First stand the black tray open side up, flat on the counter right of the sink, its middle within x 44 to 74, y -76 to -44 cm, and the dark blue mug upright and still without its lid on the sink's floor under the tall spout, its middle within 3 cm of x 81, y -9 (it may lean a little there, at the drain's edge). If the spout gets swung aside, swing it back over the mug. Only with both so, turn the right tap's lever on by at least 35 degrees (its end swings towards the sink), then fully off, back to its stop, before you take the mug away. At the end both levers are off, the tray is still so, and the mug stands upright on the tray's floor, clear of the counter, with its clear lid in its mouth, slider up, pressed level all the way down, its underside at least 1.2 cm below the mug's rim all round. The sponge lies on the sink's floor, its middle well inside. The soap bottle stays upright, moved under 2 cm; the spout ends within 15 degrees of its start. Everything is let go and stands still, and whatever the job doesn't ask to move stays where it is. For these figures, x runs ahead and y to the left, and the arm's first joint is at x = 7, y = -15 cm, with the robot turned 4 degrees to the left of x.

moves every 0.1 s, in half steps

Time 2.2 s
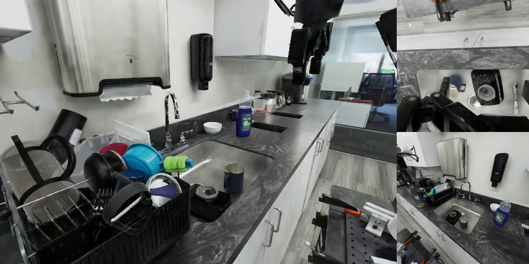C519 R563507360513598516428520433089e666439304

R492514507500498500460
R487526511498496500460
R466562526496488502460
R447594540494482502460
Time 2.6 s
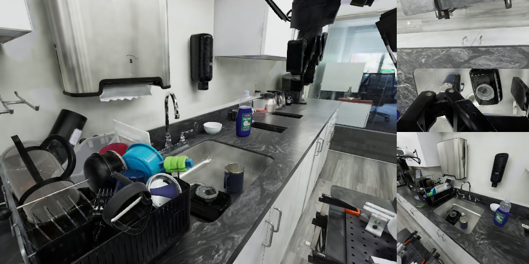C519 R562510361512598516429520432066e665439304

R430628557492474503470
R420652567490470501480
R413664574490468499490
R411668578490468499500
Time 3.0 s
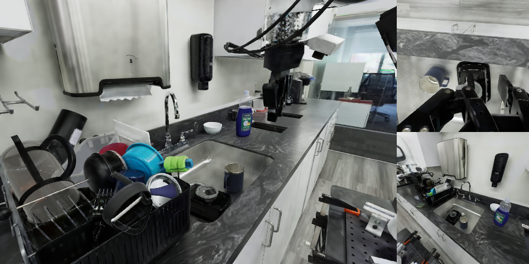C519 R551529369507599514438515423035e653432312

R407670580490466499500
R405670581490466499500
R403670581490466499500
R397668583490466501500
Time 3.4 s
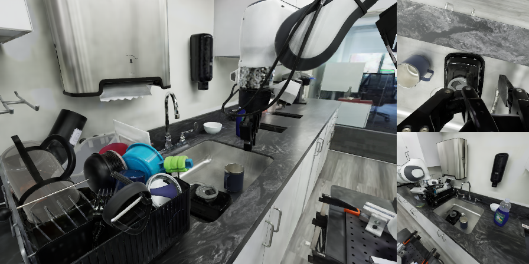C519 R540554378505599510451511414035e630428329

R393670585488466501500
R391672585488466501500
R392676587490466501500
R390678588490466503500
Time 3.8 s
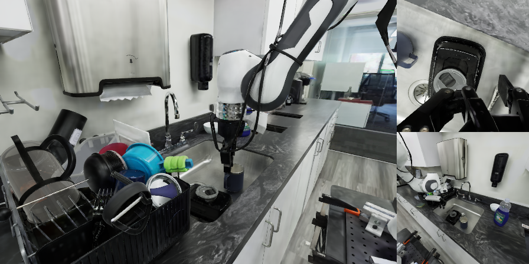C519 R526581389502600504467505406035e604437351

R395666581492468503500
R401654577492470503500
R420620564494476502500
R435588552498482504500
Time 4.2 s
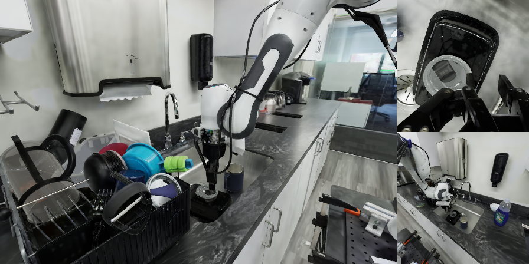C519 R515602398502600499479500402035e588452365

R455550539500488504500
R468522526502492504500
R479504519502494502500
R485498515502494502500
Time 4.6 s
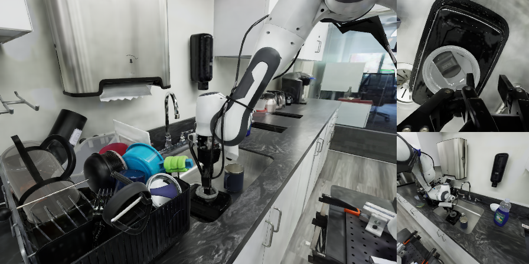C519 R511607400501600499482499402035e584457369

R489496513502494502500
R493498511
R495500508
R496502506
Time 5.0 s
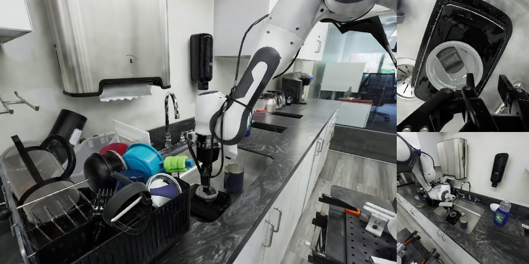C519 R510606401500600500483500401035e584457369

R498502504
hold
hold
hold
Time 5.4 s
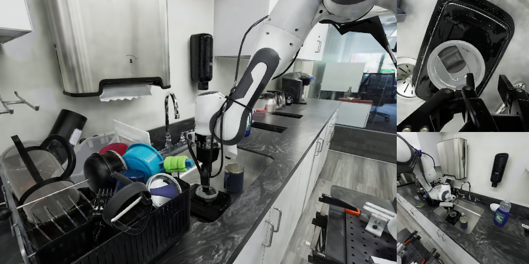C519 R510607402500600500484500401035e584458370

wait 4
R502506500
R502514498
R500530498
R500544500
R496550502
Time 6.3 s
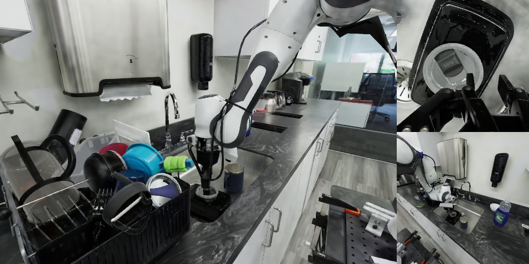C519 R511610401501600499485499401035e583460371

R494554504
R494544506
R495532508
R495518508
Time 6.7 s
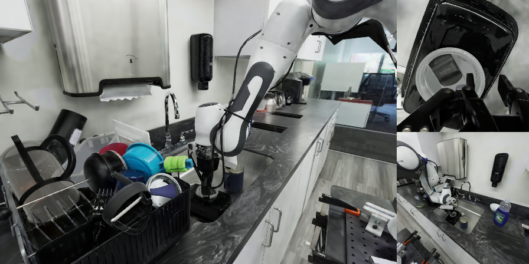C519 R511616401501600498485498401035e581464373

R495508508
R494502506
R496502506
R498502504
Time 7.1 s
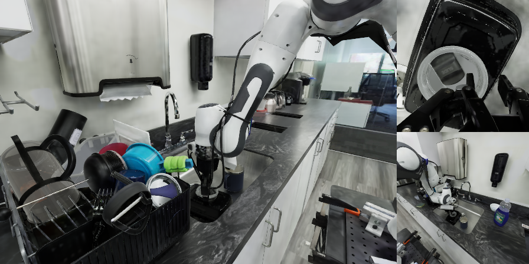C519 R510616402500600499485499401035e580464373

hold
hold
hold
hold
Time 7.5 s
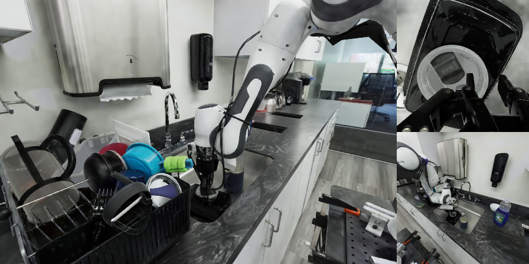C519 R510617401500600500484500401035e580465372

hold
hold
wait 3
R500498500500500500464
R500498500500500500464
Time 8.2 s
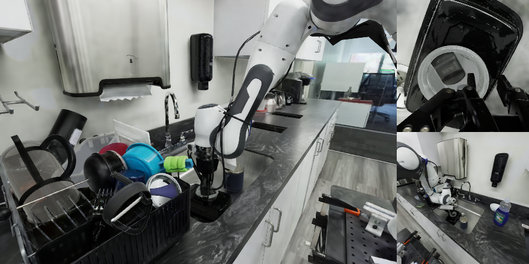C519 R510617402500600500484500401028e580465372

R500498500500500500467
R500498500500500500477
R500488500500502500487
R502478500500502500491
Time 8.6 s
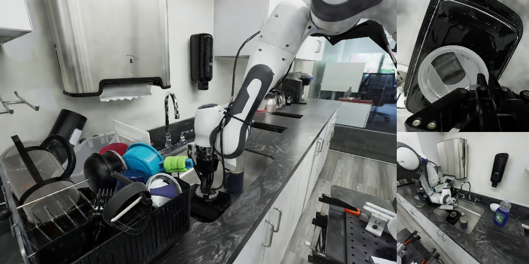C519 R510617402500600500484500401009e580464372

R510450503500504500491
R520422507500508500491
R551390517498518500491
R584366520498526498491
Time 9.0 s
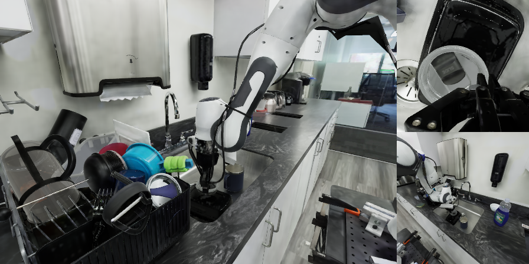C519 R511609405499600502479501402009e584460371

R622358528496536496491
R646358528494544496491
R666376529494550496491
R676394528494552498491
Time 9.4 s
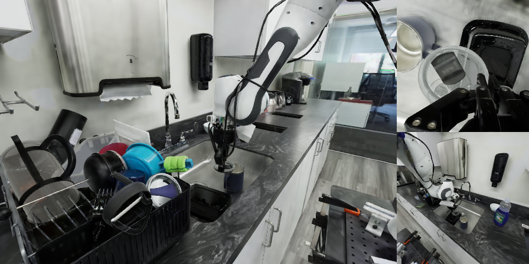C519 R528592414499600502459502409008e597446367

R684424530494552498491
R689446531494552498491
R689468533494552498491
R683482538496550500491
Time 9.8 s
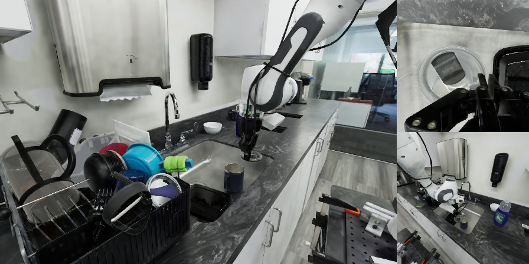C519 R555586423501600501437501423008e610438363

R675494540496550502491
R669500541498550504491
R647512536498544504491
R626520530498538504491
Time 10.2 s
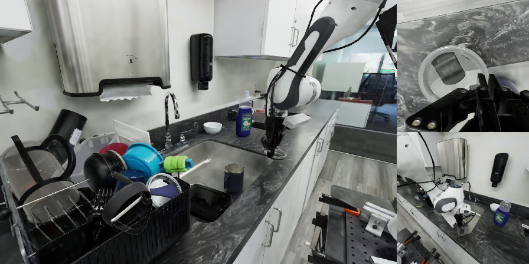C519 R581588432502600501419502441008e616437364

R585526516498526504491
R553532508498518504491
R522530501498508504491
R506528498
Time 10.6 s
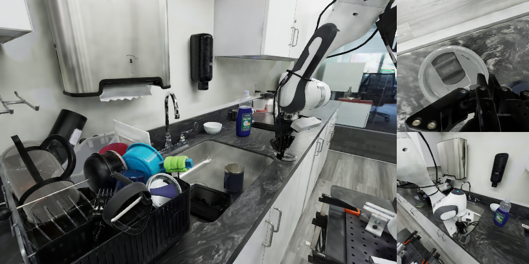C519 R590591434502600501414502449008e618438366

R500520496
R500512496
R498506498
hold
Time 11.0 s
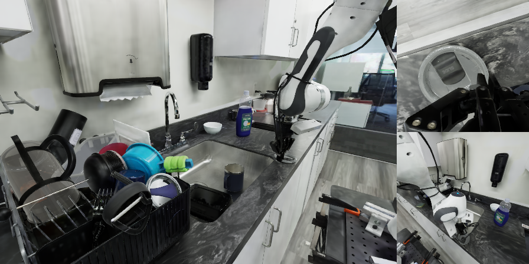C519 R590593434502600501414502449008e618439368

hold
hold
hold
hold
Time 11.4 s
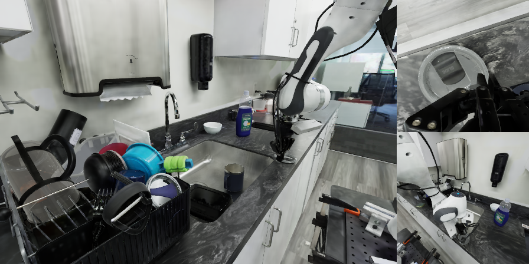C519 R590593434501600500414501450008e618439368

hold
hold
hold
hold
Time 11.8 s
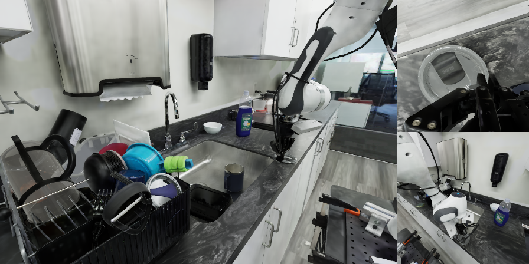C519 R590593434500600500414500449008e618439368

hold
R498500498500500500521
R498500498500500500521
R498500498500500500521
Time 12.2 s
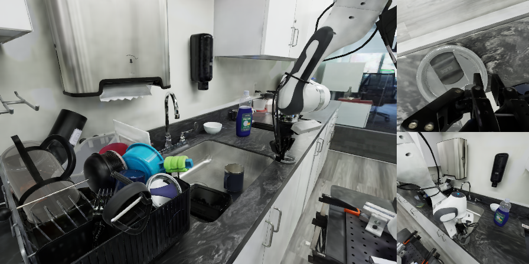C519 R590594434500600500414500449022e618439368

R502500500500500500512
R502488504
R500480504
R477466514504492504500
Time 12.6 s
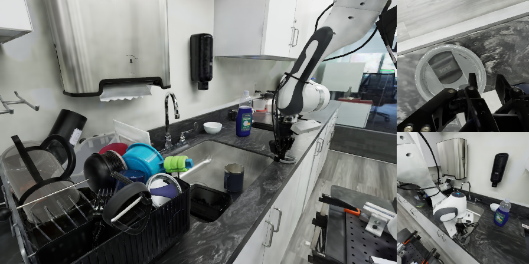C519 R589593434500600500414500448030e618439368

R455454521509484507500
R414456536515472515510
R385462548521462521510
R365494555526452526508
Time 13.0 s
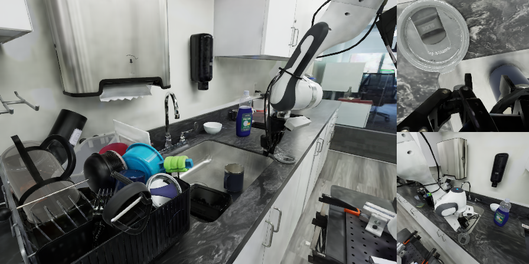C519 R576588439491599508423498436040e617439369

R358528560526446528500
R374566559524448524500
R390590558522452523500
R419586548517464519500
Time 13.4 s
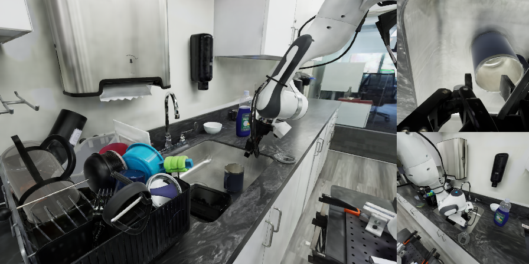C519 R557594445475596516443499418040e615446379

R441572540513474515500
R464544528509484509500
R477520522506490506500
R485502515504492502500
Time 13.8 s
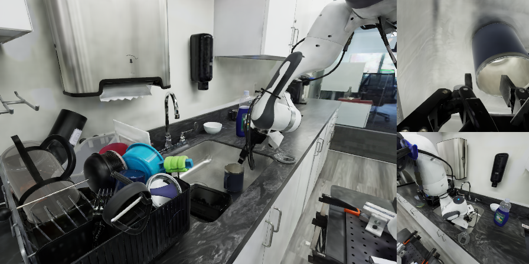C519 R552602449469594517449499414040e616455390

R491494509504494500500
R492492507502494500500
R496494502
R498496502
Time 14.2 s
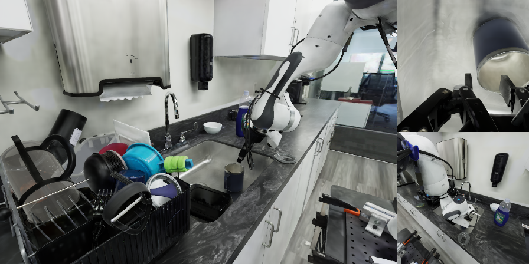C519 R551602450469593517451500413040e616456390

hold
hold
hold
hold
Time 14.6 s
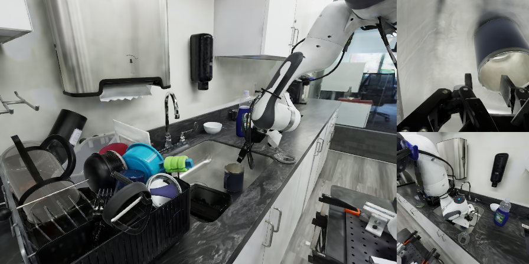C519 R551602450469593518452500413040e617456390

hold
R500508498
R498518502
R494538506
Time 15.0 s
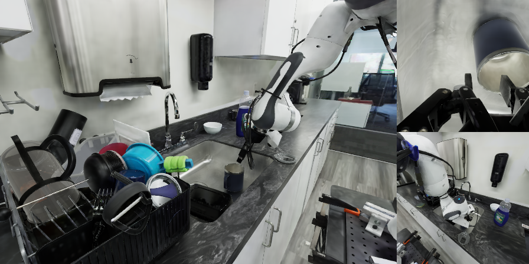C519 R551602450469593517451500413040e617456390

R491556513
R489568517
R487574521
R485562519
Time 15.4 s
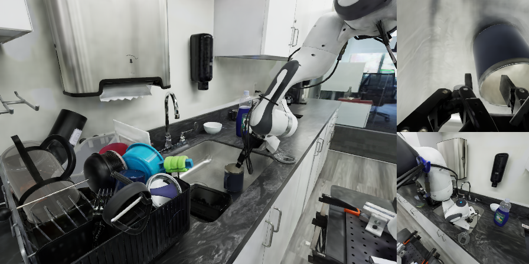C519 R550610450468594515451497413040e616462395

R485548519
R487530515506500500500
R493516515508500499500
R497510512508500497500
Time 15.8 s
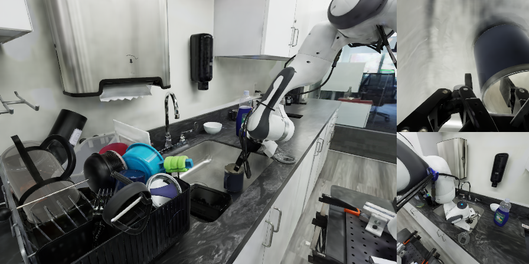C519 R549614451468594515451497413040e614466397

R499506510508500497500
R499506508506500498500
R499506508506500498500
R498506506
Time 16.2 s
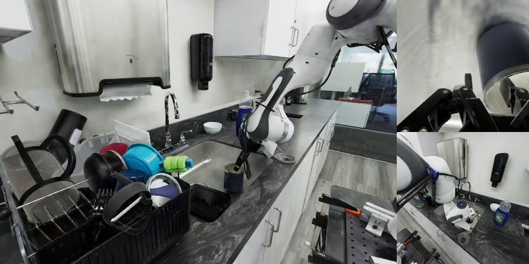C519 R549614452469594516451499413040e613466397

R500506504
R500504502
hold
hold
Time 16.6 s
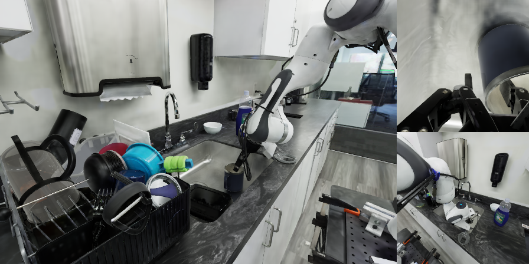C519 R549615452469594517451500413040e612467397

hold
hold
hold
hold
R500498498500500500460
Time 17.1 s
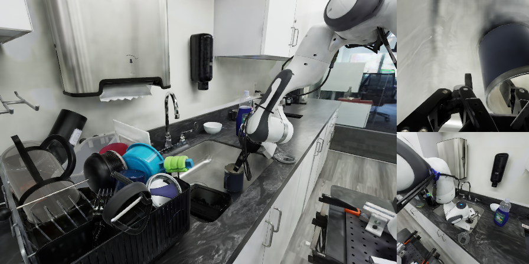C519 R549615453469594517451500413039e612467397

R500498498500500500460
R500498498500500500463
R500498498500500500473
R500498498500500500482
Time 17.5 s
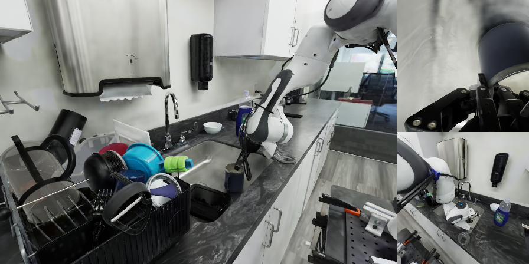C519 R549615453469594517451500413008e612467397

R500498498500500500493
R500492498500500500493
R500486498500500500493
R494470500
R486454503
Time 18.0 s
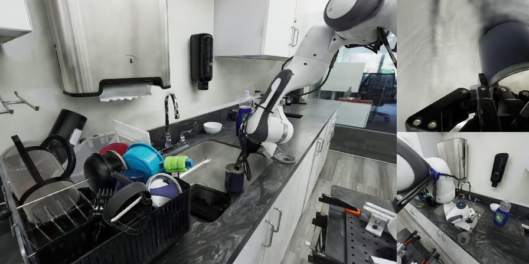C519 R549615453469593518450500413007e611466397

R461440511500500502493
R439430518
R408434526496500504493
R384444534
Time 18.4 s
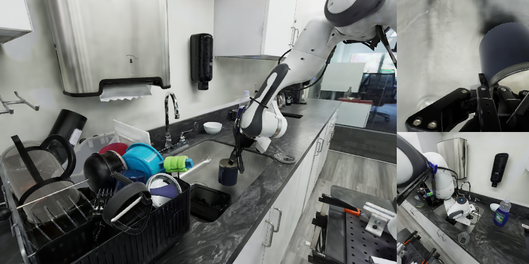C519 R539608455467593518451500413007e608464394

R373458543
R367468549496500502493
R363480549
R361492547498500504493
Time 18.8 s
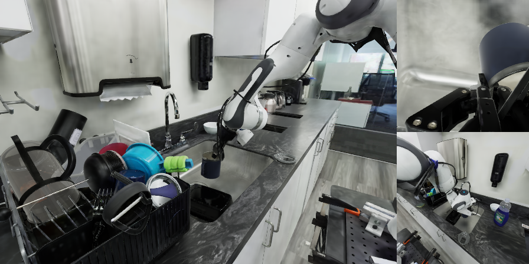C519 R522602459466592517451498413007e600466391

R368502535498502504493
R373506521
R386510500498502504493
R397510483
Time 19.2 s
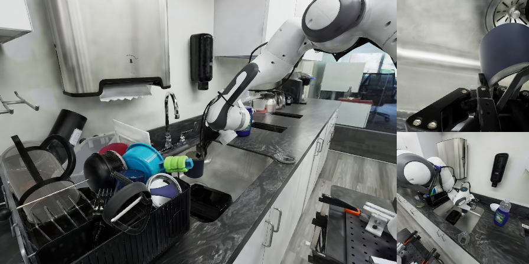C519 R500603459463591517451496413007e590474389

R410512466498502504493
R421514457
R435520460
R444524468500502502493
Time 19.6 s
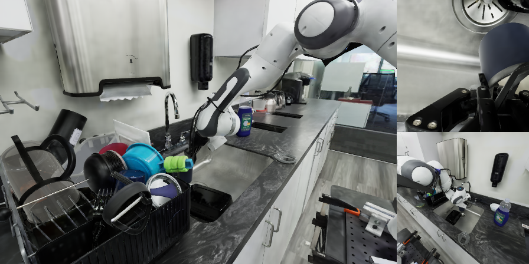C519 R488606450462591515452494413007e583478386

R461532485
R472538498
R485540511
R491540519
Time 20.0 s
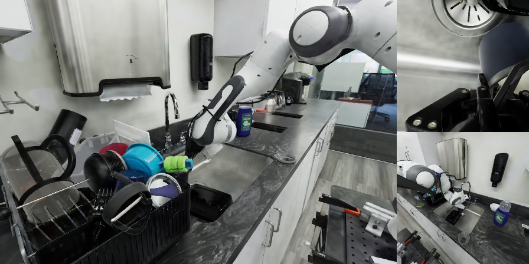C519 R485611446461591514452494412007e579482385

R493530522
R493518522
R491506521
R491498521
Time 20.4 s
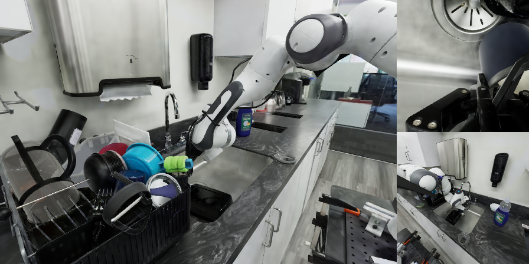C519 R484615447461591515451494413007e578485386

R493498517
R495498516
R497498514
R497498514
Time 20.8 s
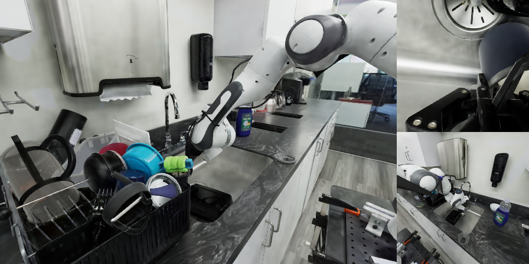C519 R484615447461591515451494413007e578486386

R497498512
R499500510
R498500504
hold
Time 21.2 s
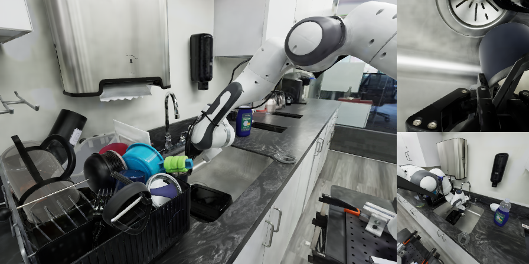C519 R484615449461591516451494413007e578486386

hold
hold
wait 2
R502500500500500500529
R502500500500500500529
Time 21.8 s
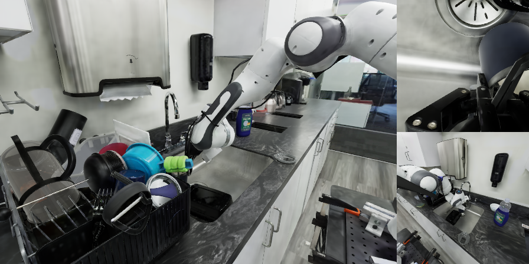C519 R483615449461591516451494413007e578487386

R502500500498500500528
R504500500498500500519
R510494497498498500509
R514486495
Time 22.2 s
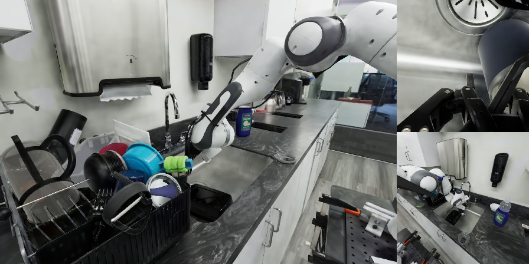C519 R483615449461590517451494413036e578487386

R523464486498500498500
R530444476
R542428443495502492500
R552420414495504486500
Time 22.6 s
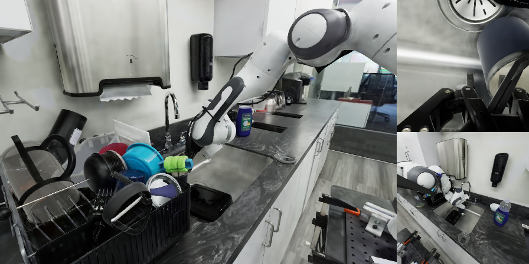C519 R484609448461591517450495414036e579481383

R560432372492508474495
R561448340492512466495
R562468315489514459500
R561480305489516457500
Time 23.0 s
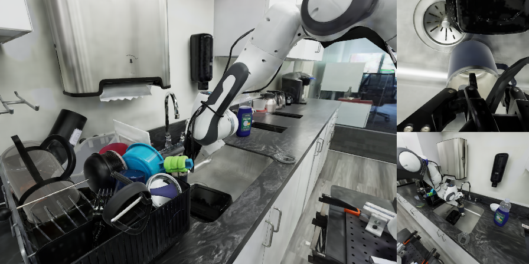C519 R487604431473595516446498416030e575469371

R561498309489518457500
R564510319489518457500
R562520344489518459500
R557526366491516462500
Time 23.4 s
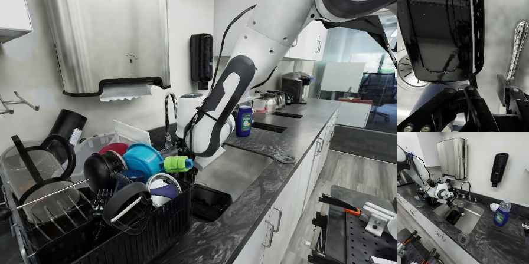C519 R492606399496599512439507421030e569464350

R548520405494512472500
R540516435495508478500
R534510468497506484500
R529506488497504490500
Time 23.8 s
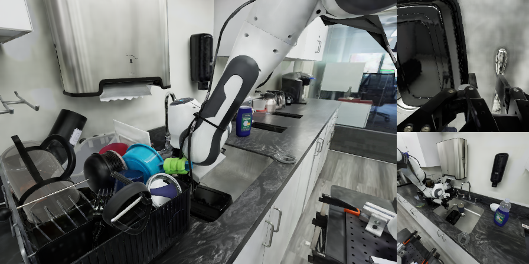C519 R494608389505599510437511423030e568464344

R524504496497502492500
R522502497498500494500
R522504493498500494500
R519504491498500494500
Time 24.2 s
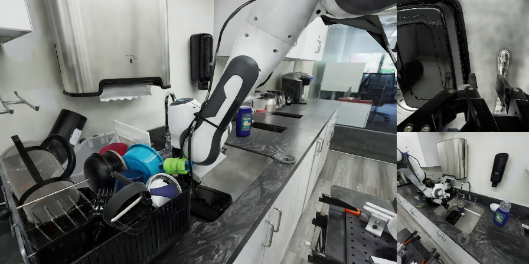C519 R496609389506599510437512424030e568464344

R518502493
R512500493
R508498495
R504496496
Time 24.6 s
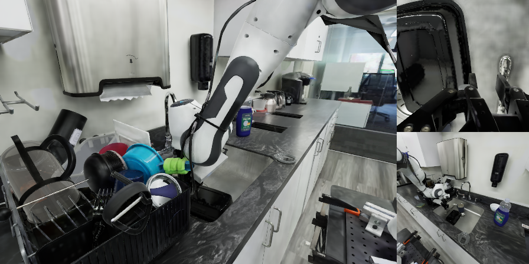C519 R497609389508599509437512424030e568464344

R502496498
R500494500
R500494500
R500494500
R500496500
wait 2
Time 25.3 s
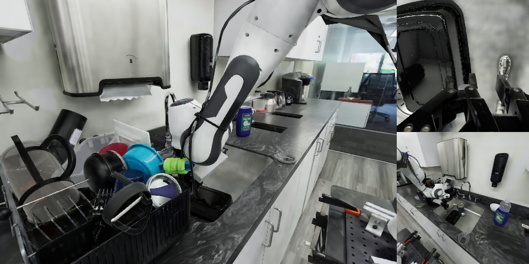C519 R497609389508599509437512424030e568463344

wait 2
R502508500
R502518500
R502542502
R500564504
R496586506
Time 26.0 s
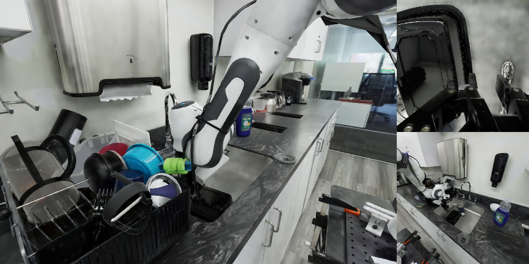C519 R500612388510599509437513424030e567465344

R493600509
R485592509
R479578509
R473556510498500506500
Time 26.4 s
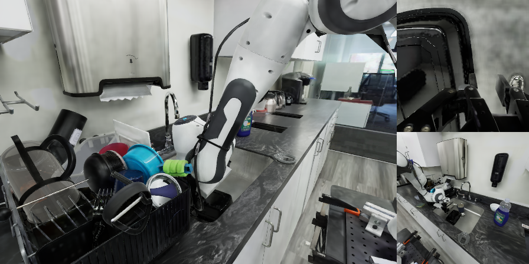C519 R502621388511599510438515423030e564470345

R471538510498502506500
R475526514499502508500
R479520517497502508500
R490520531496502506500
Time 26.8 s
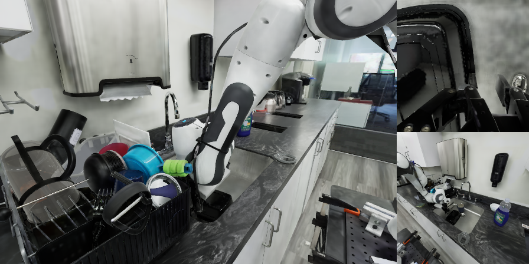C519 R502623390511599510438515423030e563472346

R499518544496502506500
R510518557498500506500
R516518565498498506500
R521518571498498506500
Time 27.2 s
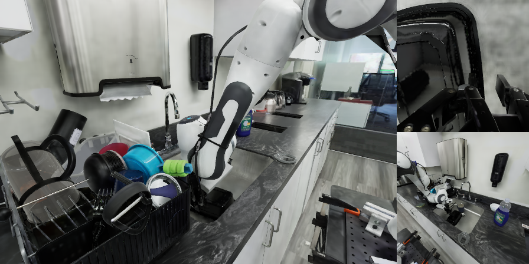C519 R505623397511599510437515424030e564472350

R525518570498498506500
R527518570498498506500
R529518570498498506500
R529518568498498506500
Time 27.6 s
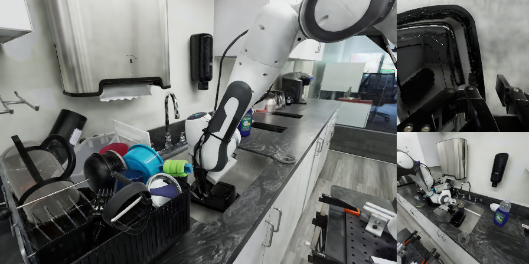C519 R510623407511599509436514424030e566472355

R529518568498498506500
R529518566500498506500
R529518566500496506500
R529518566502496504500
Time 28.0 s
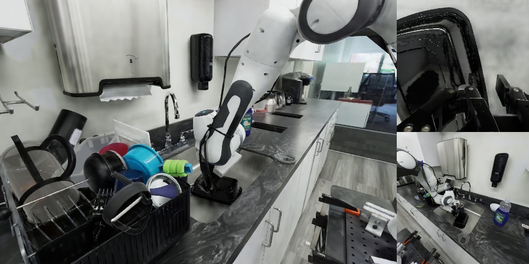C519 R518623418512599510437515424030e568472361

R529520568504496504500
R529520570508498499500
R531522574512498497500
R531524576514498495500
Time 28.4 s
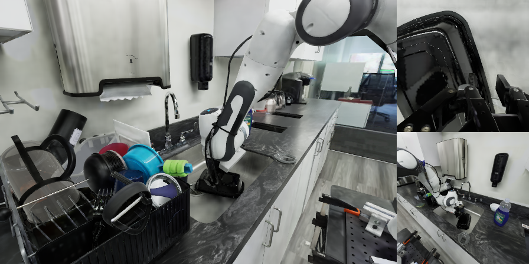C519 R524623427514598512437518425030e570472364

R529526576516496493500
R527528578518496493500
R523528579518498493500
R519530573518498493500
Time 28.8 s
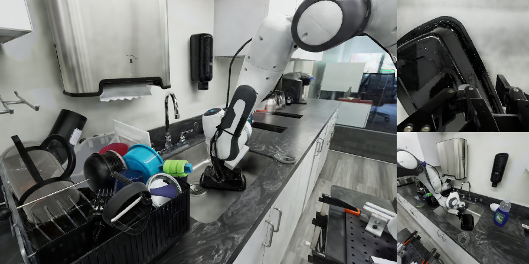C519 R532623437519596518439526425030e569474365

R515530569518498495500
R510530561516500495500
R512528557516500495500
R516530555514500495500
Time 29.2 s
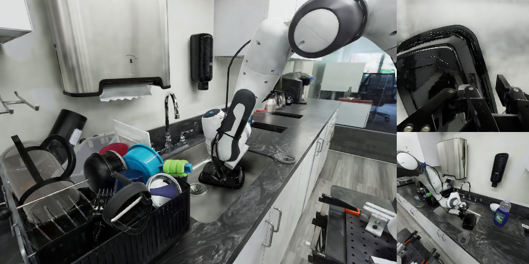C519 R533623441521595522440531426030e568476364

R518530553512500495500
R515530547510500497500
R517530547510500497500
R517530545508502497500
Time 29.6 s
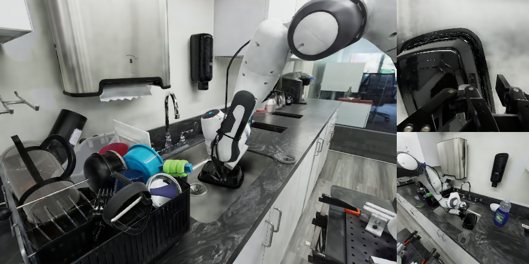C519 R533623442522595524441533426030e567477363

R517530545508502497500
R519530545508502497500
R519530543508502497500
R519530543508502497500
R521530543508500497500
R521530543508500497500
R521530543508500497500
R521530543508502497500
R521530543508502497500
R521530543508502497500
R500500500500500500500
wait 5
R498504496
R493504492
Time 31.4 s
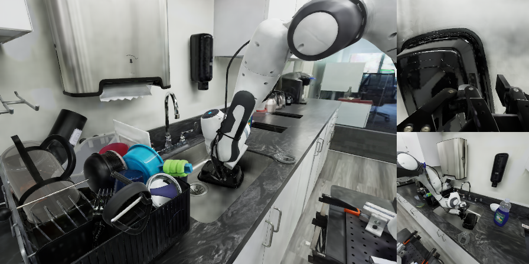C519 R532623442522594525441533426030e567477363

R481508485502500500500
R468512478504502500500
R450518479
R437522486506502498500
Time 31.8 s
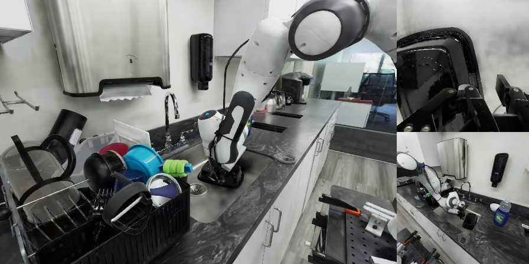C519 R529623439522594525441533427030e566477361

R424526507506502500500
R418532528506500500500
R429534543
R441536552
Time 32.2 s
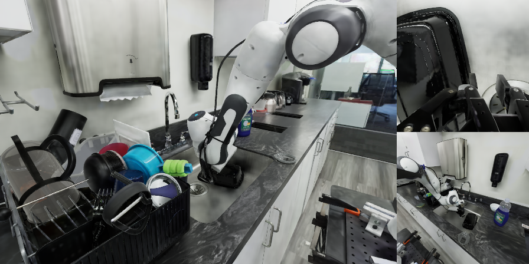C519 R520623440523594527442535427030e563481360

R464534555
R482532557
R498530552
R503526548
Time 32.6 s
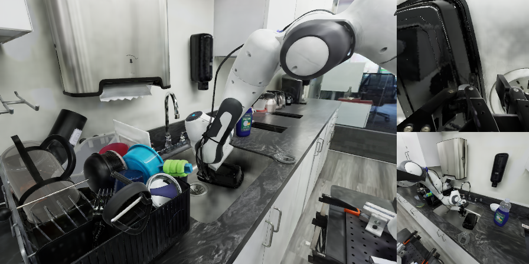C519 R519624446524593528440536428030e563485363

R507524540
R504522536
R502522532
R502524528
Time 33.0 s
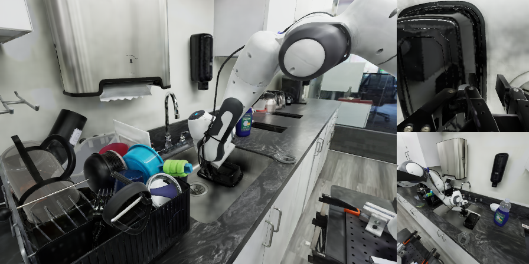C519 R522624450524593528440537429030e564486366

R500524524
R495524520
R493524517
R493524517
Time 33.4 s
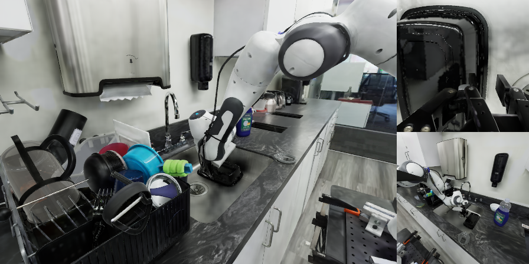C519 R522624451524593527440537429030e564486366

R493524517
R493524517
R493524517
R493524517
R497520516
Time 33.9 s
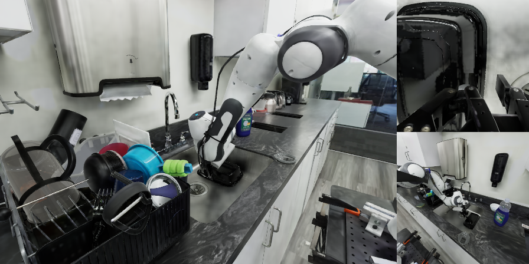C519 R521625451523593527441535428030e564487367

R501514516
R503508514
R505502514
R507500514
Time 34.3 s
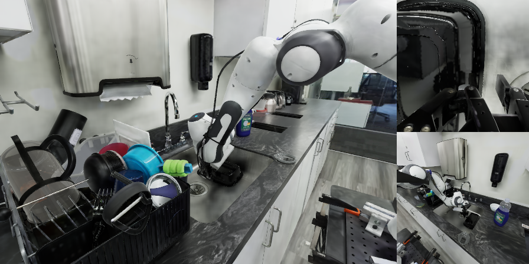C519 R520627452523594527441535427030e564489367

R507500512
R509500511
R509500511
R509500511
R509500511
R509500511
R509500511
R509500511
R509494511506502498500
R511490513510502493500
R513480515521502485500
R515470517530502476500
R524458522542502465500
R530448528549504461500
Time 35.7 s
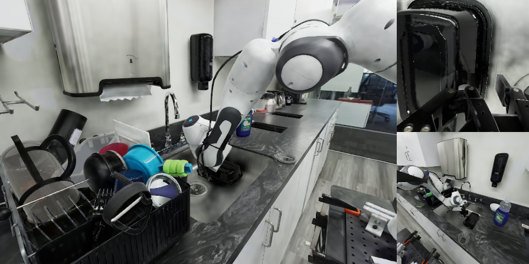C519 R521625453531588537446548431030e561492361

R537440540553504460523
R543436549553504460523
R552434561552506462523
R563432572550506465513
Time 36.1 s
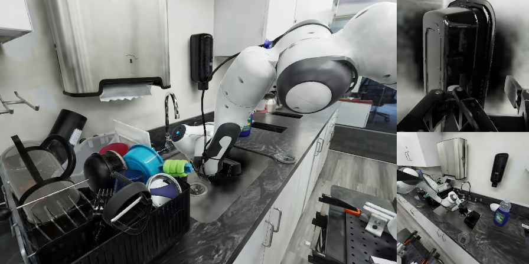C519 R522618456543573553457569442052e556496351

R569438578546506469500
R573446573542506471500
R575458569538506473500
R575468565534506476500
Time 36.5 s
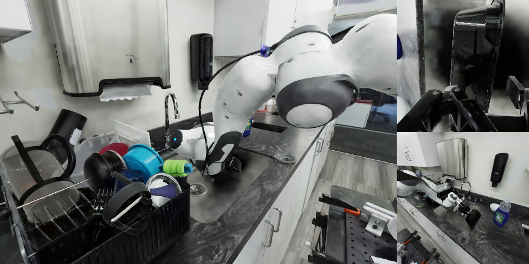C519 R527609464551556565467583454056e555501347

R500500500500500500500
R500500500500500500500
R482518473492500507500
R486516475494502506500
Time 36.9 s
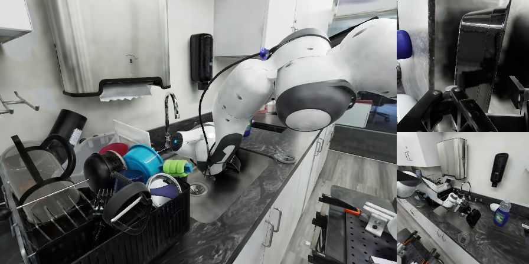C519 R529607467553552567471586457056e555503348

R490514477494502504500
R493512480494502504500
R495510482494502504500
R497510482494502504500
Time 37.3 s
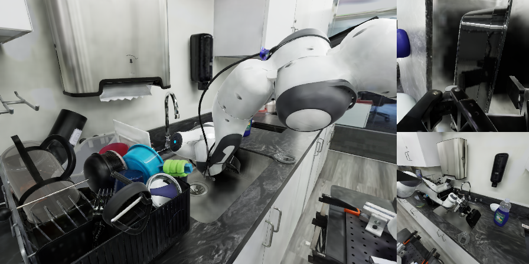C519 R528608467553552567471585457056e554503347

R497508482494504504500
R497508484496504504500
R501506486496504504500
R503504490496504504500
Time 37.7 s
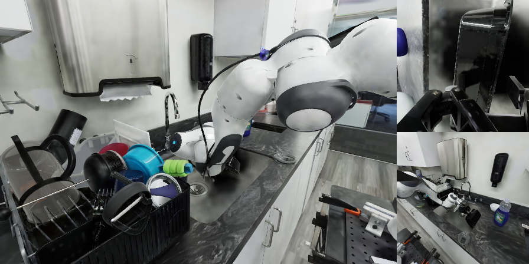C519 R527609466552553567471585456056e554503347

R505502490496504504500
R505502490496504504500
R505502492
R505500492
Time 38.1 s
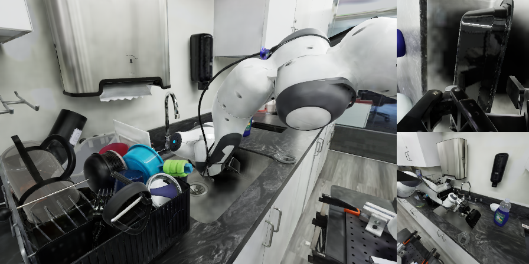C519 R527609465552554566470584455056e555503348

R506498494
R506498494
R506498494
R506498494
R504498496
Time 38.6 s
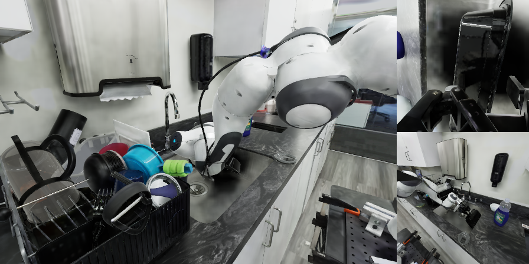C519 R528609465552555566469584455056e555502348

hold
hold
hold
hold
R500498502504500500494
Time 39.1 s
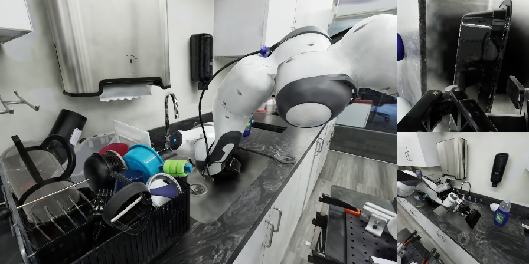C519 R528609465553555565468584455055e555501348

R502498504506502500494
R509494511510504497495
R519494521514506493500
R528488532517506489500
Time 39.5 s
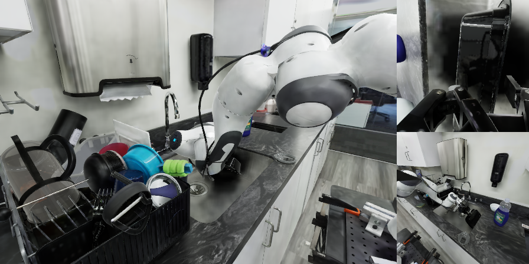C519 R529608465553554565466584457050e555501348

R533486540521504487500
R533486546521502485492
R533488548521500483492
R536490552519500483489
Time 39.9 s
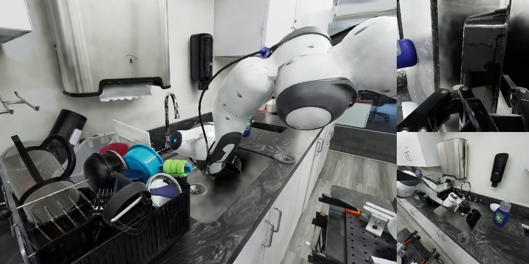C519 R531605467556550566468587462041e555502347

R538496556519498483495
R536502552515498485495
R533504550515498485500e501542516
R533504548515498485500
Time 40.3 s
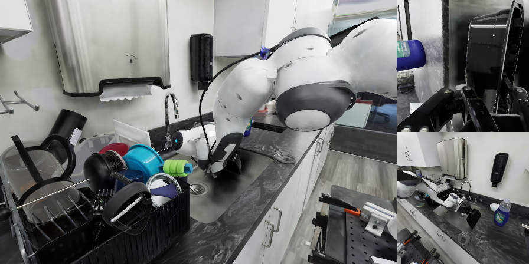C519 R534603470558546568470589465036e555503348

R525512538511498489500
R518510531507498491486
R512508527506498494486
R510506525506496494466
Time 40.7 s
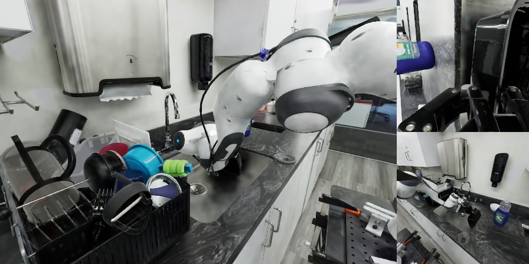C519 R537600473559542568472591468023e555504348

R507510520504496496476
R499514512502494496478
R490518505500494498483
R484518501500494498491
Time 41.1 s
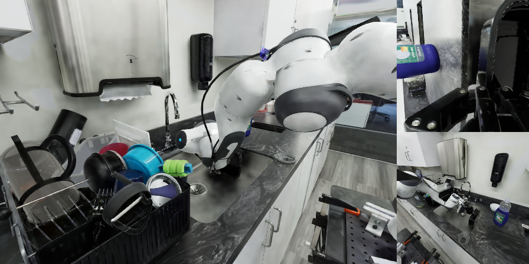C519 R539599475560541568472591470010e555503349

R484518501500494498491
R484518501500494498491
R484518501500494498491
R484518501500494498491
R484518501500494498491
R484518501500494498491
R484518501500494498490
R484518501500494498490
R484518501500494498491
R484518501500494498491
R484518501500494498490
R484518501500494498491
R482508497500494498490
R480498493500494498491
R487474483500500506490
R492448470499506514490
R511418453498518530490
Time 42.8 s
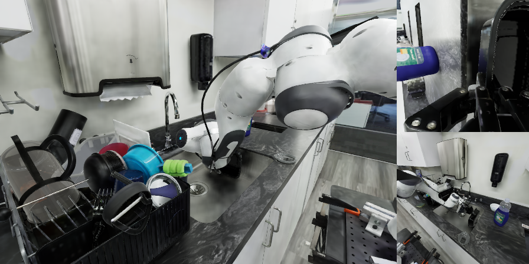C519 R539598474560544567468590470010e555500348

R528390442499528542490
R550378437498536554491
R568378431496542560490
R584392434494546567490
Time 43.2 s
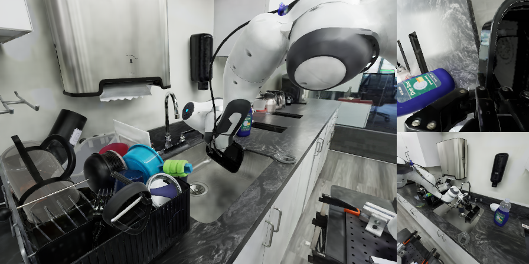C519 R546584467558559556441578479010e559481344

R590404438493548569490
R599420451493548569490
R602432463495546571490
R605446481495546571490e630360531
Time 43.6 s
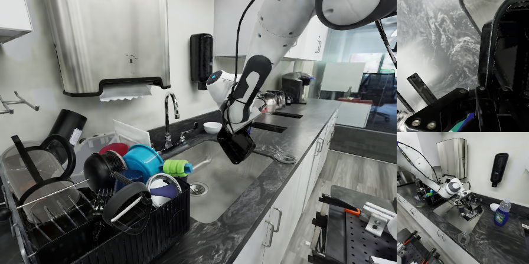C519 R562574463547578541416554496010e572459345

R608458497495548571490e637376545
R609468513495548573490
R610470529495548573490
R609474537497546572490
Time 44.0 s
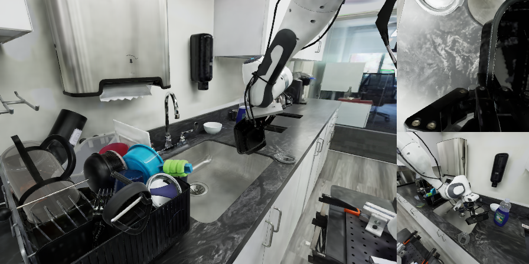C519 R578572465530590531405526517010e587446352

R605474541497544570490
R597478544497540568490
R591478546498538564490
R577490543500536560490
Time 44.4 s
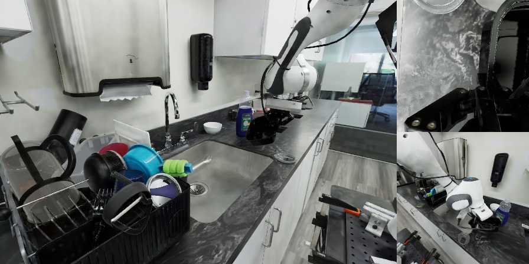C519 R598572470500597523411490545010e607440364

R567500542502534556490
R551518537501530550490
R538532535503528546490
R522550535503526542490
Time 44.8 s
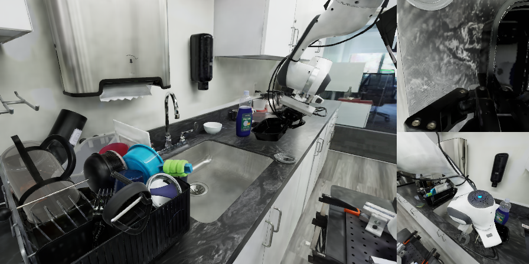C519 R607575472478594525428467561010e616440370

R510568535501524538490
R500580534500516530490
R494586536499510522490
R492576537501502512490
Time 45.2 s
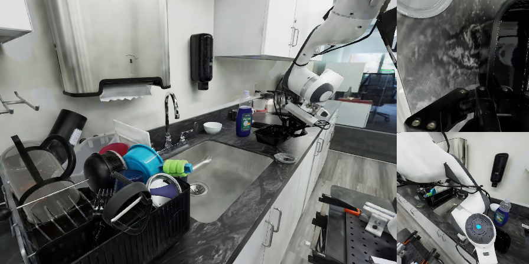C519 R609586472467590527442458569010e619444377

R491564539502498506490
R491546539504496504490
R492532537504496504490
R496518534504496502490
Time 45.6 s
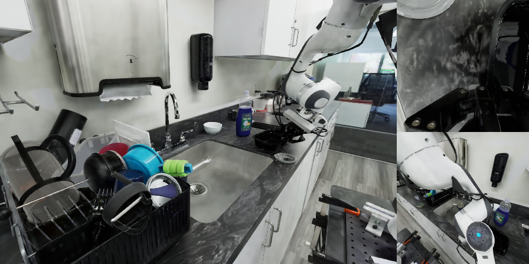C519 R608592473466590528443457570010e618448382

R498512532504496502490
R498512528504494502490e505518522
R498512528502494502490
R500512528
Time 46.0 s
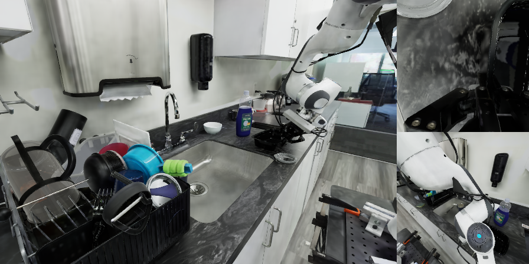C519 R608592473465590528443456570010e618448383

R502510528
R500510524
R499510516
R500510506
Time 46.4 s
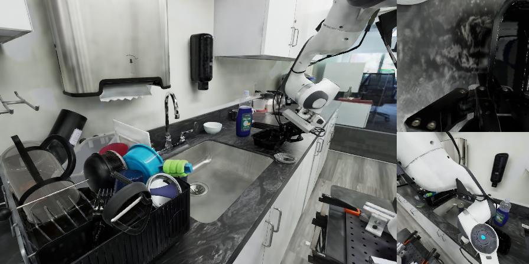C519 R608592477465589529442455568010e618449384

R502510500
R502510494
R501510492
R501510492
R501510492
R501510492
R501510492
R501510492
R501510492
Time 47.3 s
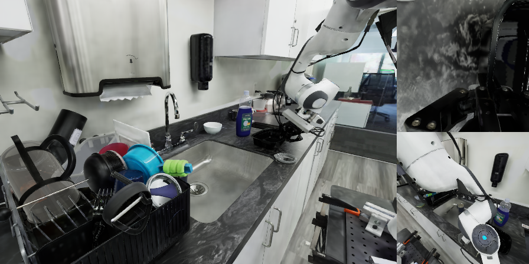C519 R608592478464589529442455568010e618450385

R501510492498500498516
R501510492498500498516
R501510492498500498516
R500500496500500498508
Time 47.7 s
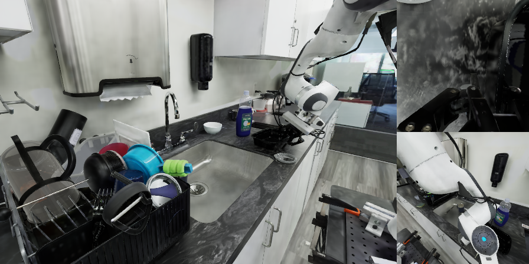C519 R608595476465590527441456568026e618451386

R498486504
R500486504
R500486504
R500488502
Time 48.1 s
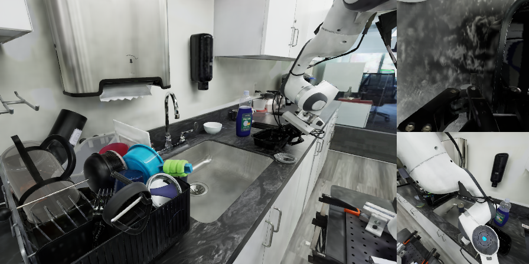C519 R608595477465589527441456568026e618451386

R500488500
R500490500
R500490498
R500492498500502500514
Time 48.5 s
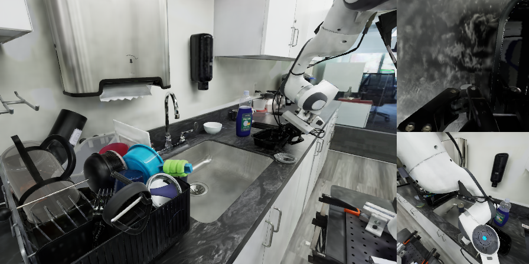C519 R608594477465589528441456568026e618451386

R500494496500502500514
R500496494500502500511
R499500492
R497500492
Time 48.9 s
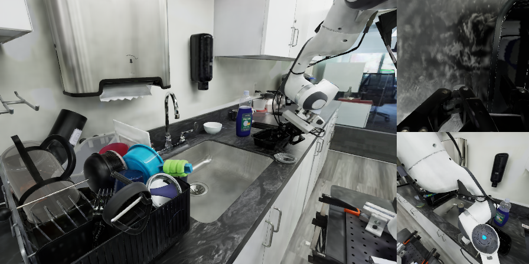C519 R608593477465589529441456568040e618450385

R498500494
hold
hold
hold
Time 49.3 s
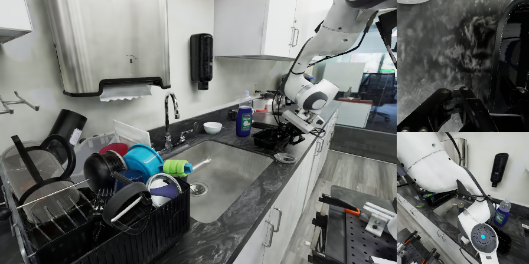C519 R608593476466590528442456568040e618450384

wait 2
R504492498
R508482495
R513454489500498502500
R519430483
R501412482506486498500
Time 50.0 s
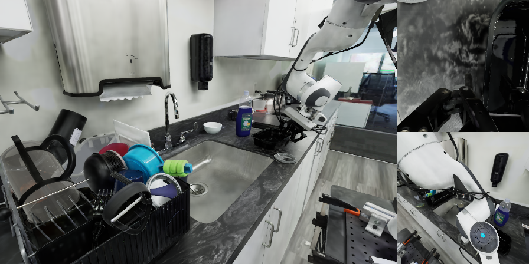C519 R610588476466589530442455568040e619447381

R477402480510478495500
R423418487519460491500
R384438498527448486500
R350468512537432479500
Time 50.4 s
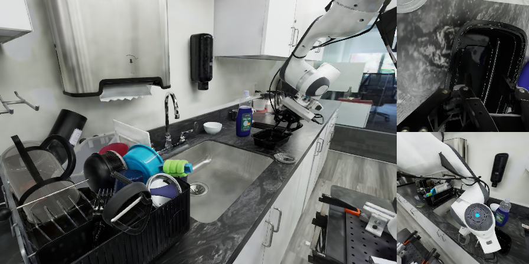C519 R601576476464587532432451555040e620441373

R331490523540424475500
R324504538544420475500
R321512552548420475500
R322520562550418475500
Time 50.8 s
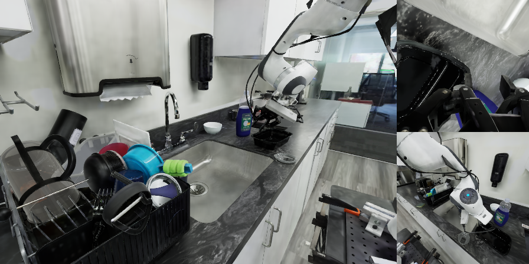C519 R570571477459584536412453508040e613443373

R320526568552418472500
R318528572552418472500
R317526574552418474500
R315526577550420475500
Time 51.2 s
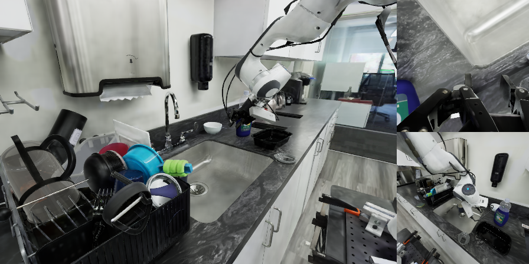C519 R546571481454580538413466465040e605449377

R315526579550420475500
R321530580548426475500
R325534580547432477500
R347542582537448481500
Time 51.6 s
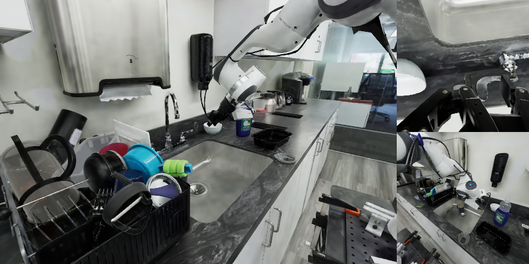C519 R516570488447576537432488427040e594461382

R367550585529460486500
R399554585519472491500
R421556579512482493500
R444550568506490496500
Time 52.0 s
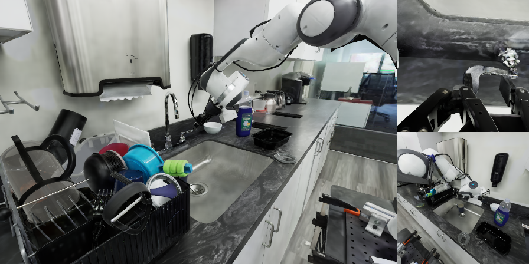C519 R502573495446575537441498419040e586472386

R460544557504494498500
R473536540502494498500
R474528532502492498500
R481526521502494498500
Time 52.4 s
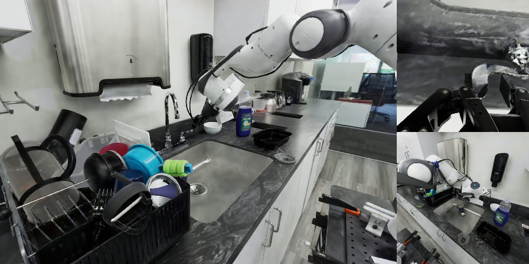C519 R498576500445574538441499419040e583479388

R489524517500494496500
R493524513500494496500
R495524512500494496500
R497522510
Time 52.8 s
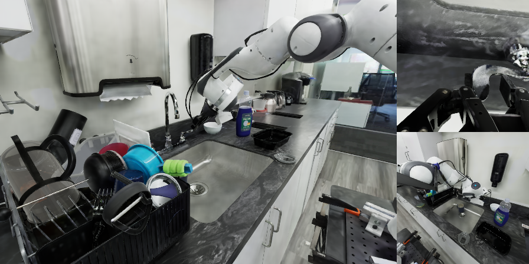C519 R497578501445575537443499418040e583482388

R499516510
R498506506
R498500504
R500494500
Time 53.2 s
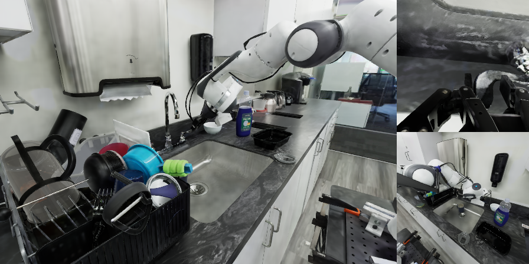C519 R497579502445575537444500417040e582484389

R500496500
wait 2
R504500498
R504500498
R504500498
R504500498
R504500498
R499492492
R495482488
R502482474
R510484463
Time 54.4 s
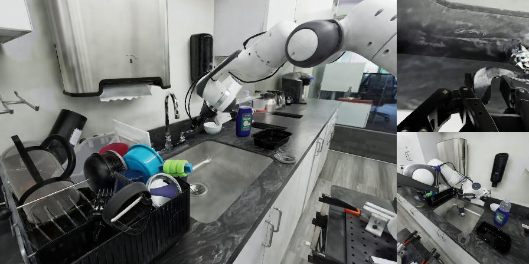C519 R496579502445575537444500417040e582484389

R519486449
R522486434
R517486427
R511484423
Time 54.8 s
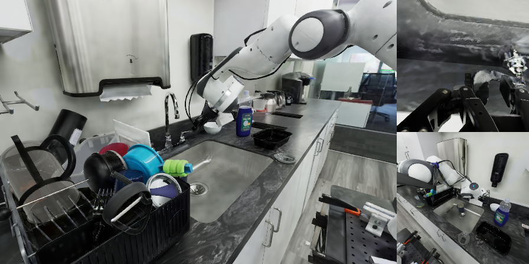C519 R498579498447575538442501418040e583480387

R505484427
R500484440
R496484444
R493484450
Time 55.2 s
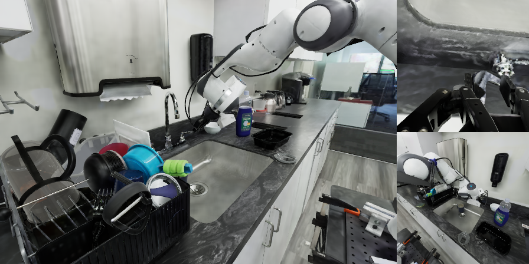C519 R500579492447576538442501418040e584475385

R491484453
R491484453
R491484455
R491482457
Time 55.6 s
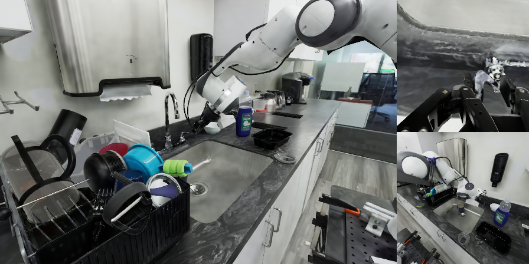C519 R499579488447576537443500418040e584473385

R494482464
R496482470
R498482476
R499482480
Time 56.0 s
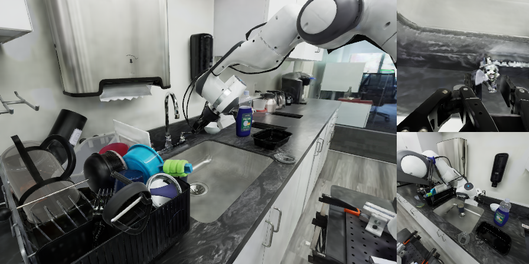C519 R498579486447576537443500418040e584472384

R501482482
R501482482
R501484486
R501488490
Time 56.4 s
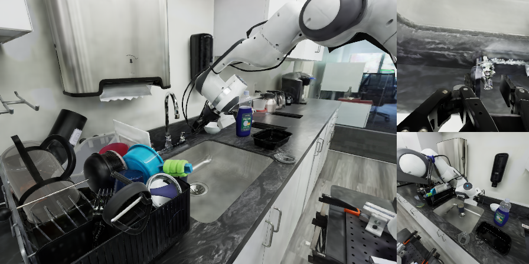C519 R498577484445575537443499418040e585471384

R504494496
R504500500
R504504502
R502506504
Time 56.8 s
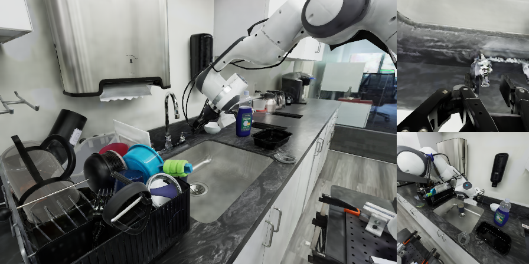C519 R498576483445575537444500417040e586469383

R502506504
R500504504
R500504506
R500502506
R500502506
R500502504
R498502504
R498502504
R498502504
R508502499
R518502497
R528502498
R536502500
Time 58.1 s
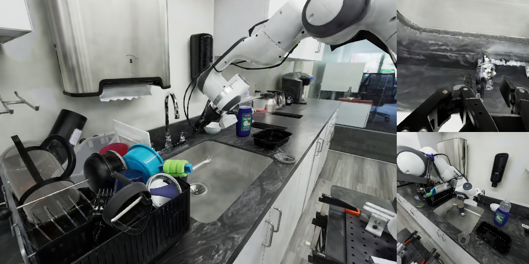C519 R500577484446575537443500418040e586469384

R532498506500500502500
R527496510
R521492517
R515492521
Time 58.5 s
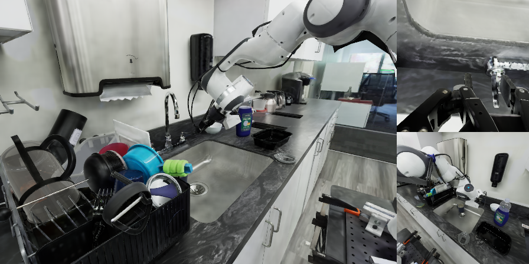C519 R505578487446575538442500418040e589469386

R508492528
R502492534
R499492544
R498494552
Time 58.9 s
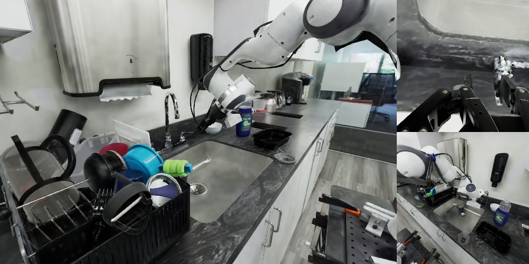C519 R507577491445575538443500418040e590470387

R494498557
R488502559
R487504545
R483504541
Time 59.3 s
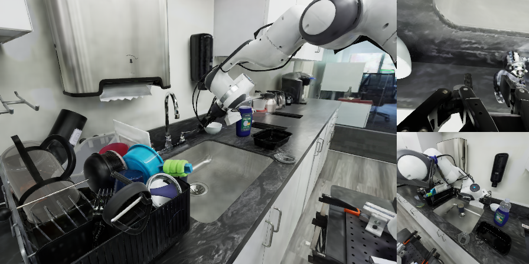C519 R508576497445574538443500418040e589472389

R480506537
R480506533
R480506531
R480506527
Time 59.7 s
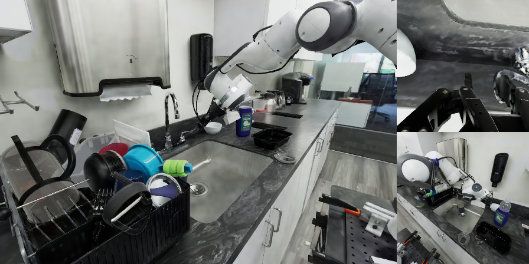C519 R507576501445574538443500418040e588476390

R480504527
R481504521
R479504521
R479506521
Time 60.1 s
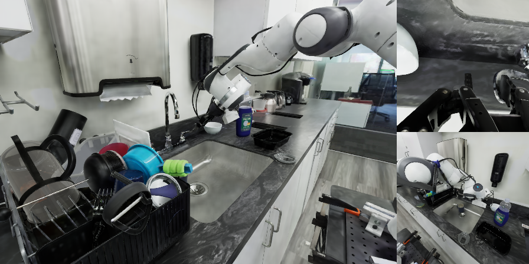C519 R506576504445574538443500418040e588478390

R481506517
R483506513
R484506507
R486504505
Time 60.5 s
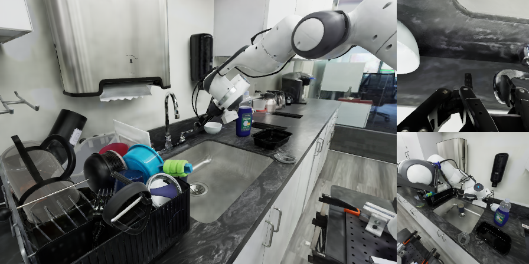C519 R505576505445574539443500418040e587480391

R488504505
R488504505
R488502505
R490500507
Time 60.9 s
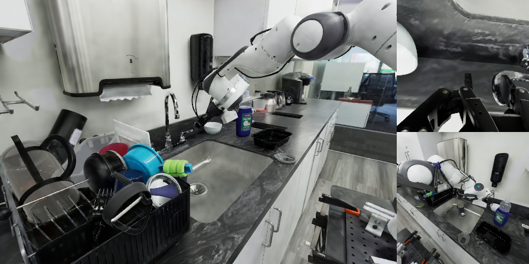C519 R504577504445575537444500417040e587480391

R492500507
R492498507
R493496509
R495496508
R495496508
R495496508
R495496508
R495496508
R495496508
R502494502
R508492495
R520494475
R531496452500502500500
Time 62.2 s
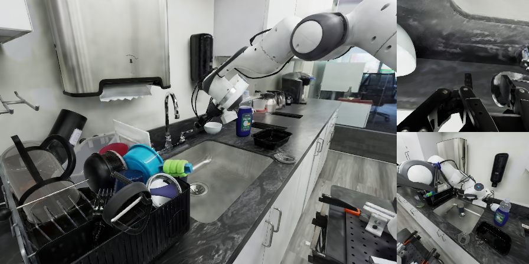C519 R504578504445575537443500418040e586480390

R530510412496504496500
R526520376491502493500
R505534343487502487500
R488546324483502485500
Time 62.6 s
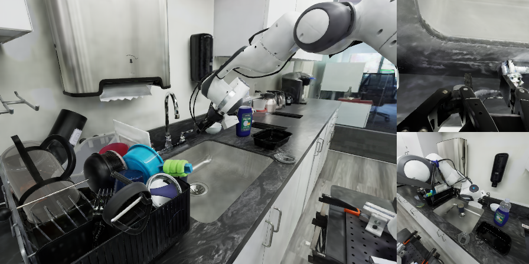C519 R505582494447577536442498418040e586476388

R473556313481506483500
R471562313481508481500
R474564321483508479500
R476564329482508477500
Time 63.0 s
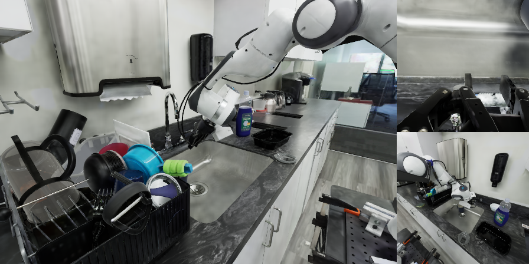C519 R494594465454585527440494420040e576474377

R484558351485508479500
R489554368485508481500e461492432
R502546404487506487500e477494453
R512536433489504489500
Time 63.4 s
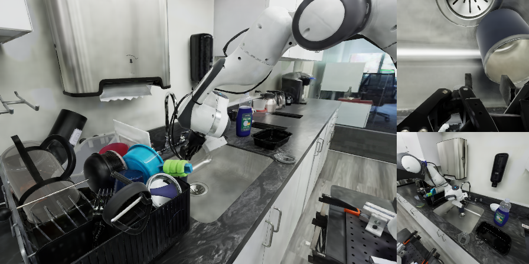C519 R487601447461589523438493422040e569475367

R522522464493504492500
R527512482496502494500
R527506486496502494500
R525504488
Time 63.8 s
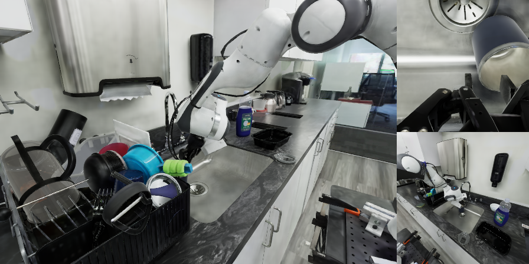C519 R487603445463590523437493423040e568476365

R525504486
R523504484
R521502485
R515498487
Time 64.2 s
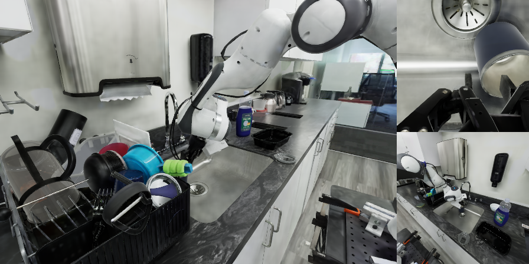C519 R489605444465591522436494423040e568476364

R509492489
R504488494
R502490496
R500492498
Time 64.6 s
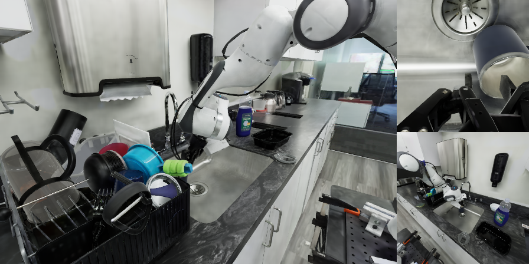C519 R490604443465591521436493423040e568474364

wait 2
R500504502
R500504502
R498504502
R498502502
R498502502
R498502502
R498502502
R498502502
R492510507502500502500
R489518509504500500500
R481538515508500499500
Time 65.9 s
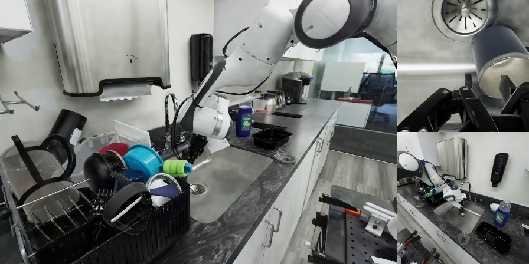C519 R491604443465591521436493423040e568474364

R471554522510500499500
R464566526512500499500
R460570531512500501500
R464560530510502501500
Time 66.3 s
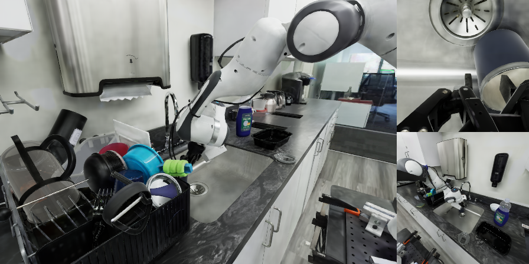C519 R488611444466591522437496422040e566481365

R470546528508502501500
R476528524506502504500
R481514521506502504500
R485506519506504504500
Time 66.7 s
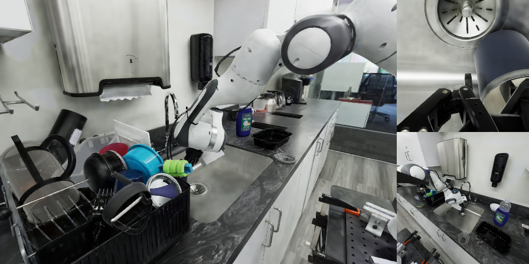C519 R486615445466591523438496422040e564486365

R489504519506504504500
R491504517506504502500
R491506517506502502500
R493508513
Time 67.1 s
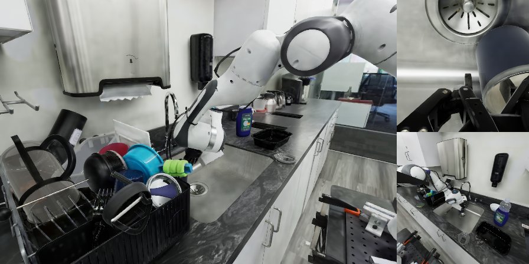C519 R485615446466591524437497422040e564486365

R495506508
R496504504
hold
hold
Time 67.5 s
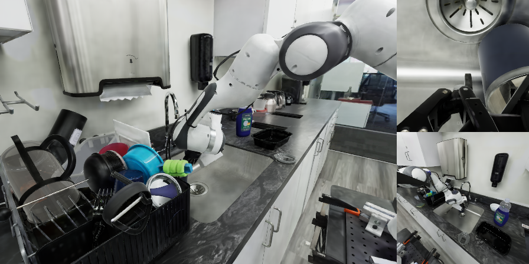C519 R485616447465590526437498423040e563488366

hold
hold
hold
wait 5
R504498498498500500460
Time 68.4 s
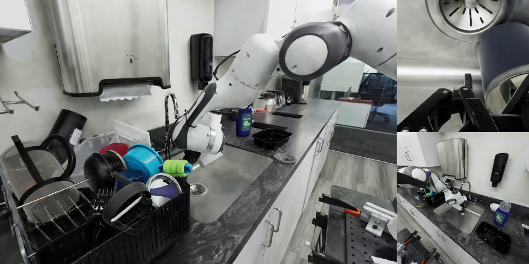C519 R484616447465590526437498423039e563488366

R504498498498500500460
R504498498498500500463
R504498498498500500473
R504498498498500500482
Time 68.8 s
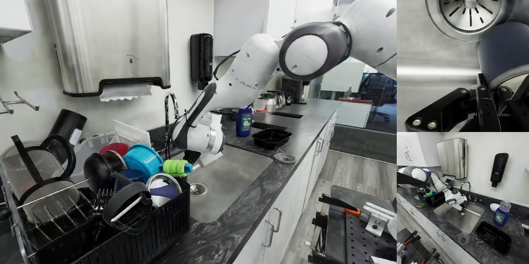C519 R484616447465590526437498423007e563488366

R504498498498500500492
R504492498498500500493
R506486496498500500493
R510470493
R511452491
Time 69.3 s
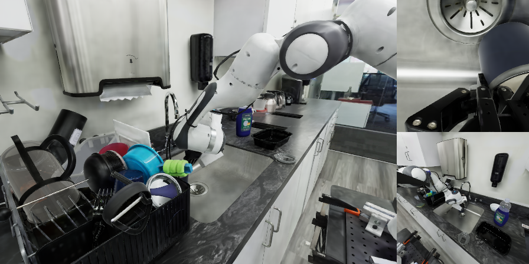C519 R485616447466590526437498423007e563488366

R524422494500502500493
R534398496
R558372502498504500493
R577356507496506500493
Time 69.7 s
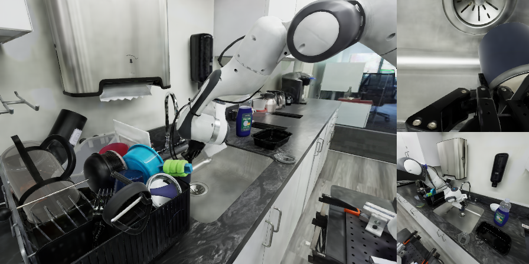C519 R489607449466590528435499424007e566480364

R597344512494508498493
R611336513494508498493
R617334510494510498493
R619336508492510499493
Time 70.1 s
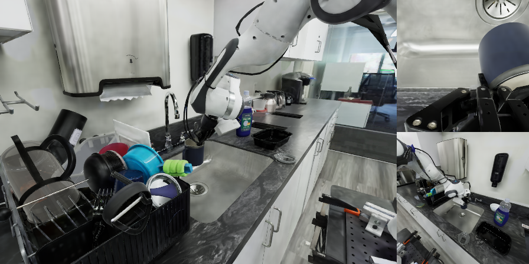C519 R506582456469590530431500428007e576460360

R621346508492510499493e608378463
R623354512492510501493e612390468
R630374521494510500493
R636388529494510502493
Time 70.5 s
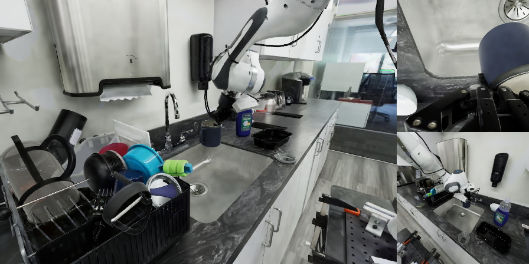C519 R526563462473592530426501432007e589446357

R643412538494510502493
R645432546494510502493
R648454556496510502493
R651468566498506502493
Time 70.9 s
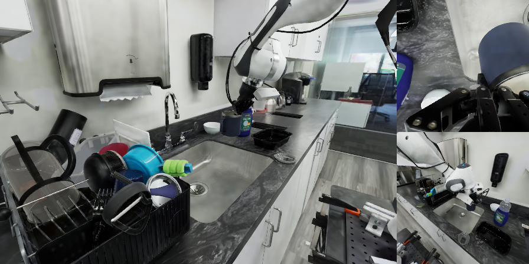C519 R551556471477593530421500439007e600440357

R651482572498504500493
R649490574500504502493
R645498576500506502493
R642504579500506504493
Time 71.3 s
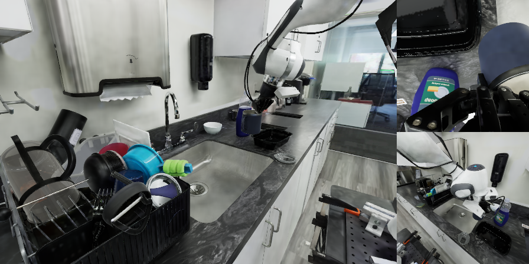C519 R578557480480593529417500444007e606439362

R640514581500506504493e528518558
R640520589502506502493e523528569
R626530590502504502493
R612538591504504502493
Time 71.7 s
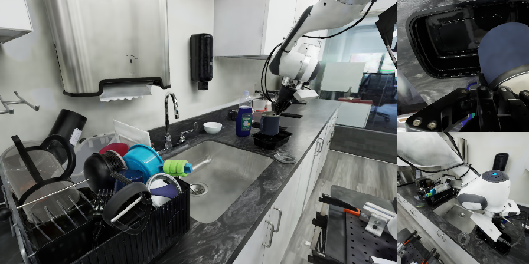C519 R603562488483594529414500449007e611441370

R580546581
R551554571504500502493
R518558557
R497558548504496504493
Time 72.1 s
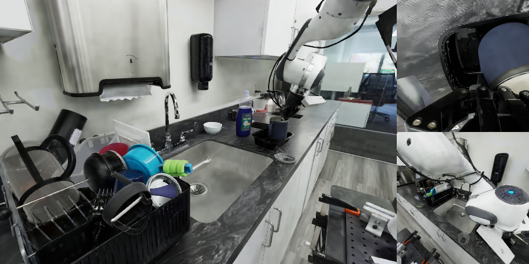C519 R614569493484594529413500451007e612446377

R485552543504496504493
R485546541506496504493
R487530541508496503493
R489518541510498501493
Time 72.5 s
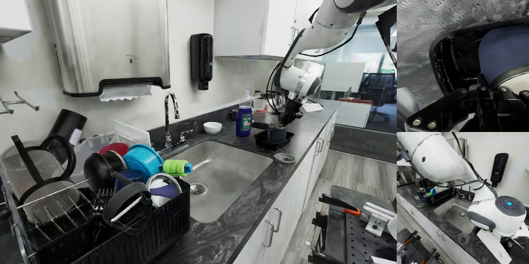C519 R613578493483595527413499450007e610450382

R491504541510498501493
R491500539508498501493
R490500537508498501493
R492500535508498501493
R492500535508498501493
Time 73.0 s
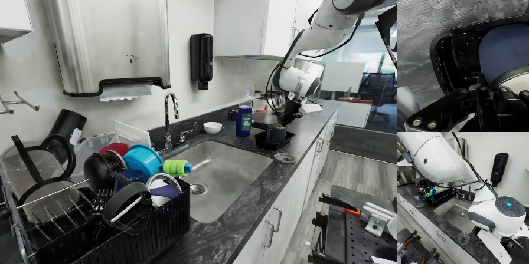C519 R613579494483595528413499450007e610451383

R492500535508498501493
R494500530506498502493
R495500522
R497500512
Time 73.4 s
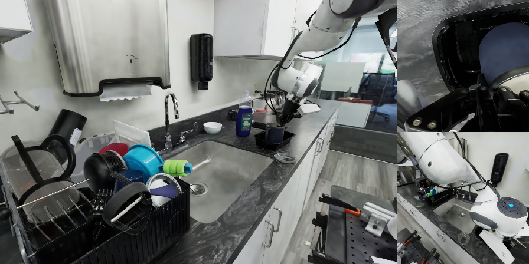C519 R612579498482594530414500449007e610453385

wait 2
R500500496
R500500494
R500500494
R500500494
R500500494
R500500494
R500500494
R502500494
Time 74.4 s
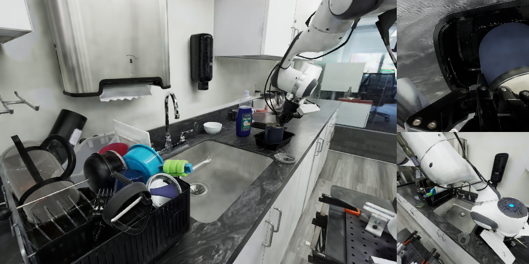C519 R612579499482593531414500449007e610453385

R502500494500500500529
R502498494500500500529
R502498494500500500528
R500498496500500500518
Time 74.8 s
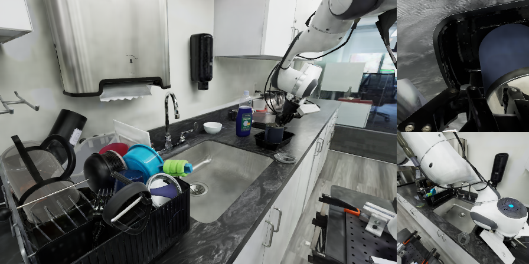C519 R612579498482593531414500450027e610453385

R502486494500500500509
R503476492
R504450476
R507430459498498498500
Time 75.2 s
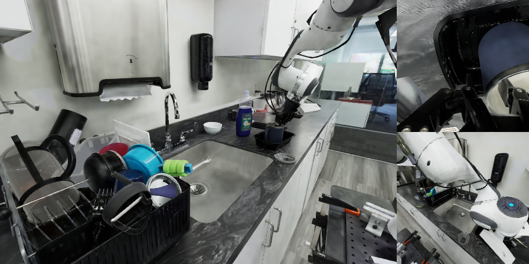C519 R612578498481593531414500450036e610452384

R497420422494496494500
R483418389487496493500
R458442348479496491500
R440468318473496490500
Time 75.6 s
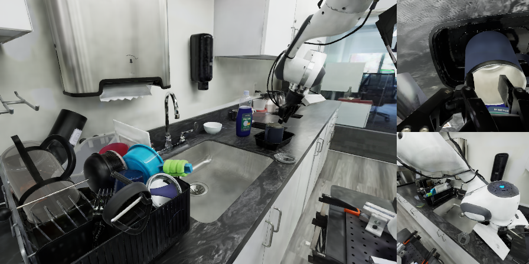C519 R610567486486595528415503447036e612442372

R432502300471496488500
R430524296469498488500
R437548302471498486500
R441562314471498486500
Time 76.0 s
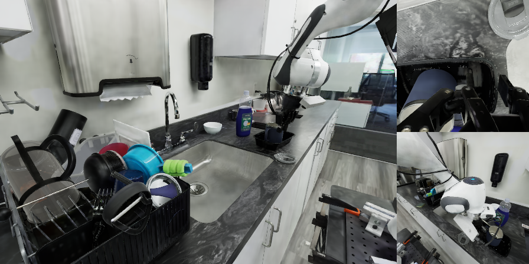C519 R600570461491598515417501444036e614436360

R453568337475498486500
R461568360479498485500
R475552399485500487500
R483536431491502489500e492502497
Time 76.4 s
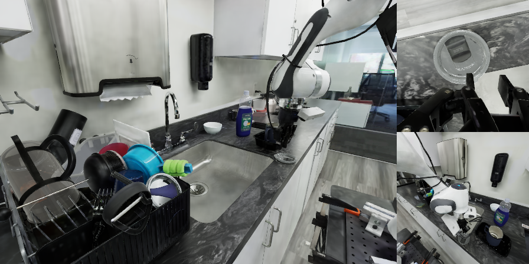C519 R591581437496600502419498441036e613434355

R496520468495502490500e498502502
R503508490497504492500
R510500503500504496500
R515498509500506496500
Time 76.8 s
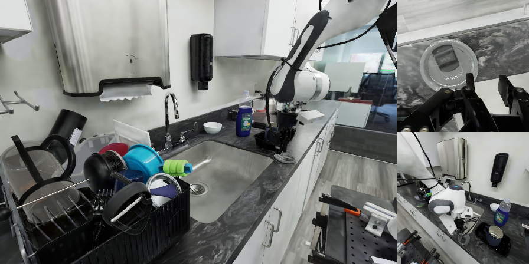C519 R589584432498600500420498440036e612435355

R513496509500504496500
R511496507
R506496506
R502496504
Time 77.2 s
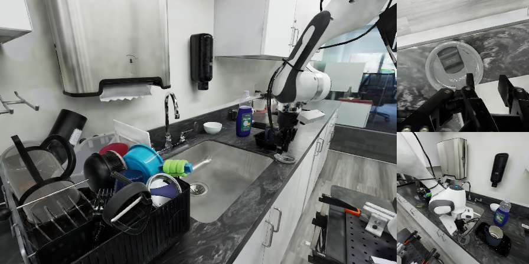C519 R591584433500600500419500441036e613435356

R498496502
R498498502
hold
hold
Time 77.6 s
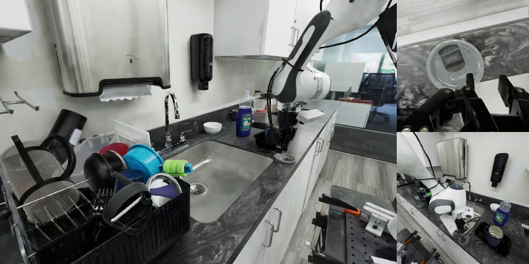C519 R591583434500600500419500442036e613435356

hold
hold
hold
hold
hold
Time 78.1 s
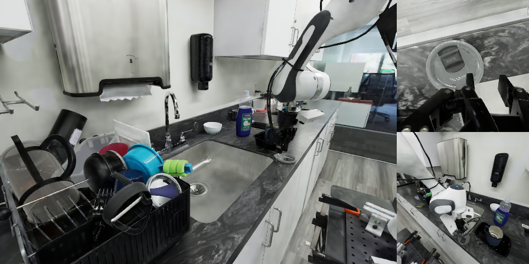C519 R591583433500600500419500442036e613435356

R500508500
R500516500
R500532500
R500546502
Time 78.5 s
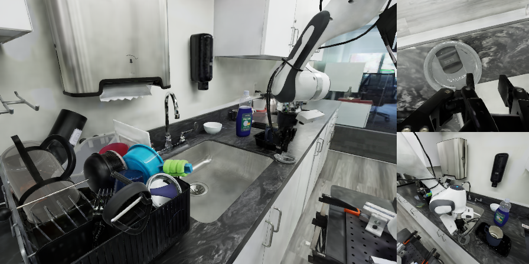C519 R590584432499600499418499442036e612435356

R504558504
R507564510
R507556516506498496500
R507546518506498496500
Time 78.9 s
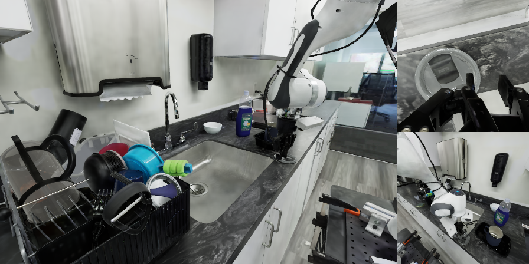C519 R590590431499600497418497442036e608437359

R505532518506498498500
R505522518506500498500
R507516516506500500500
R507514514506500500500
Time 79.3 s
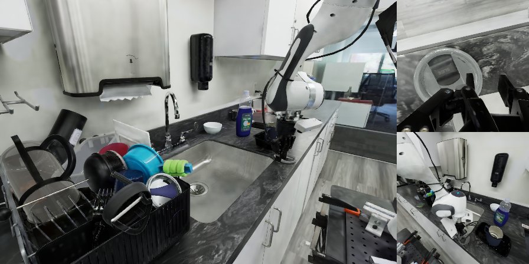C519 R590592432500600497418498442036e606439361

R507514514506500500500
R505514514506498498500
R505514510
R502510506
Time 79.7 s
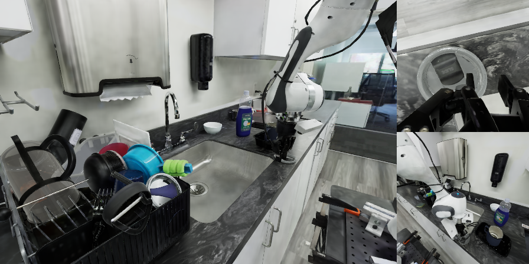C519 R591593433500600499418499442036e605439362

R500506504
hold
hold
R496496498
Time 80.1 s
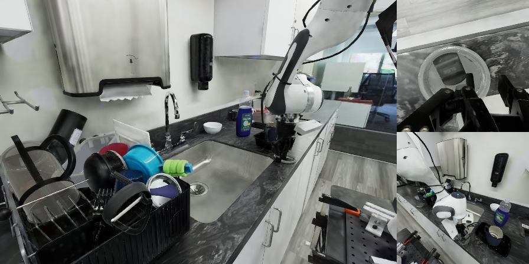C519 R591594434501600500419500442036e604440362

R498498498
hold
hold
R504498498
R504498498
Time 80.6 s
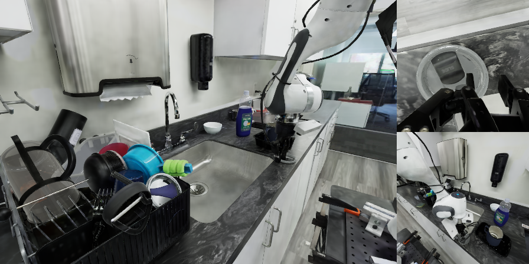C519 R590594433500600500419500442036e604440362

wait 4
R500498496
R500498496
hold
hold
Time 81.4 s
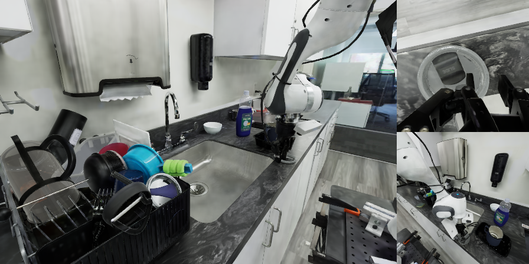C519 R591594433501600500419500442036e604440362

R500496498500502502464
R500496500500502502464
R500496500500500502467
R498496498500500502477
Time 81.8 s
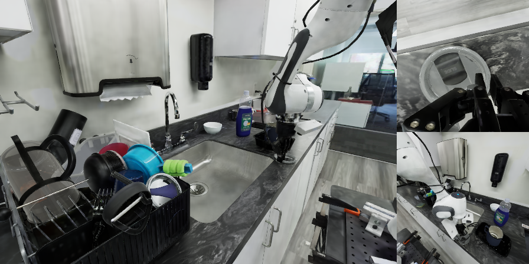C519 R591594434501600500419501442011e604440362

R496488496500500502487
R496478498500500502491
R498452504500500500491
R501426508498500500491
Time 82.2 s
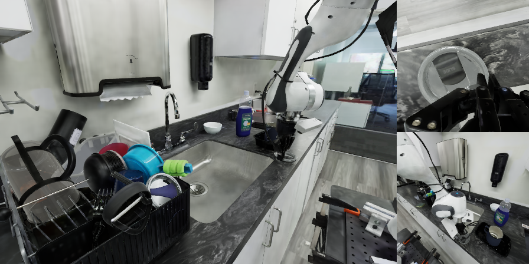C519 R591592434500600501419501442009e605439361

R503390518
R504364528
R505342546
R508330558
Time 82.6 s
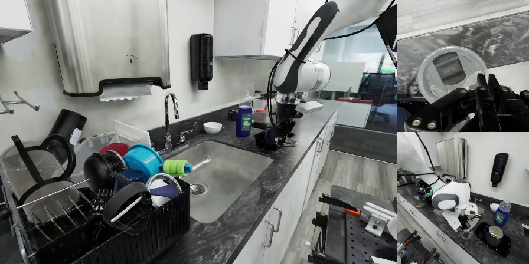C519 R591573439500600500419500441008e618433354

R515336577
R522346591
R532384616
R541418638499500492491
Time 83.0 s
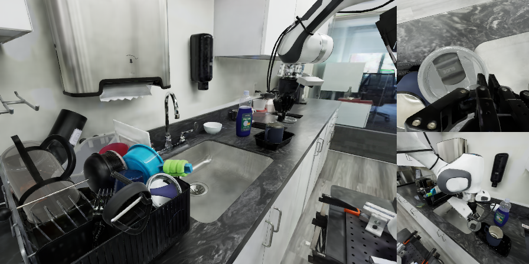C519 R592551451495600500418496442008e627431351

R543466661499498490491
R538508678499498488491
R526540675497498484491
R513560665497496482491
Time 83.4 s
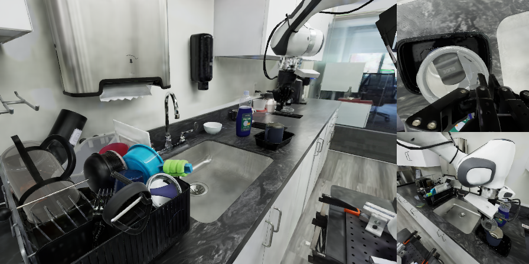C519 R597546470493600502418495444008e617435359

R503560632495496484491e406594621
R499552602495494486491e436580598
R498534566495496490491
R501518542496496494491
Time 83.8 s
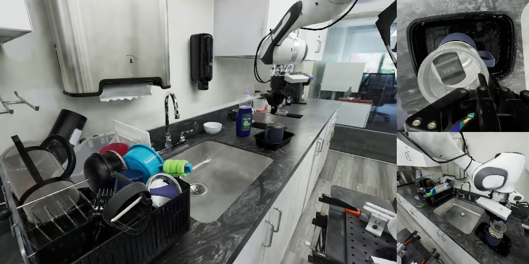C519 R597553485499600502418500443008e606444372

R502508526496496496491
R501506518
R503506514
R503510512
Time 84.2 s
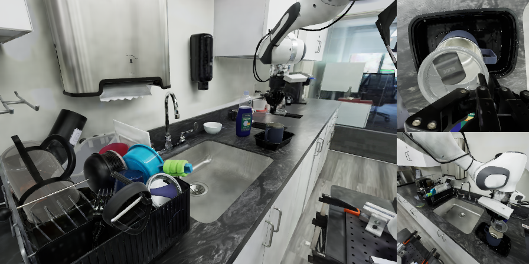C519 R597553486499600501418500442008e605446373

R505510512
R503510510
R500506506
hold
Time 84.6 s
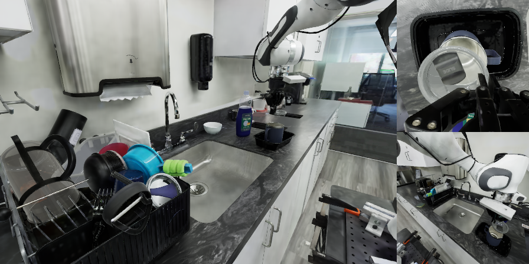C519 R597555488501600500419500442008e604448375

hold
R500496498
R500496498
R502496496
R502496496
R502496496
R500496496
R500496496
R500496496
R495508490490502499491
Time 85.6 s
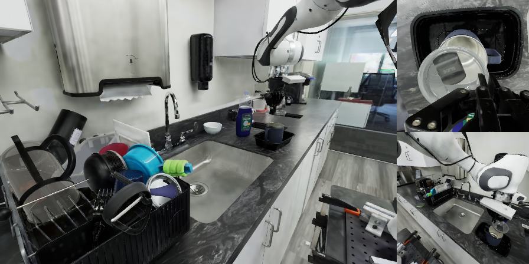C519 R597555488501600499419500441008e604448376

R491520485480502497491
R493530488472502496491
R496542500467502492491
R499550512469502490491
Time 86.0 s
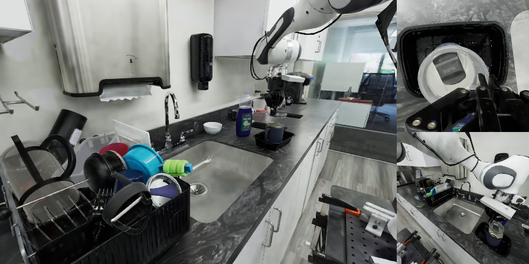C519 R596556483500599485419491442008e604451379

R499556520473500490491
R499554522483500491491
R497548522491500493491
R497540518498500494491
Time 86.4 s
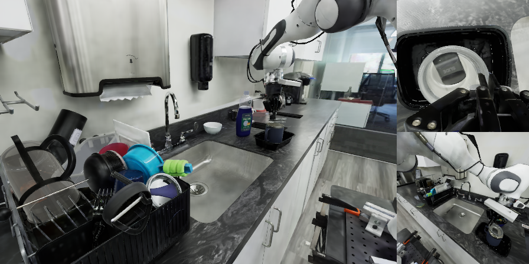C519 R597562484503597476419489443008e602458386

R497530514
R499526512
R499524512
R499522516
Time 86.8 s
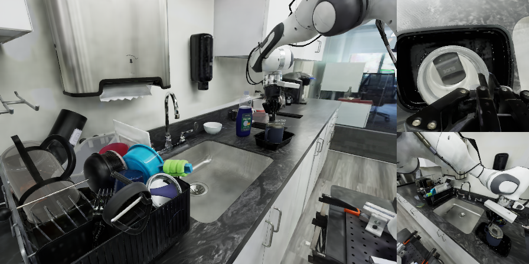C519 R596564484504597475419489443008e601460387

R499520520
R498518524506502500491
R498518524510502499491
R497518522516500501491
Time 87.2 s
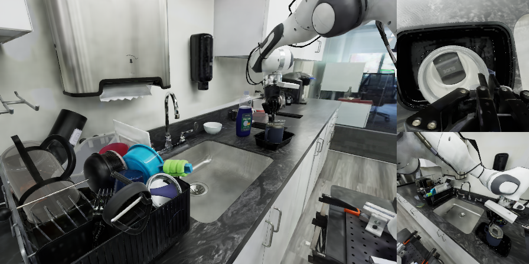C519 R596565485503597477419489443008e601460387

R499522518522500501491
R501524508526500502491
R500522496528500504491
R499518488528500504491
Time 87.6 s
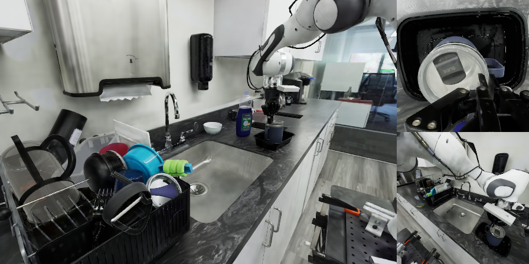C519 R596568489502599486419494442008e601459386

R501516482526500504491
R503516482520500503491
R503516482516500503491
R503514488512500501491
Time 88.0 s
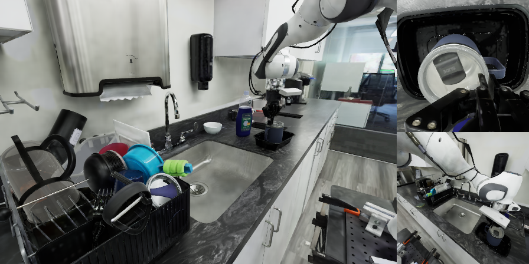C519 R596570487500600496418498442008e601454381

R503510492510500499491
R502506494508500499491
R502504494
R502504494
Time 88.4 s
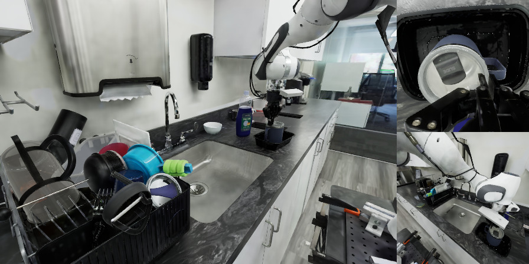C519 R596570487500600498418498442008e601453380

R502504494
R502504496
R500504496
R502502496
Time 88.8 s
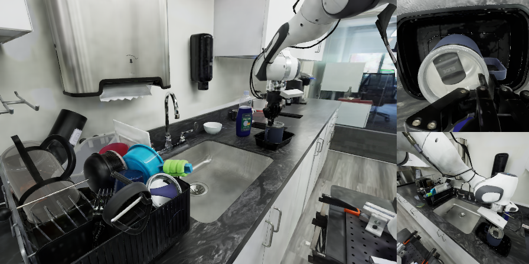C519 R596570487500600500418500442008e601452379

hold
hold
hold
hold
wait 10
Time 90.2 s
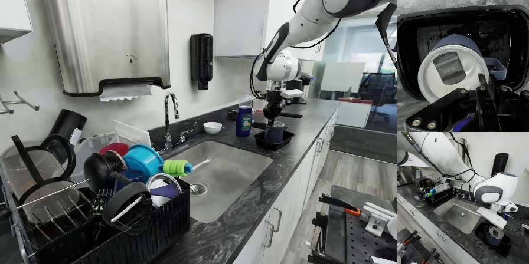C519 R596570486500600500418500442008e601452379

R500502500498500500522
R500502500498500500522
R500502500498500500521
R498500504500500500512
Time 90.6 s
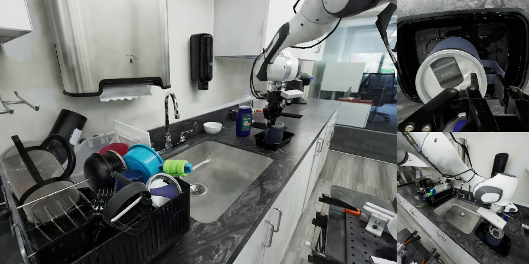C519 R596571485500600499418499442029e601452379

R498498506
R499498508
R499498508
R499498508
R499498508
R499498508
R498498506
R500500506
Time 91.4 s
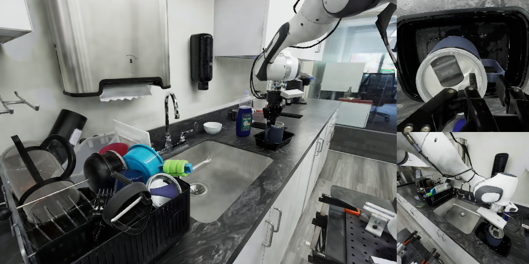C519 R596571486500600500418500442030e601452379

R498488502
R496478498
R496464498
R498454494
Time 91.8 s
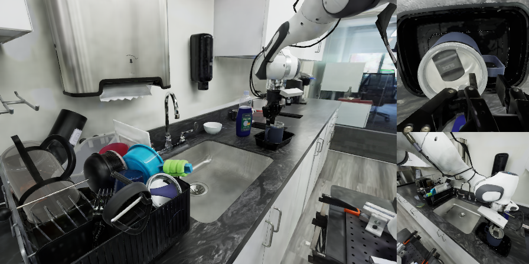C519 R596569487499600500419500442030e601452379

R510456497
R520462499
R539476507498500498514
R553486516498498496514
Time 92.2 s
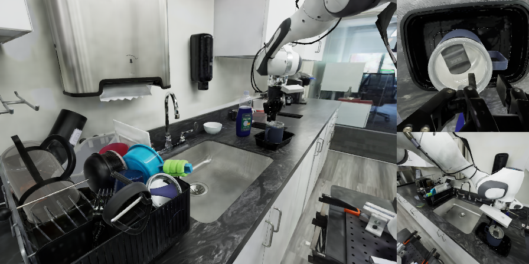C519 R597565489499600501418499443032e602452379

R553500516498498496512
R545510517
R527522510
R510528503
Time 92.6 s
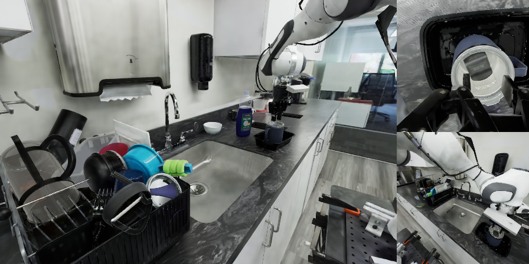C519 R605566492500600500418500443044e603453381

R498530500
R494530500
R496526502
R496524506
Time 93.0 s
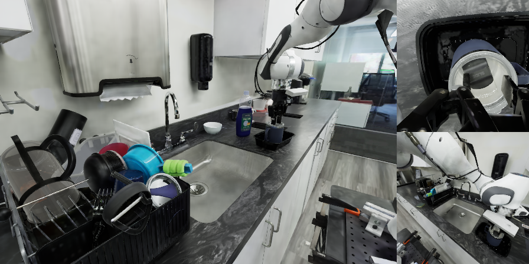C519 R605570491501600498418500442044e602455383

R499520508
R497518508
R497512508
R496512506
R496512506
R496512506
R496512506
R496512506
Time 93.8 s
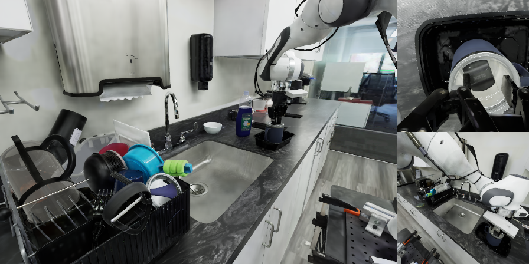C519 R605571491501600499419500442044e602455384

R496512506
R498512504
R496512502
R496512502
R496512502
R496512502
R498512502
R498504502
R496496502
R496484502
R498474502
R496466498
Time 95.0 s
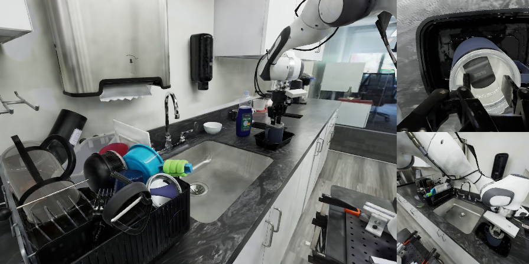C519 R604571492500600499419500442044e602455383

R496458494
R480452471498498500500
R467444450496496498500
R440446410492492497540
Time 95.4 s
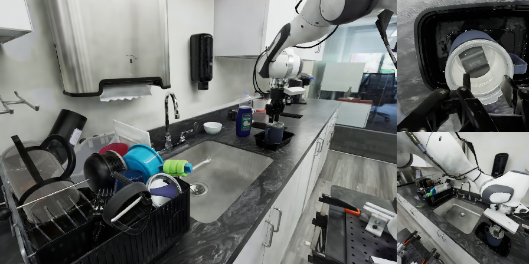C519 R601567492500600500420500440045e602454381

R420450377489490493540
R404460348485490493540
R394468331485490493532
R396474323485488493523
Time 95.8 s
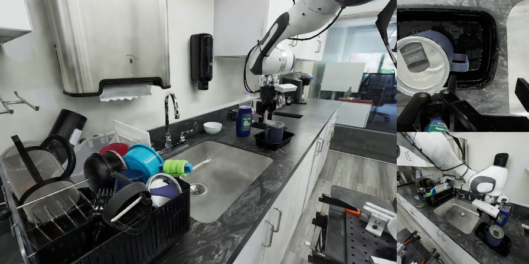C519 R583564476502600496425499434079e600448372

R402478320485488491514
R408480318485488493500e543438417
R412482318487488493500e547442423
R416484317490488495500
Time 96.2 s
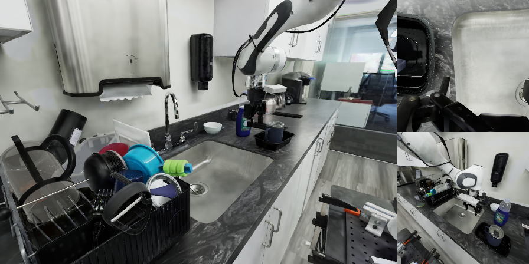C519 R565564454506599490430497429089e600442362

R422484317492488497500
R427488314496488500500
R433494312498486502500
R441498312502486504500
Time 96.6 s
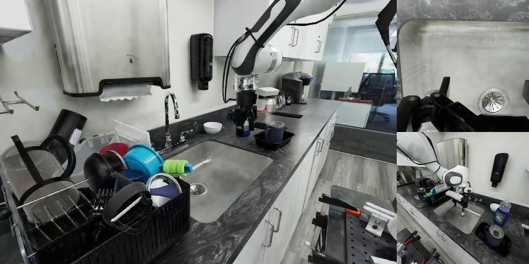C519 R550565429506599487436494424089e604437353

R447502309504486506500
R453504309509486507500
R459506308509486509500
R463508308511486513500
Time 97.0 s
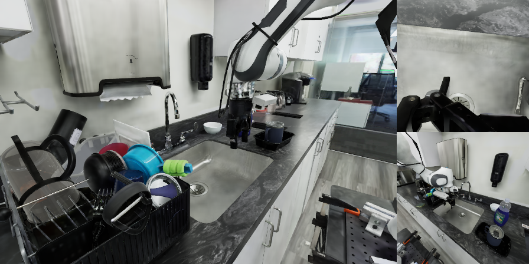C519 R538568403503600491442494418089e609433346

R465508310511486513500
R463510312511486515500
R461510314511486517500
R456512319513488519500
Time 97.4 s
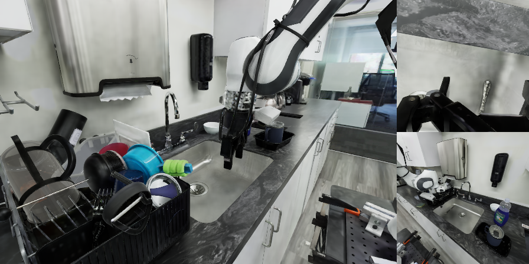C519 R528571376495600496449494414089e612431339

R452514321513488521500
R448514327516488523500
R447516335516486525500
R446518349516488527500
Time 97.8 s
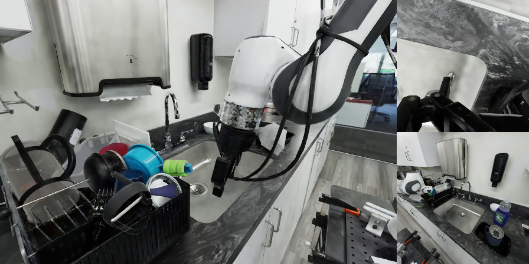C519 R517573351482598503457495410089e610431334

R445524361514488527500
R448526377514490525500
R450528389512492523500
R447526395512492523500
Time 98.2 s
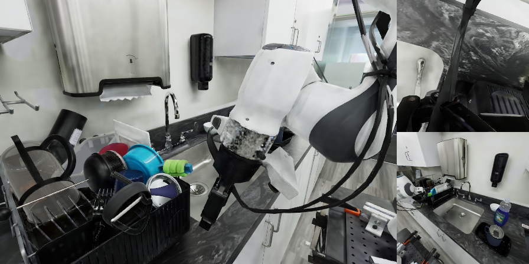C519 R508576332468595508463496407089e604434328

R437524396514492525500e438538410
R433526396514492525500e441550370
R445520422511496519500e456546381
R438522416514494523500e467568332
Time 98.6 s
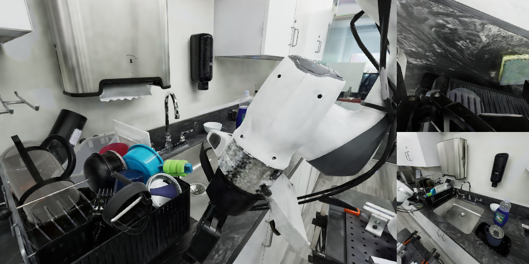C519 R501578319459591511466496406089e597438317

R434522408516492525500
R429524401518490527500
R438522414518492523500
R448518435513494519500
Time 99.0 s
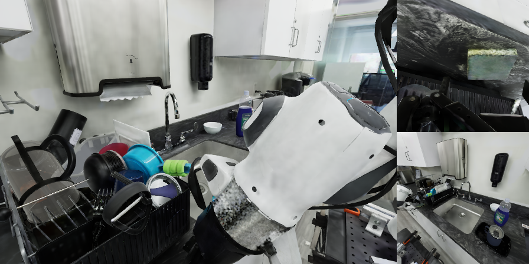C519 R492581303448584514471499404089e596450291

R464510468509498513500
R480500493505500510500
R490492505502502506500
R498488506
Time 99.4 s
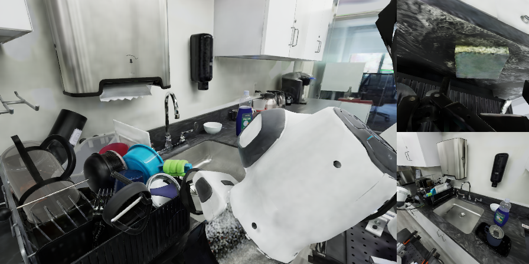C519 R488583301444581517473501404089e596457281

R502488502
R504490500
R506494500
R508498499
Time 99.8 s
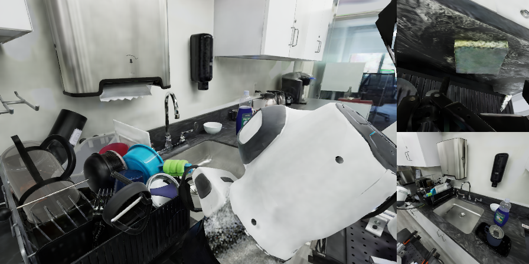C519 R487582300443581517472500404089e597457281

R510502501
R508502503
R506502504
hold
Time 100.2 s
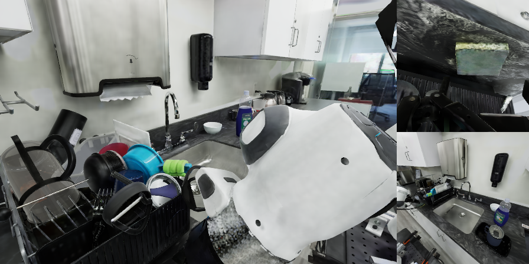C519 R488582301444581517471500404089e597457281

hold
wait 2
R498508500
R496514500500496500500
R488532503
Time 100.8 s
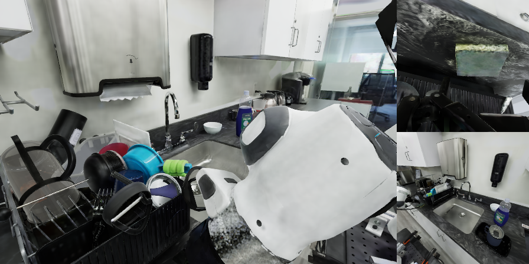C519 R488583301444581516472500404089e597458280

R482548507500496500500
R473562510
R462570509500496500500
R460568505
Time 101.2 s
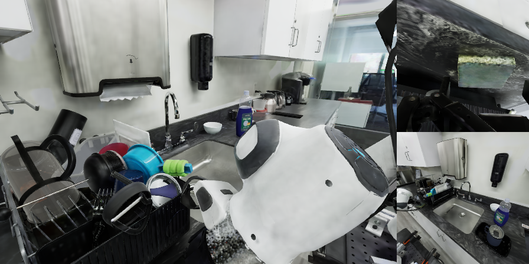C519 R488589302444581516475501403089e594465276

R460560503
R466546500
R470534498
R476522496
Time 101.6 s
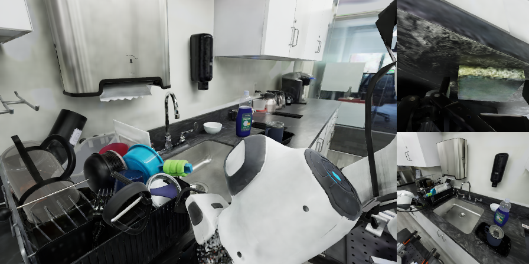C519 R485595303444581516475502403089e590471274

R480514493
R484510495
R484508495
R486508495
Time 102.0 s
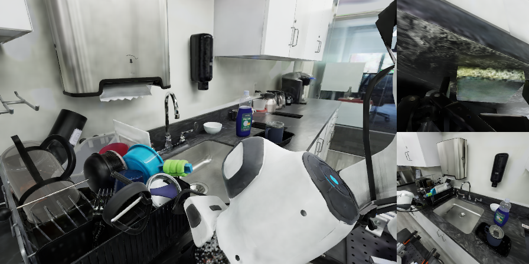C519 R484596303444581516476502403089e589473274

R486508497
R488508497
R492506499
R496504500
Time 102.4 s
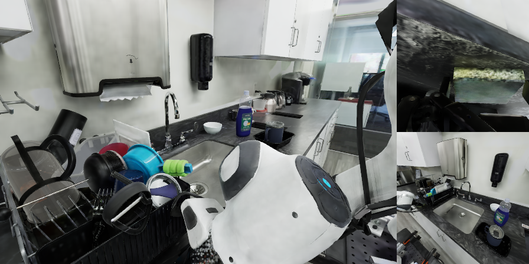C519 R483597302444581515474500403089e588473274

R498500500
Re500492506
hold
hold
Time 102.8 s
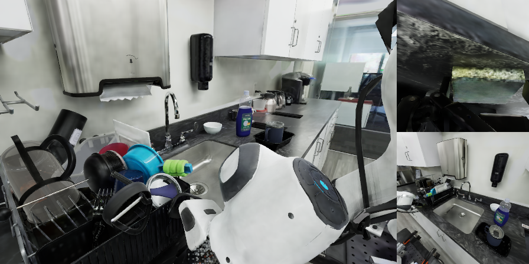C519 R482597302443581515475500403089e587474275

R506498502
R506496502
R506496502
R506496502500502500460
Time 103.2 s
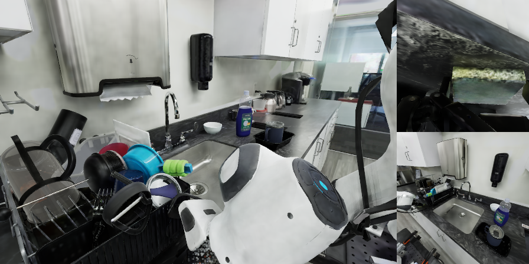C519 R482597302443581515475500403089e587474275

R506496500500502500460
R506496500500502500460
R506496498500502500460
R510490493500500500460
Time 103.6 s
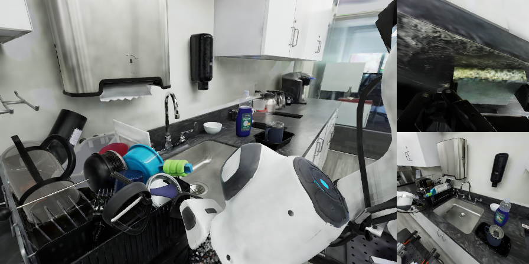C519 R482597302443581515475500403071e587473275

R515486489500500500460
R533474484500502500460
R549462481502502498490
R574456501500506494490e554418522
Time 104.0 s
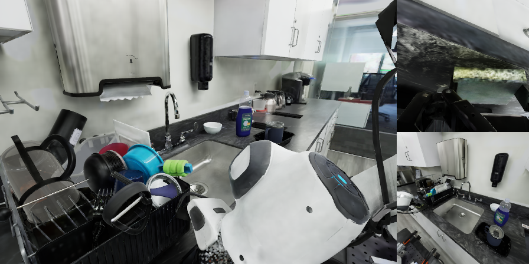C519 R487595300444582513475499403071e591469276

R594452526499510488490
R613460571495514480490
R623468604490518475490
R621474624488520473490
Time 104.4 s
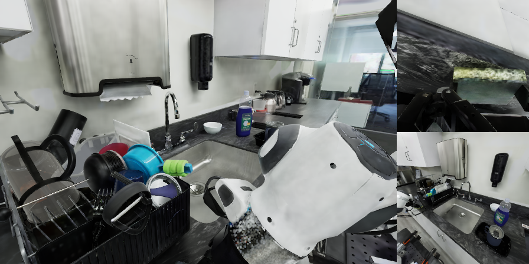C519 R502591309452586516468500405071e595456284

R613478631486520473490
R596480622486518477490
R581482609487516479490
R569484598487514481490e514430673
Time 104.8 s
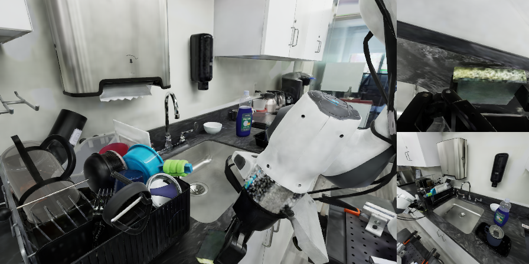C519 R517591327466593514459499409071e594444305

R556484594489514483490
R543482597491514487490
R533482600493514488490
R525486607493516488490
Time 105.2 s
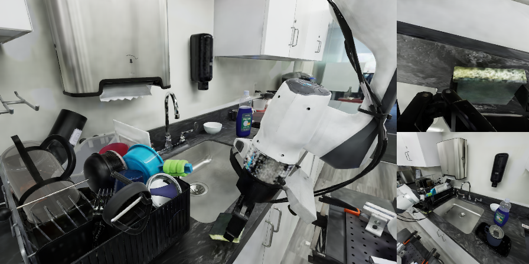C519 R523590341474596511454498411071e596437328

R520492613493518486490
R508498624495520486490
R499502634495522486490
R472506646495524488490
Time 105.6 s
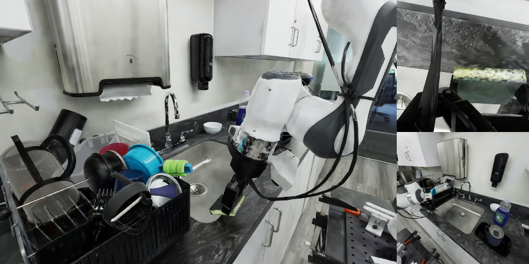C519 R524588359480597511446498416071e601436341

R446510652495524490490
R416516652498524494490
R394528649498526496490
R381552644498526498490
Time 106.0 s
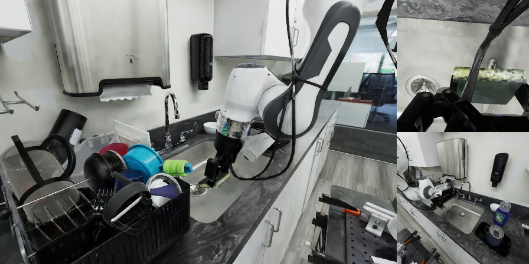C519 R515584381483598513438500422071e599438349

R375570643500528500490
R379602638504528506490
R385626636511530509490
R396656627517530515490
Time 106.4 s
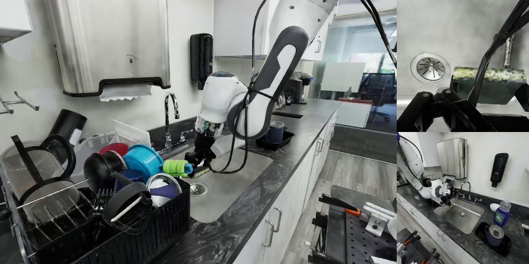C519 R500590401481597518429499430071e586449356

R400676617525530518490
R412684596527526518490
R421682583529520518490
R436662564525514516490
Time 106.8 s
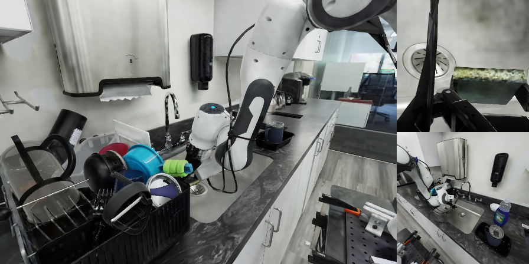C519 R491611413476592530421500439071e568469355

R447642554521510513490
R461614541515508509490
R470592532511506507490
R480568525507504508490
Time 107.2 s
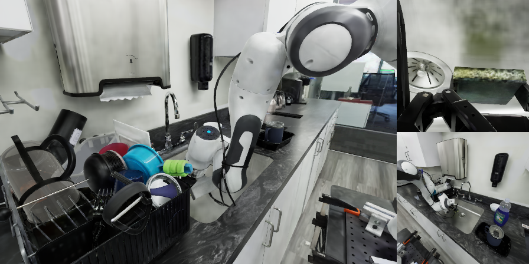C519 R487624416475590535420501440071e560484352

R485554521506504506490
R491542517504504504490
R493536515504504504490
R495532512504504504490
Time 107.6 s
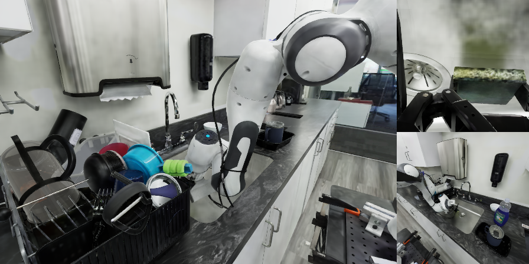C519 R485627417474589536420500440071e558488352

R497530512504504504490
R499530512504504504490
R499530510504504504490
R501530508
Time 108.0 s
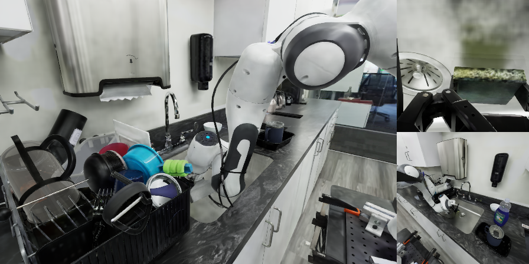C519 R485628418473589537419500441071e558489352

R500526502
R500518502
R500508502
hold
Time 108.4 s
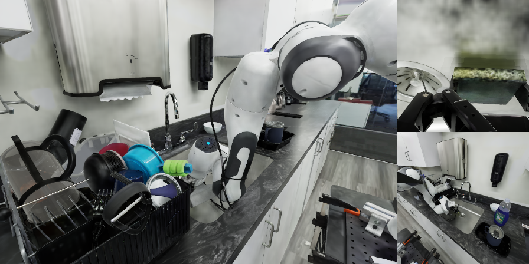C519 R485632418473588538419500442071e557493351

R502494502
R504494500
R504496498
R504496496
R504496496
R504496496
R504496496
R504496496
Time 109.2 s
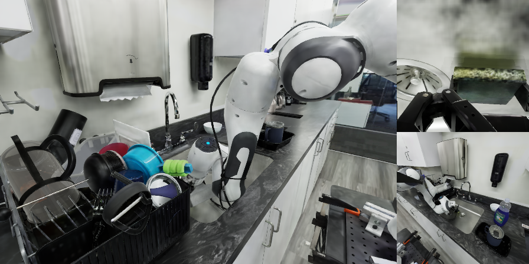C519 R485632419472588539419500442071e557493351

R504496496498500498518
R504494496498500498518
R506496496498500498518
R506498496498500498517
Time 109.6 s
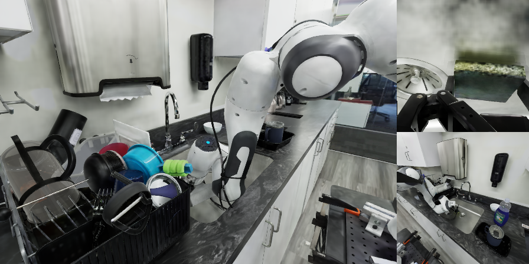C519 R485631419472588539419500442084e557492351

R506490498498500498509
R504482500
R508456497
R514434493
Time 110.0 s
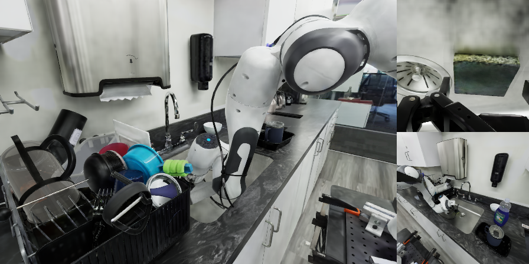C519 R485628418472588538418499443089e558489351

R531402480
R548378465
R569360447502496494500
R586348436502496494500
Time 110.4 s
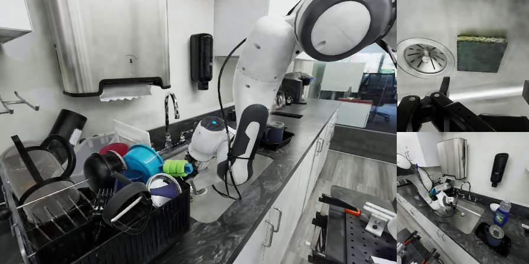C519 R489612415471588538418498443089e563475347

R592358434502498494500
R590372436
R575402451
R558430464
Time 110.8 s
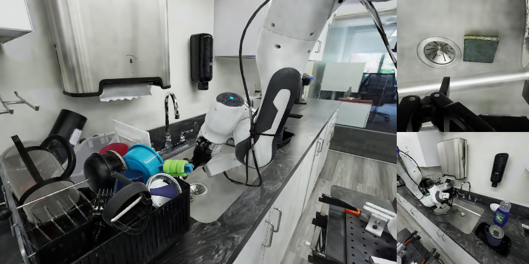C519 R499594406472588538418499442089e572457338

R537458483
R520476497
R509486507
R501492512
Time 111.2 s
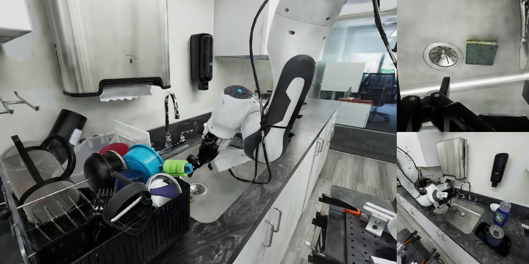C519 R503591403472589537418498443089e576452336

R497492514504496498500
R495492514504496498500
R495492512
R493492511
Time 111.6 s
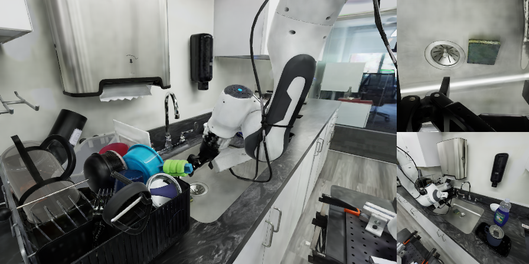C519 R503590404473589537419499442089e576452337

R492494507
R492498503
R496500500
hold
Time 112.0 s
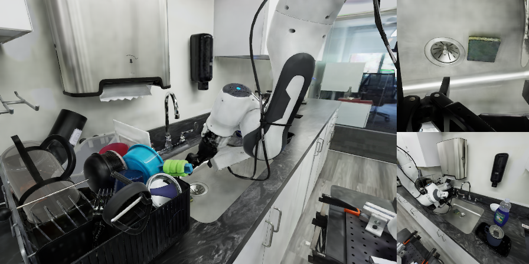C519 R502590404473588538419500442089e576452337

hold
hold
hold
hold
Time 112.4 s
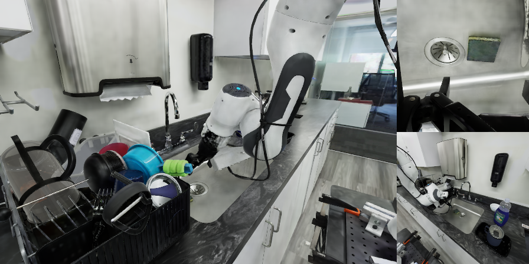C519 R502590404473588538419500441089e576452337

hold
hold
hold
hold
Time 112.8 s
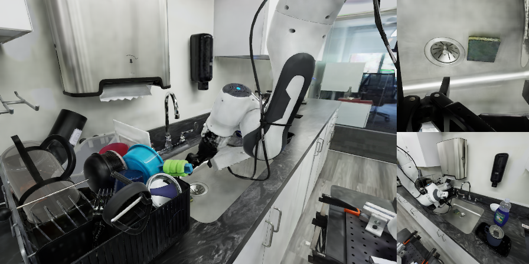C519 R502590404473588538419500441089e576452337

hold
hold
hold
hold
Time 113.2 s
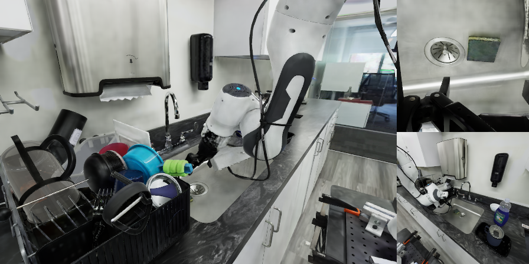C519 R502590404473588538419500441089e576452337

done
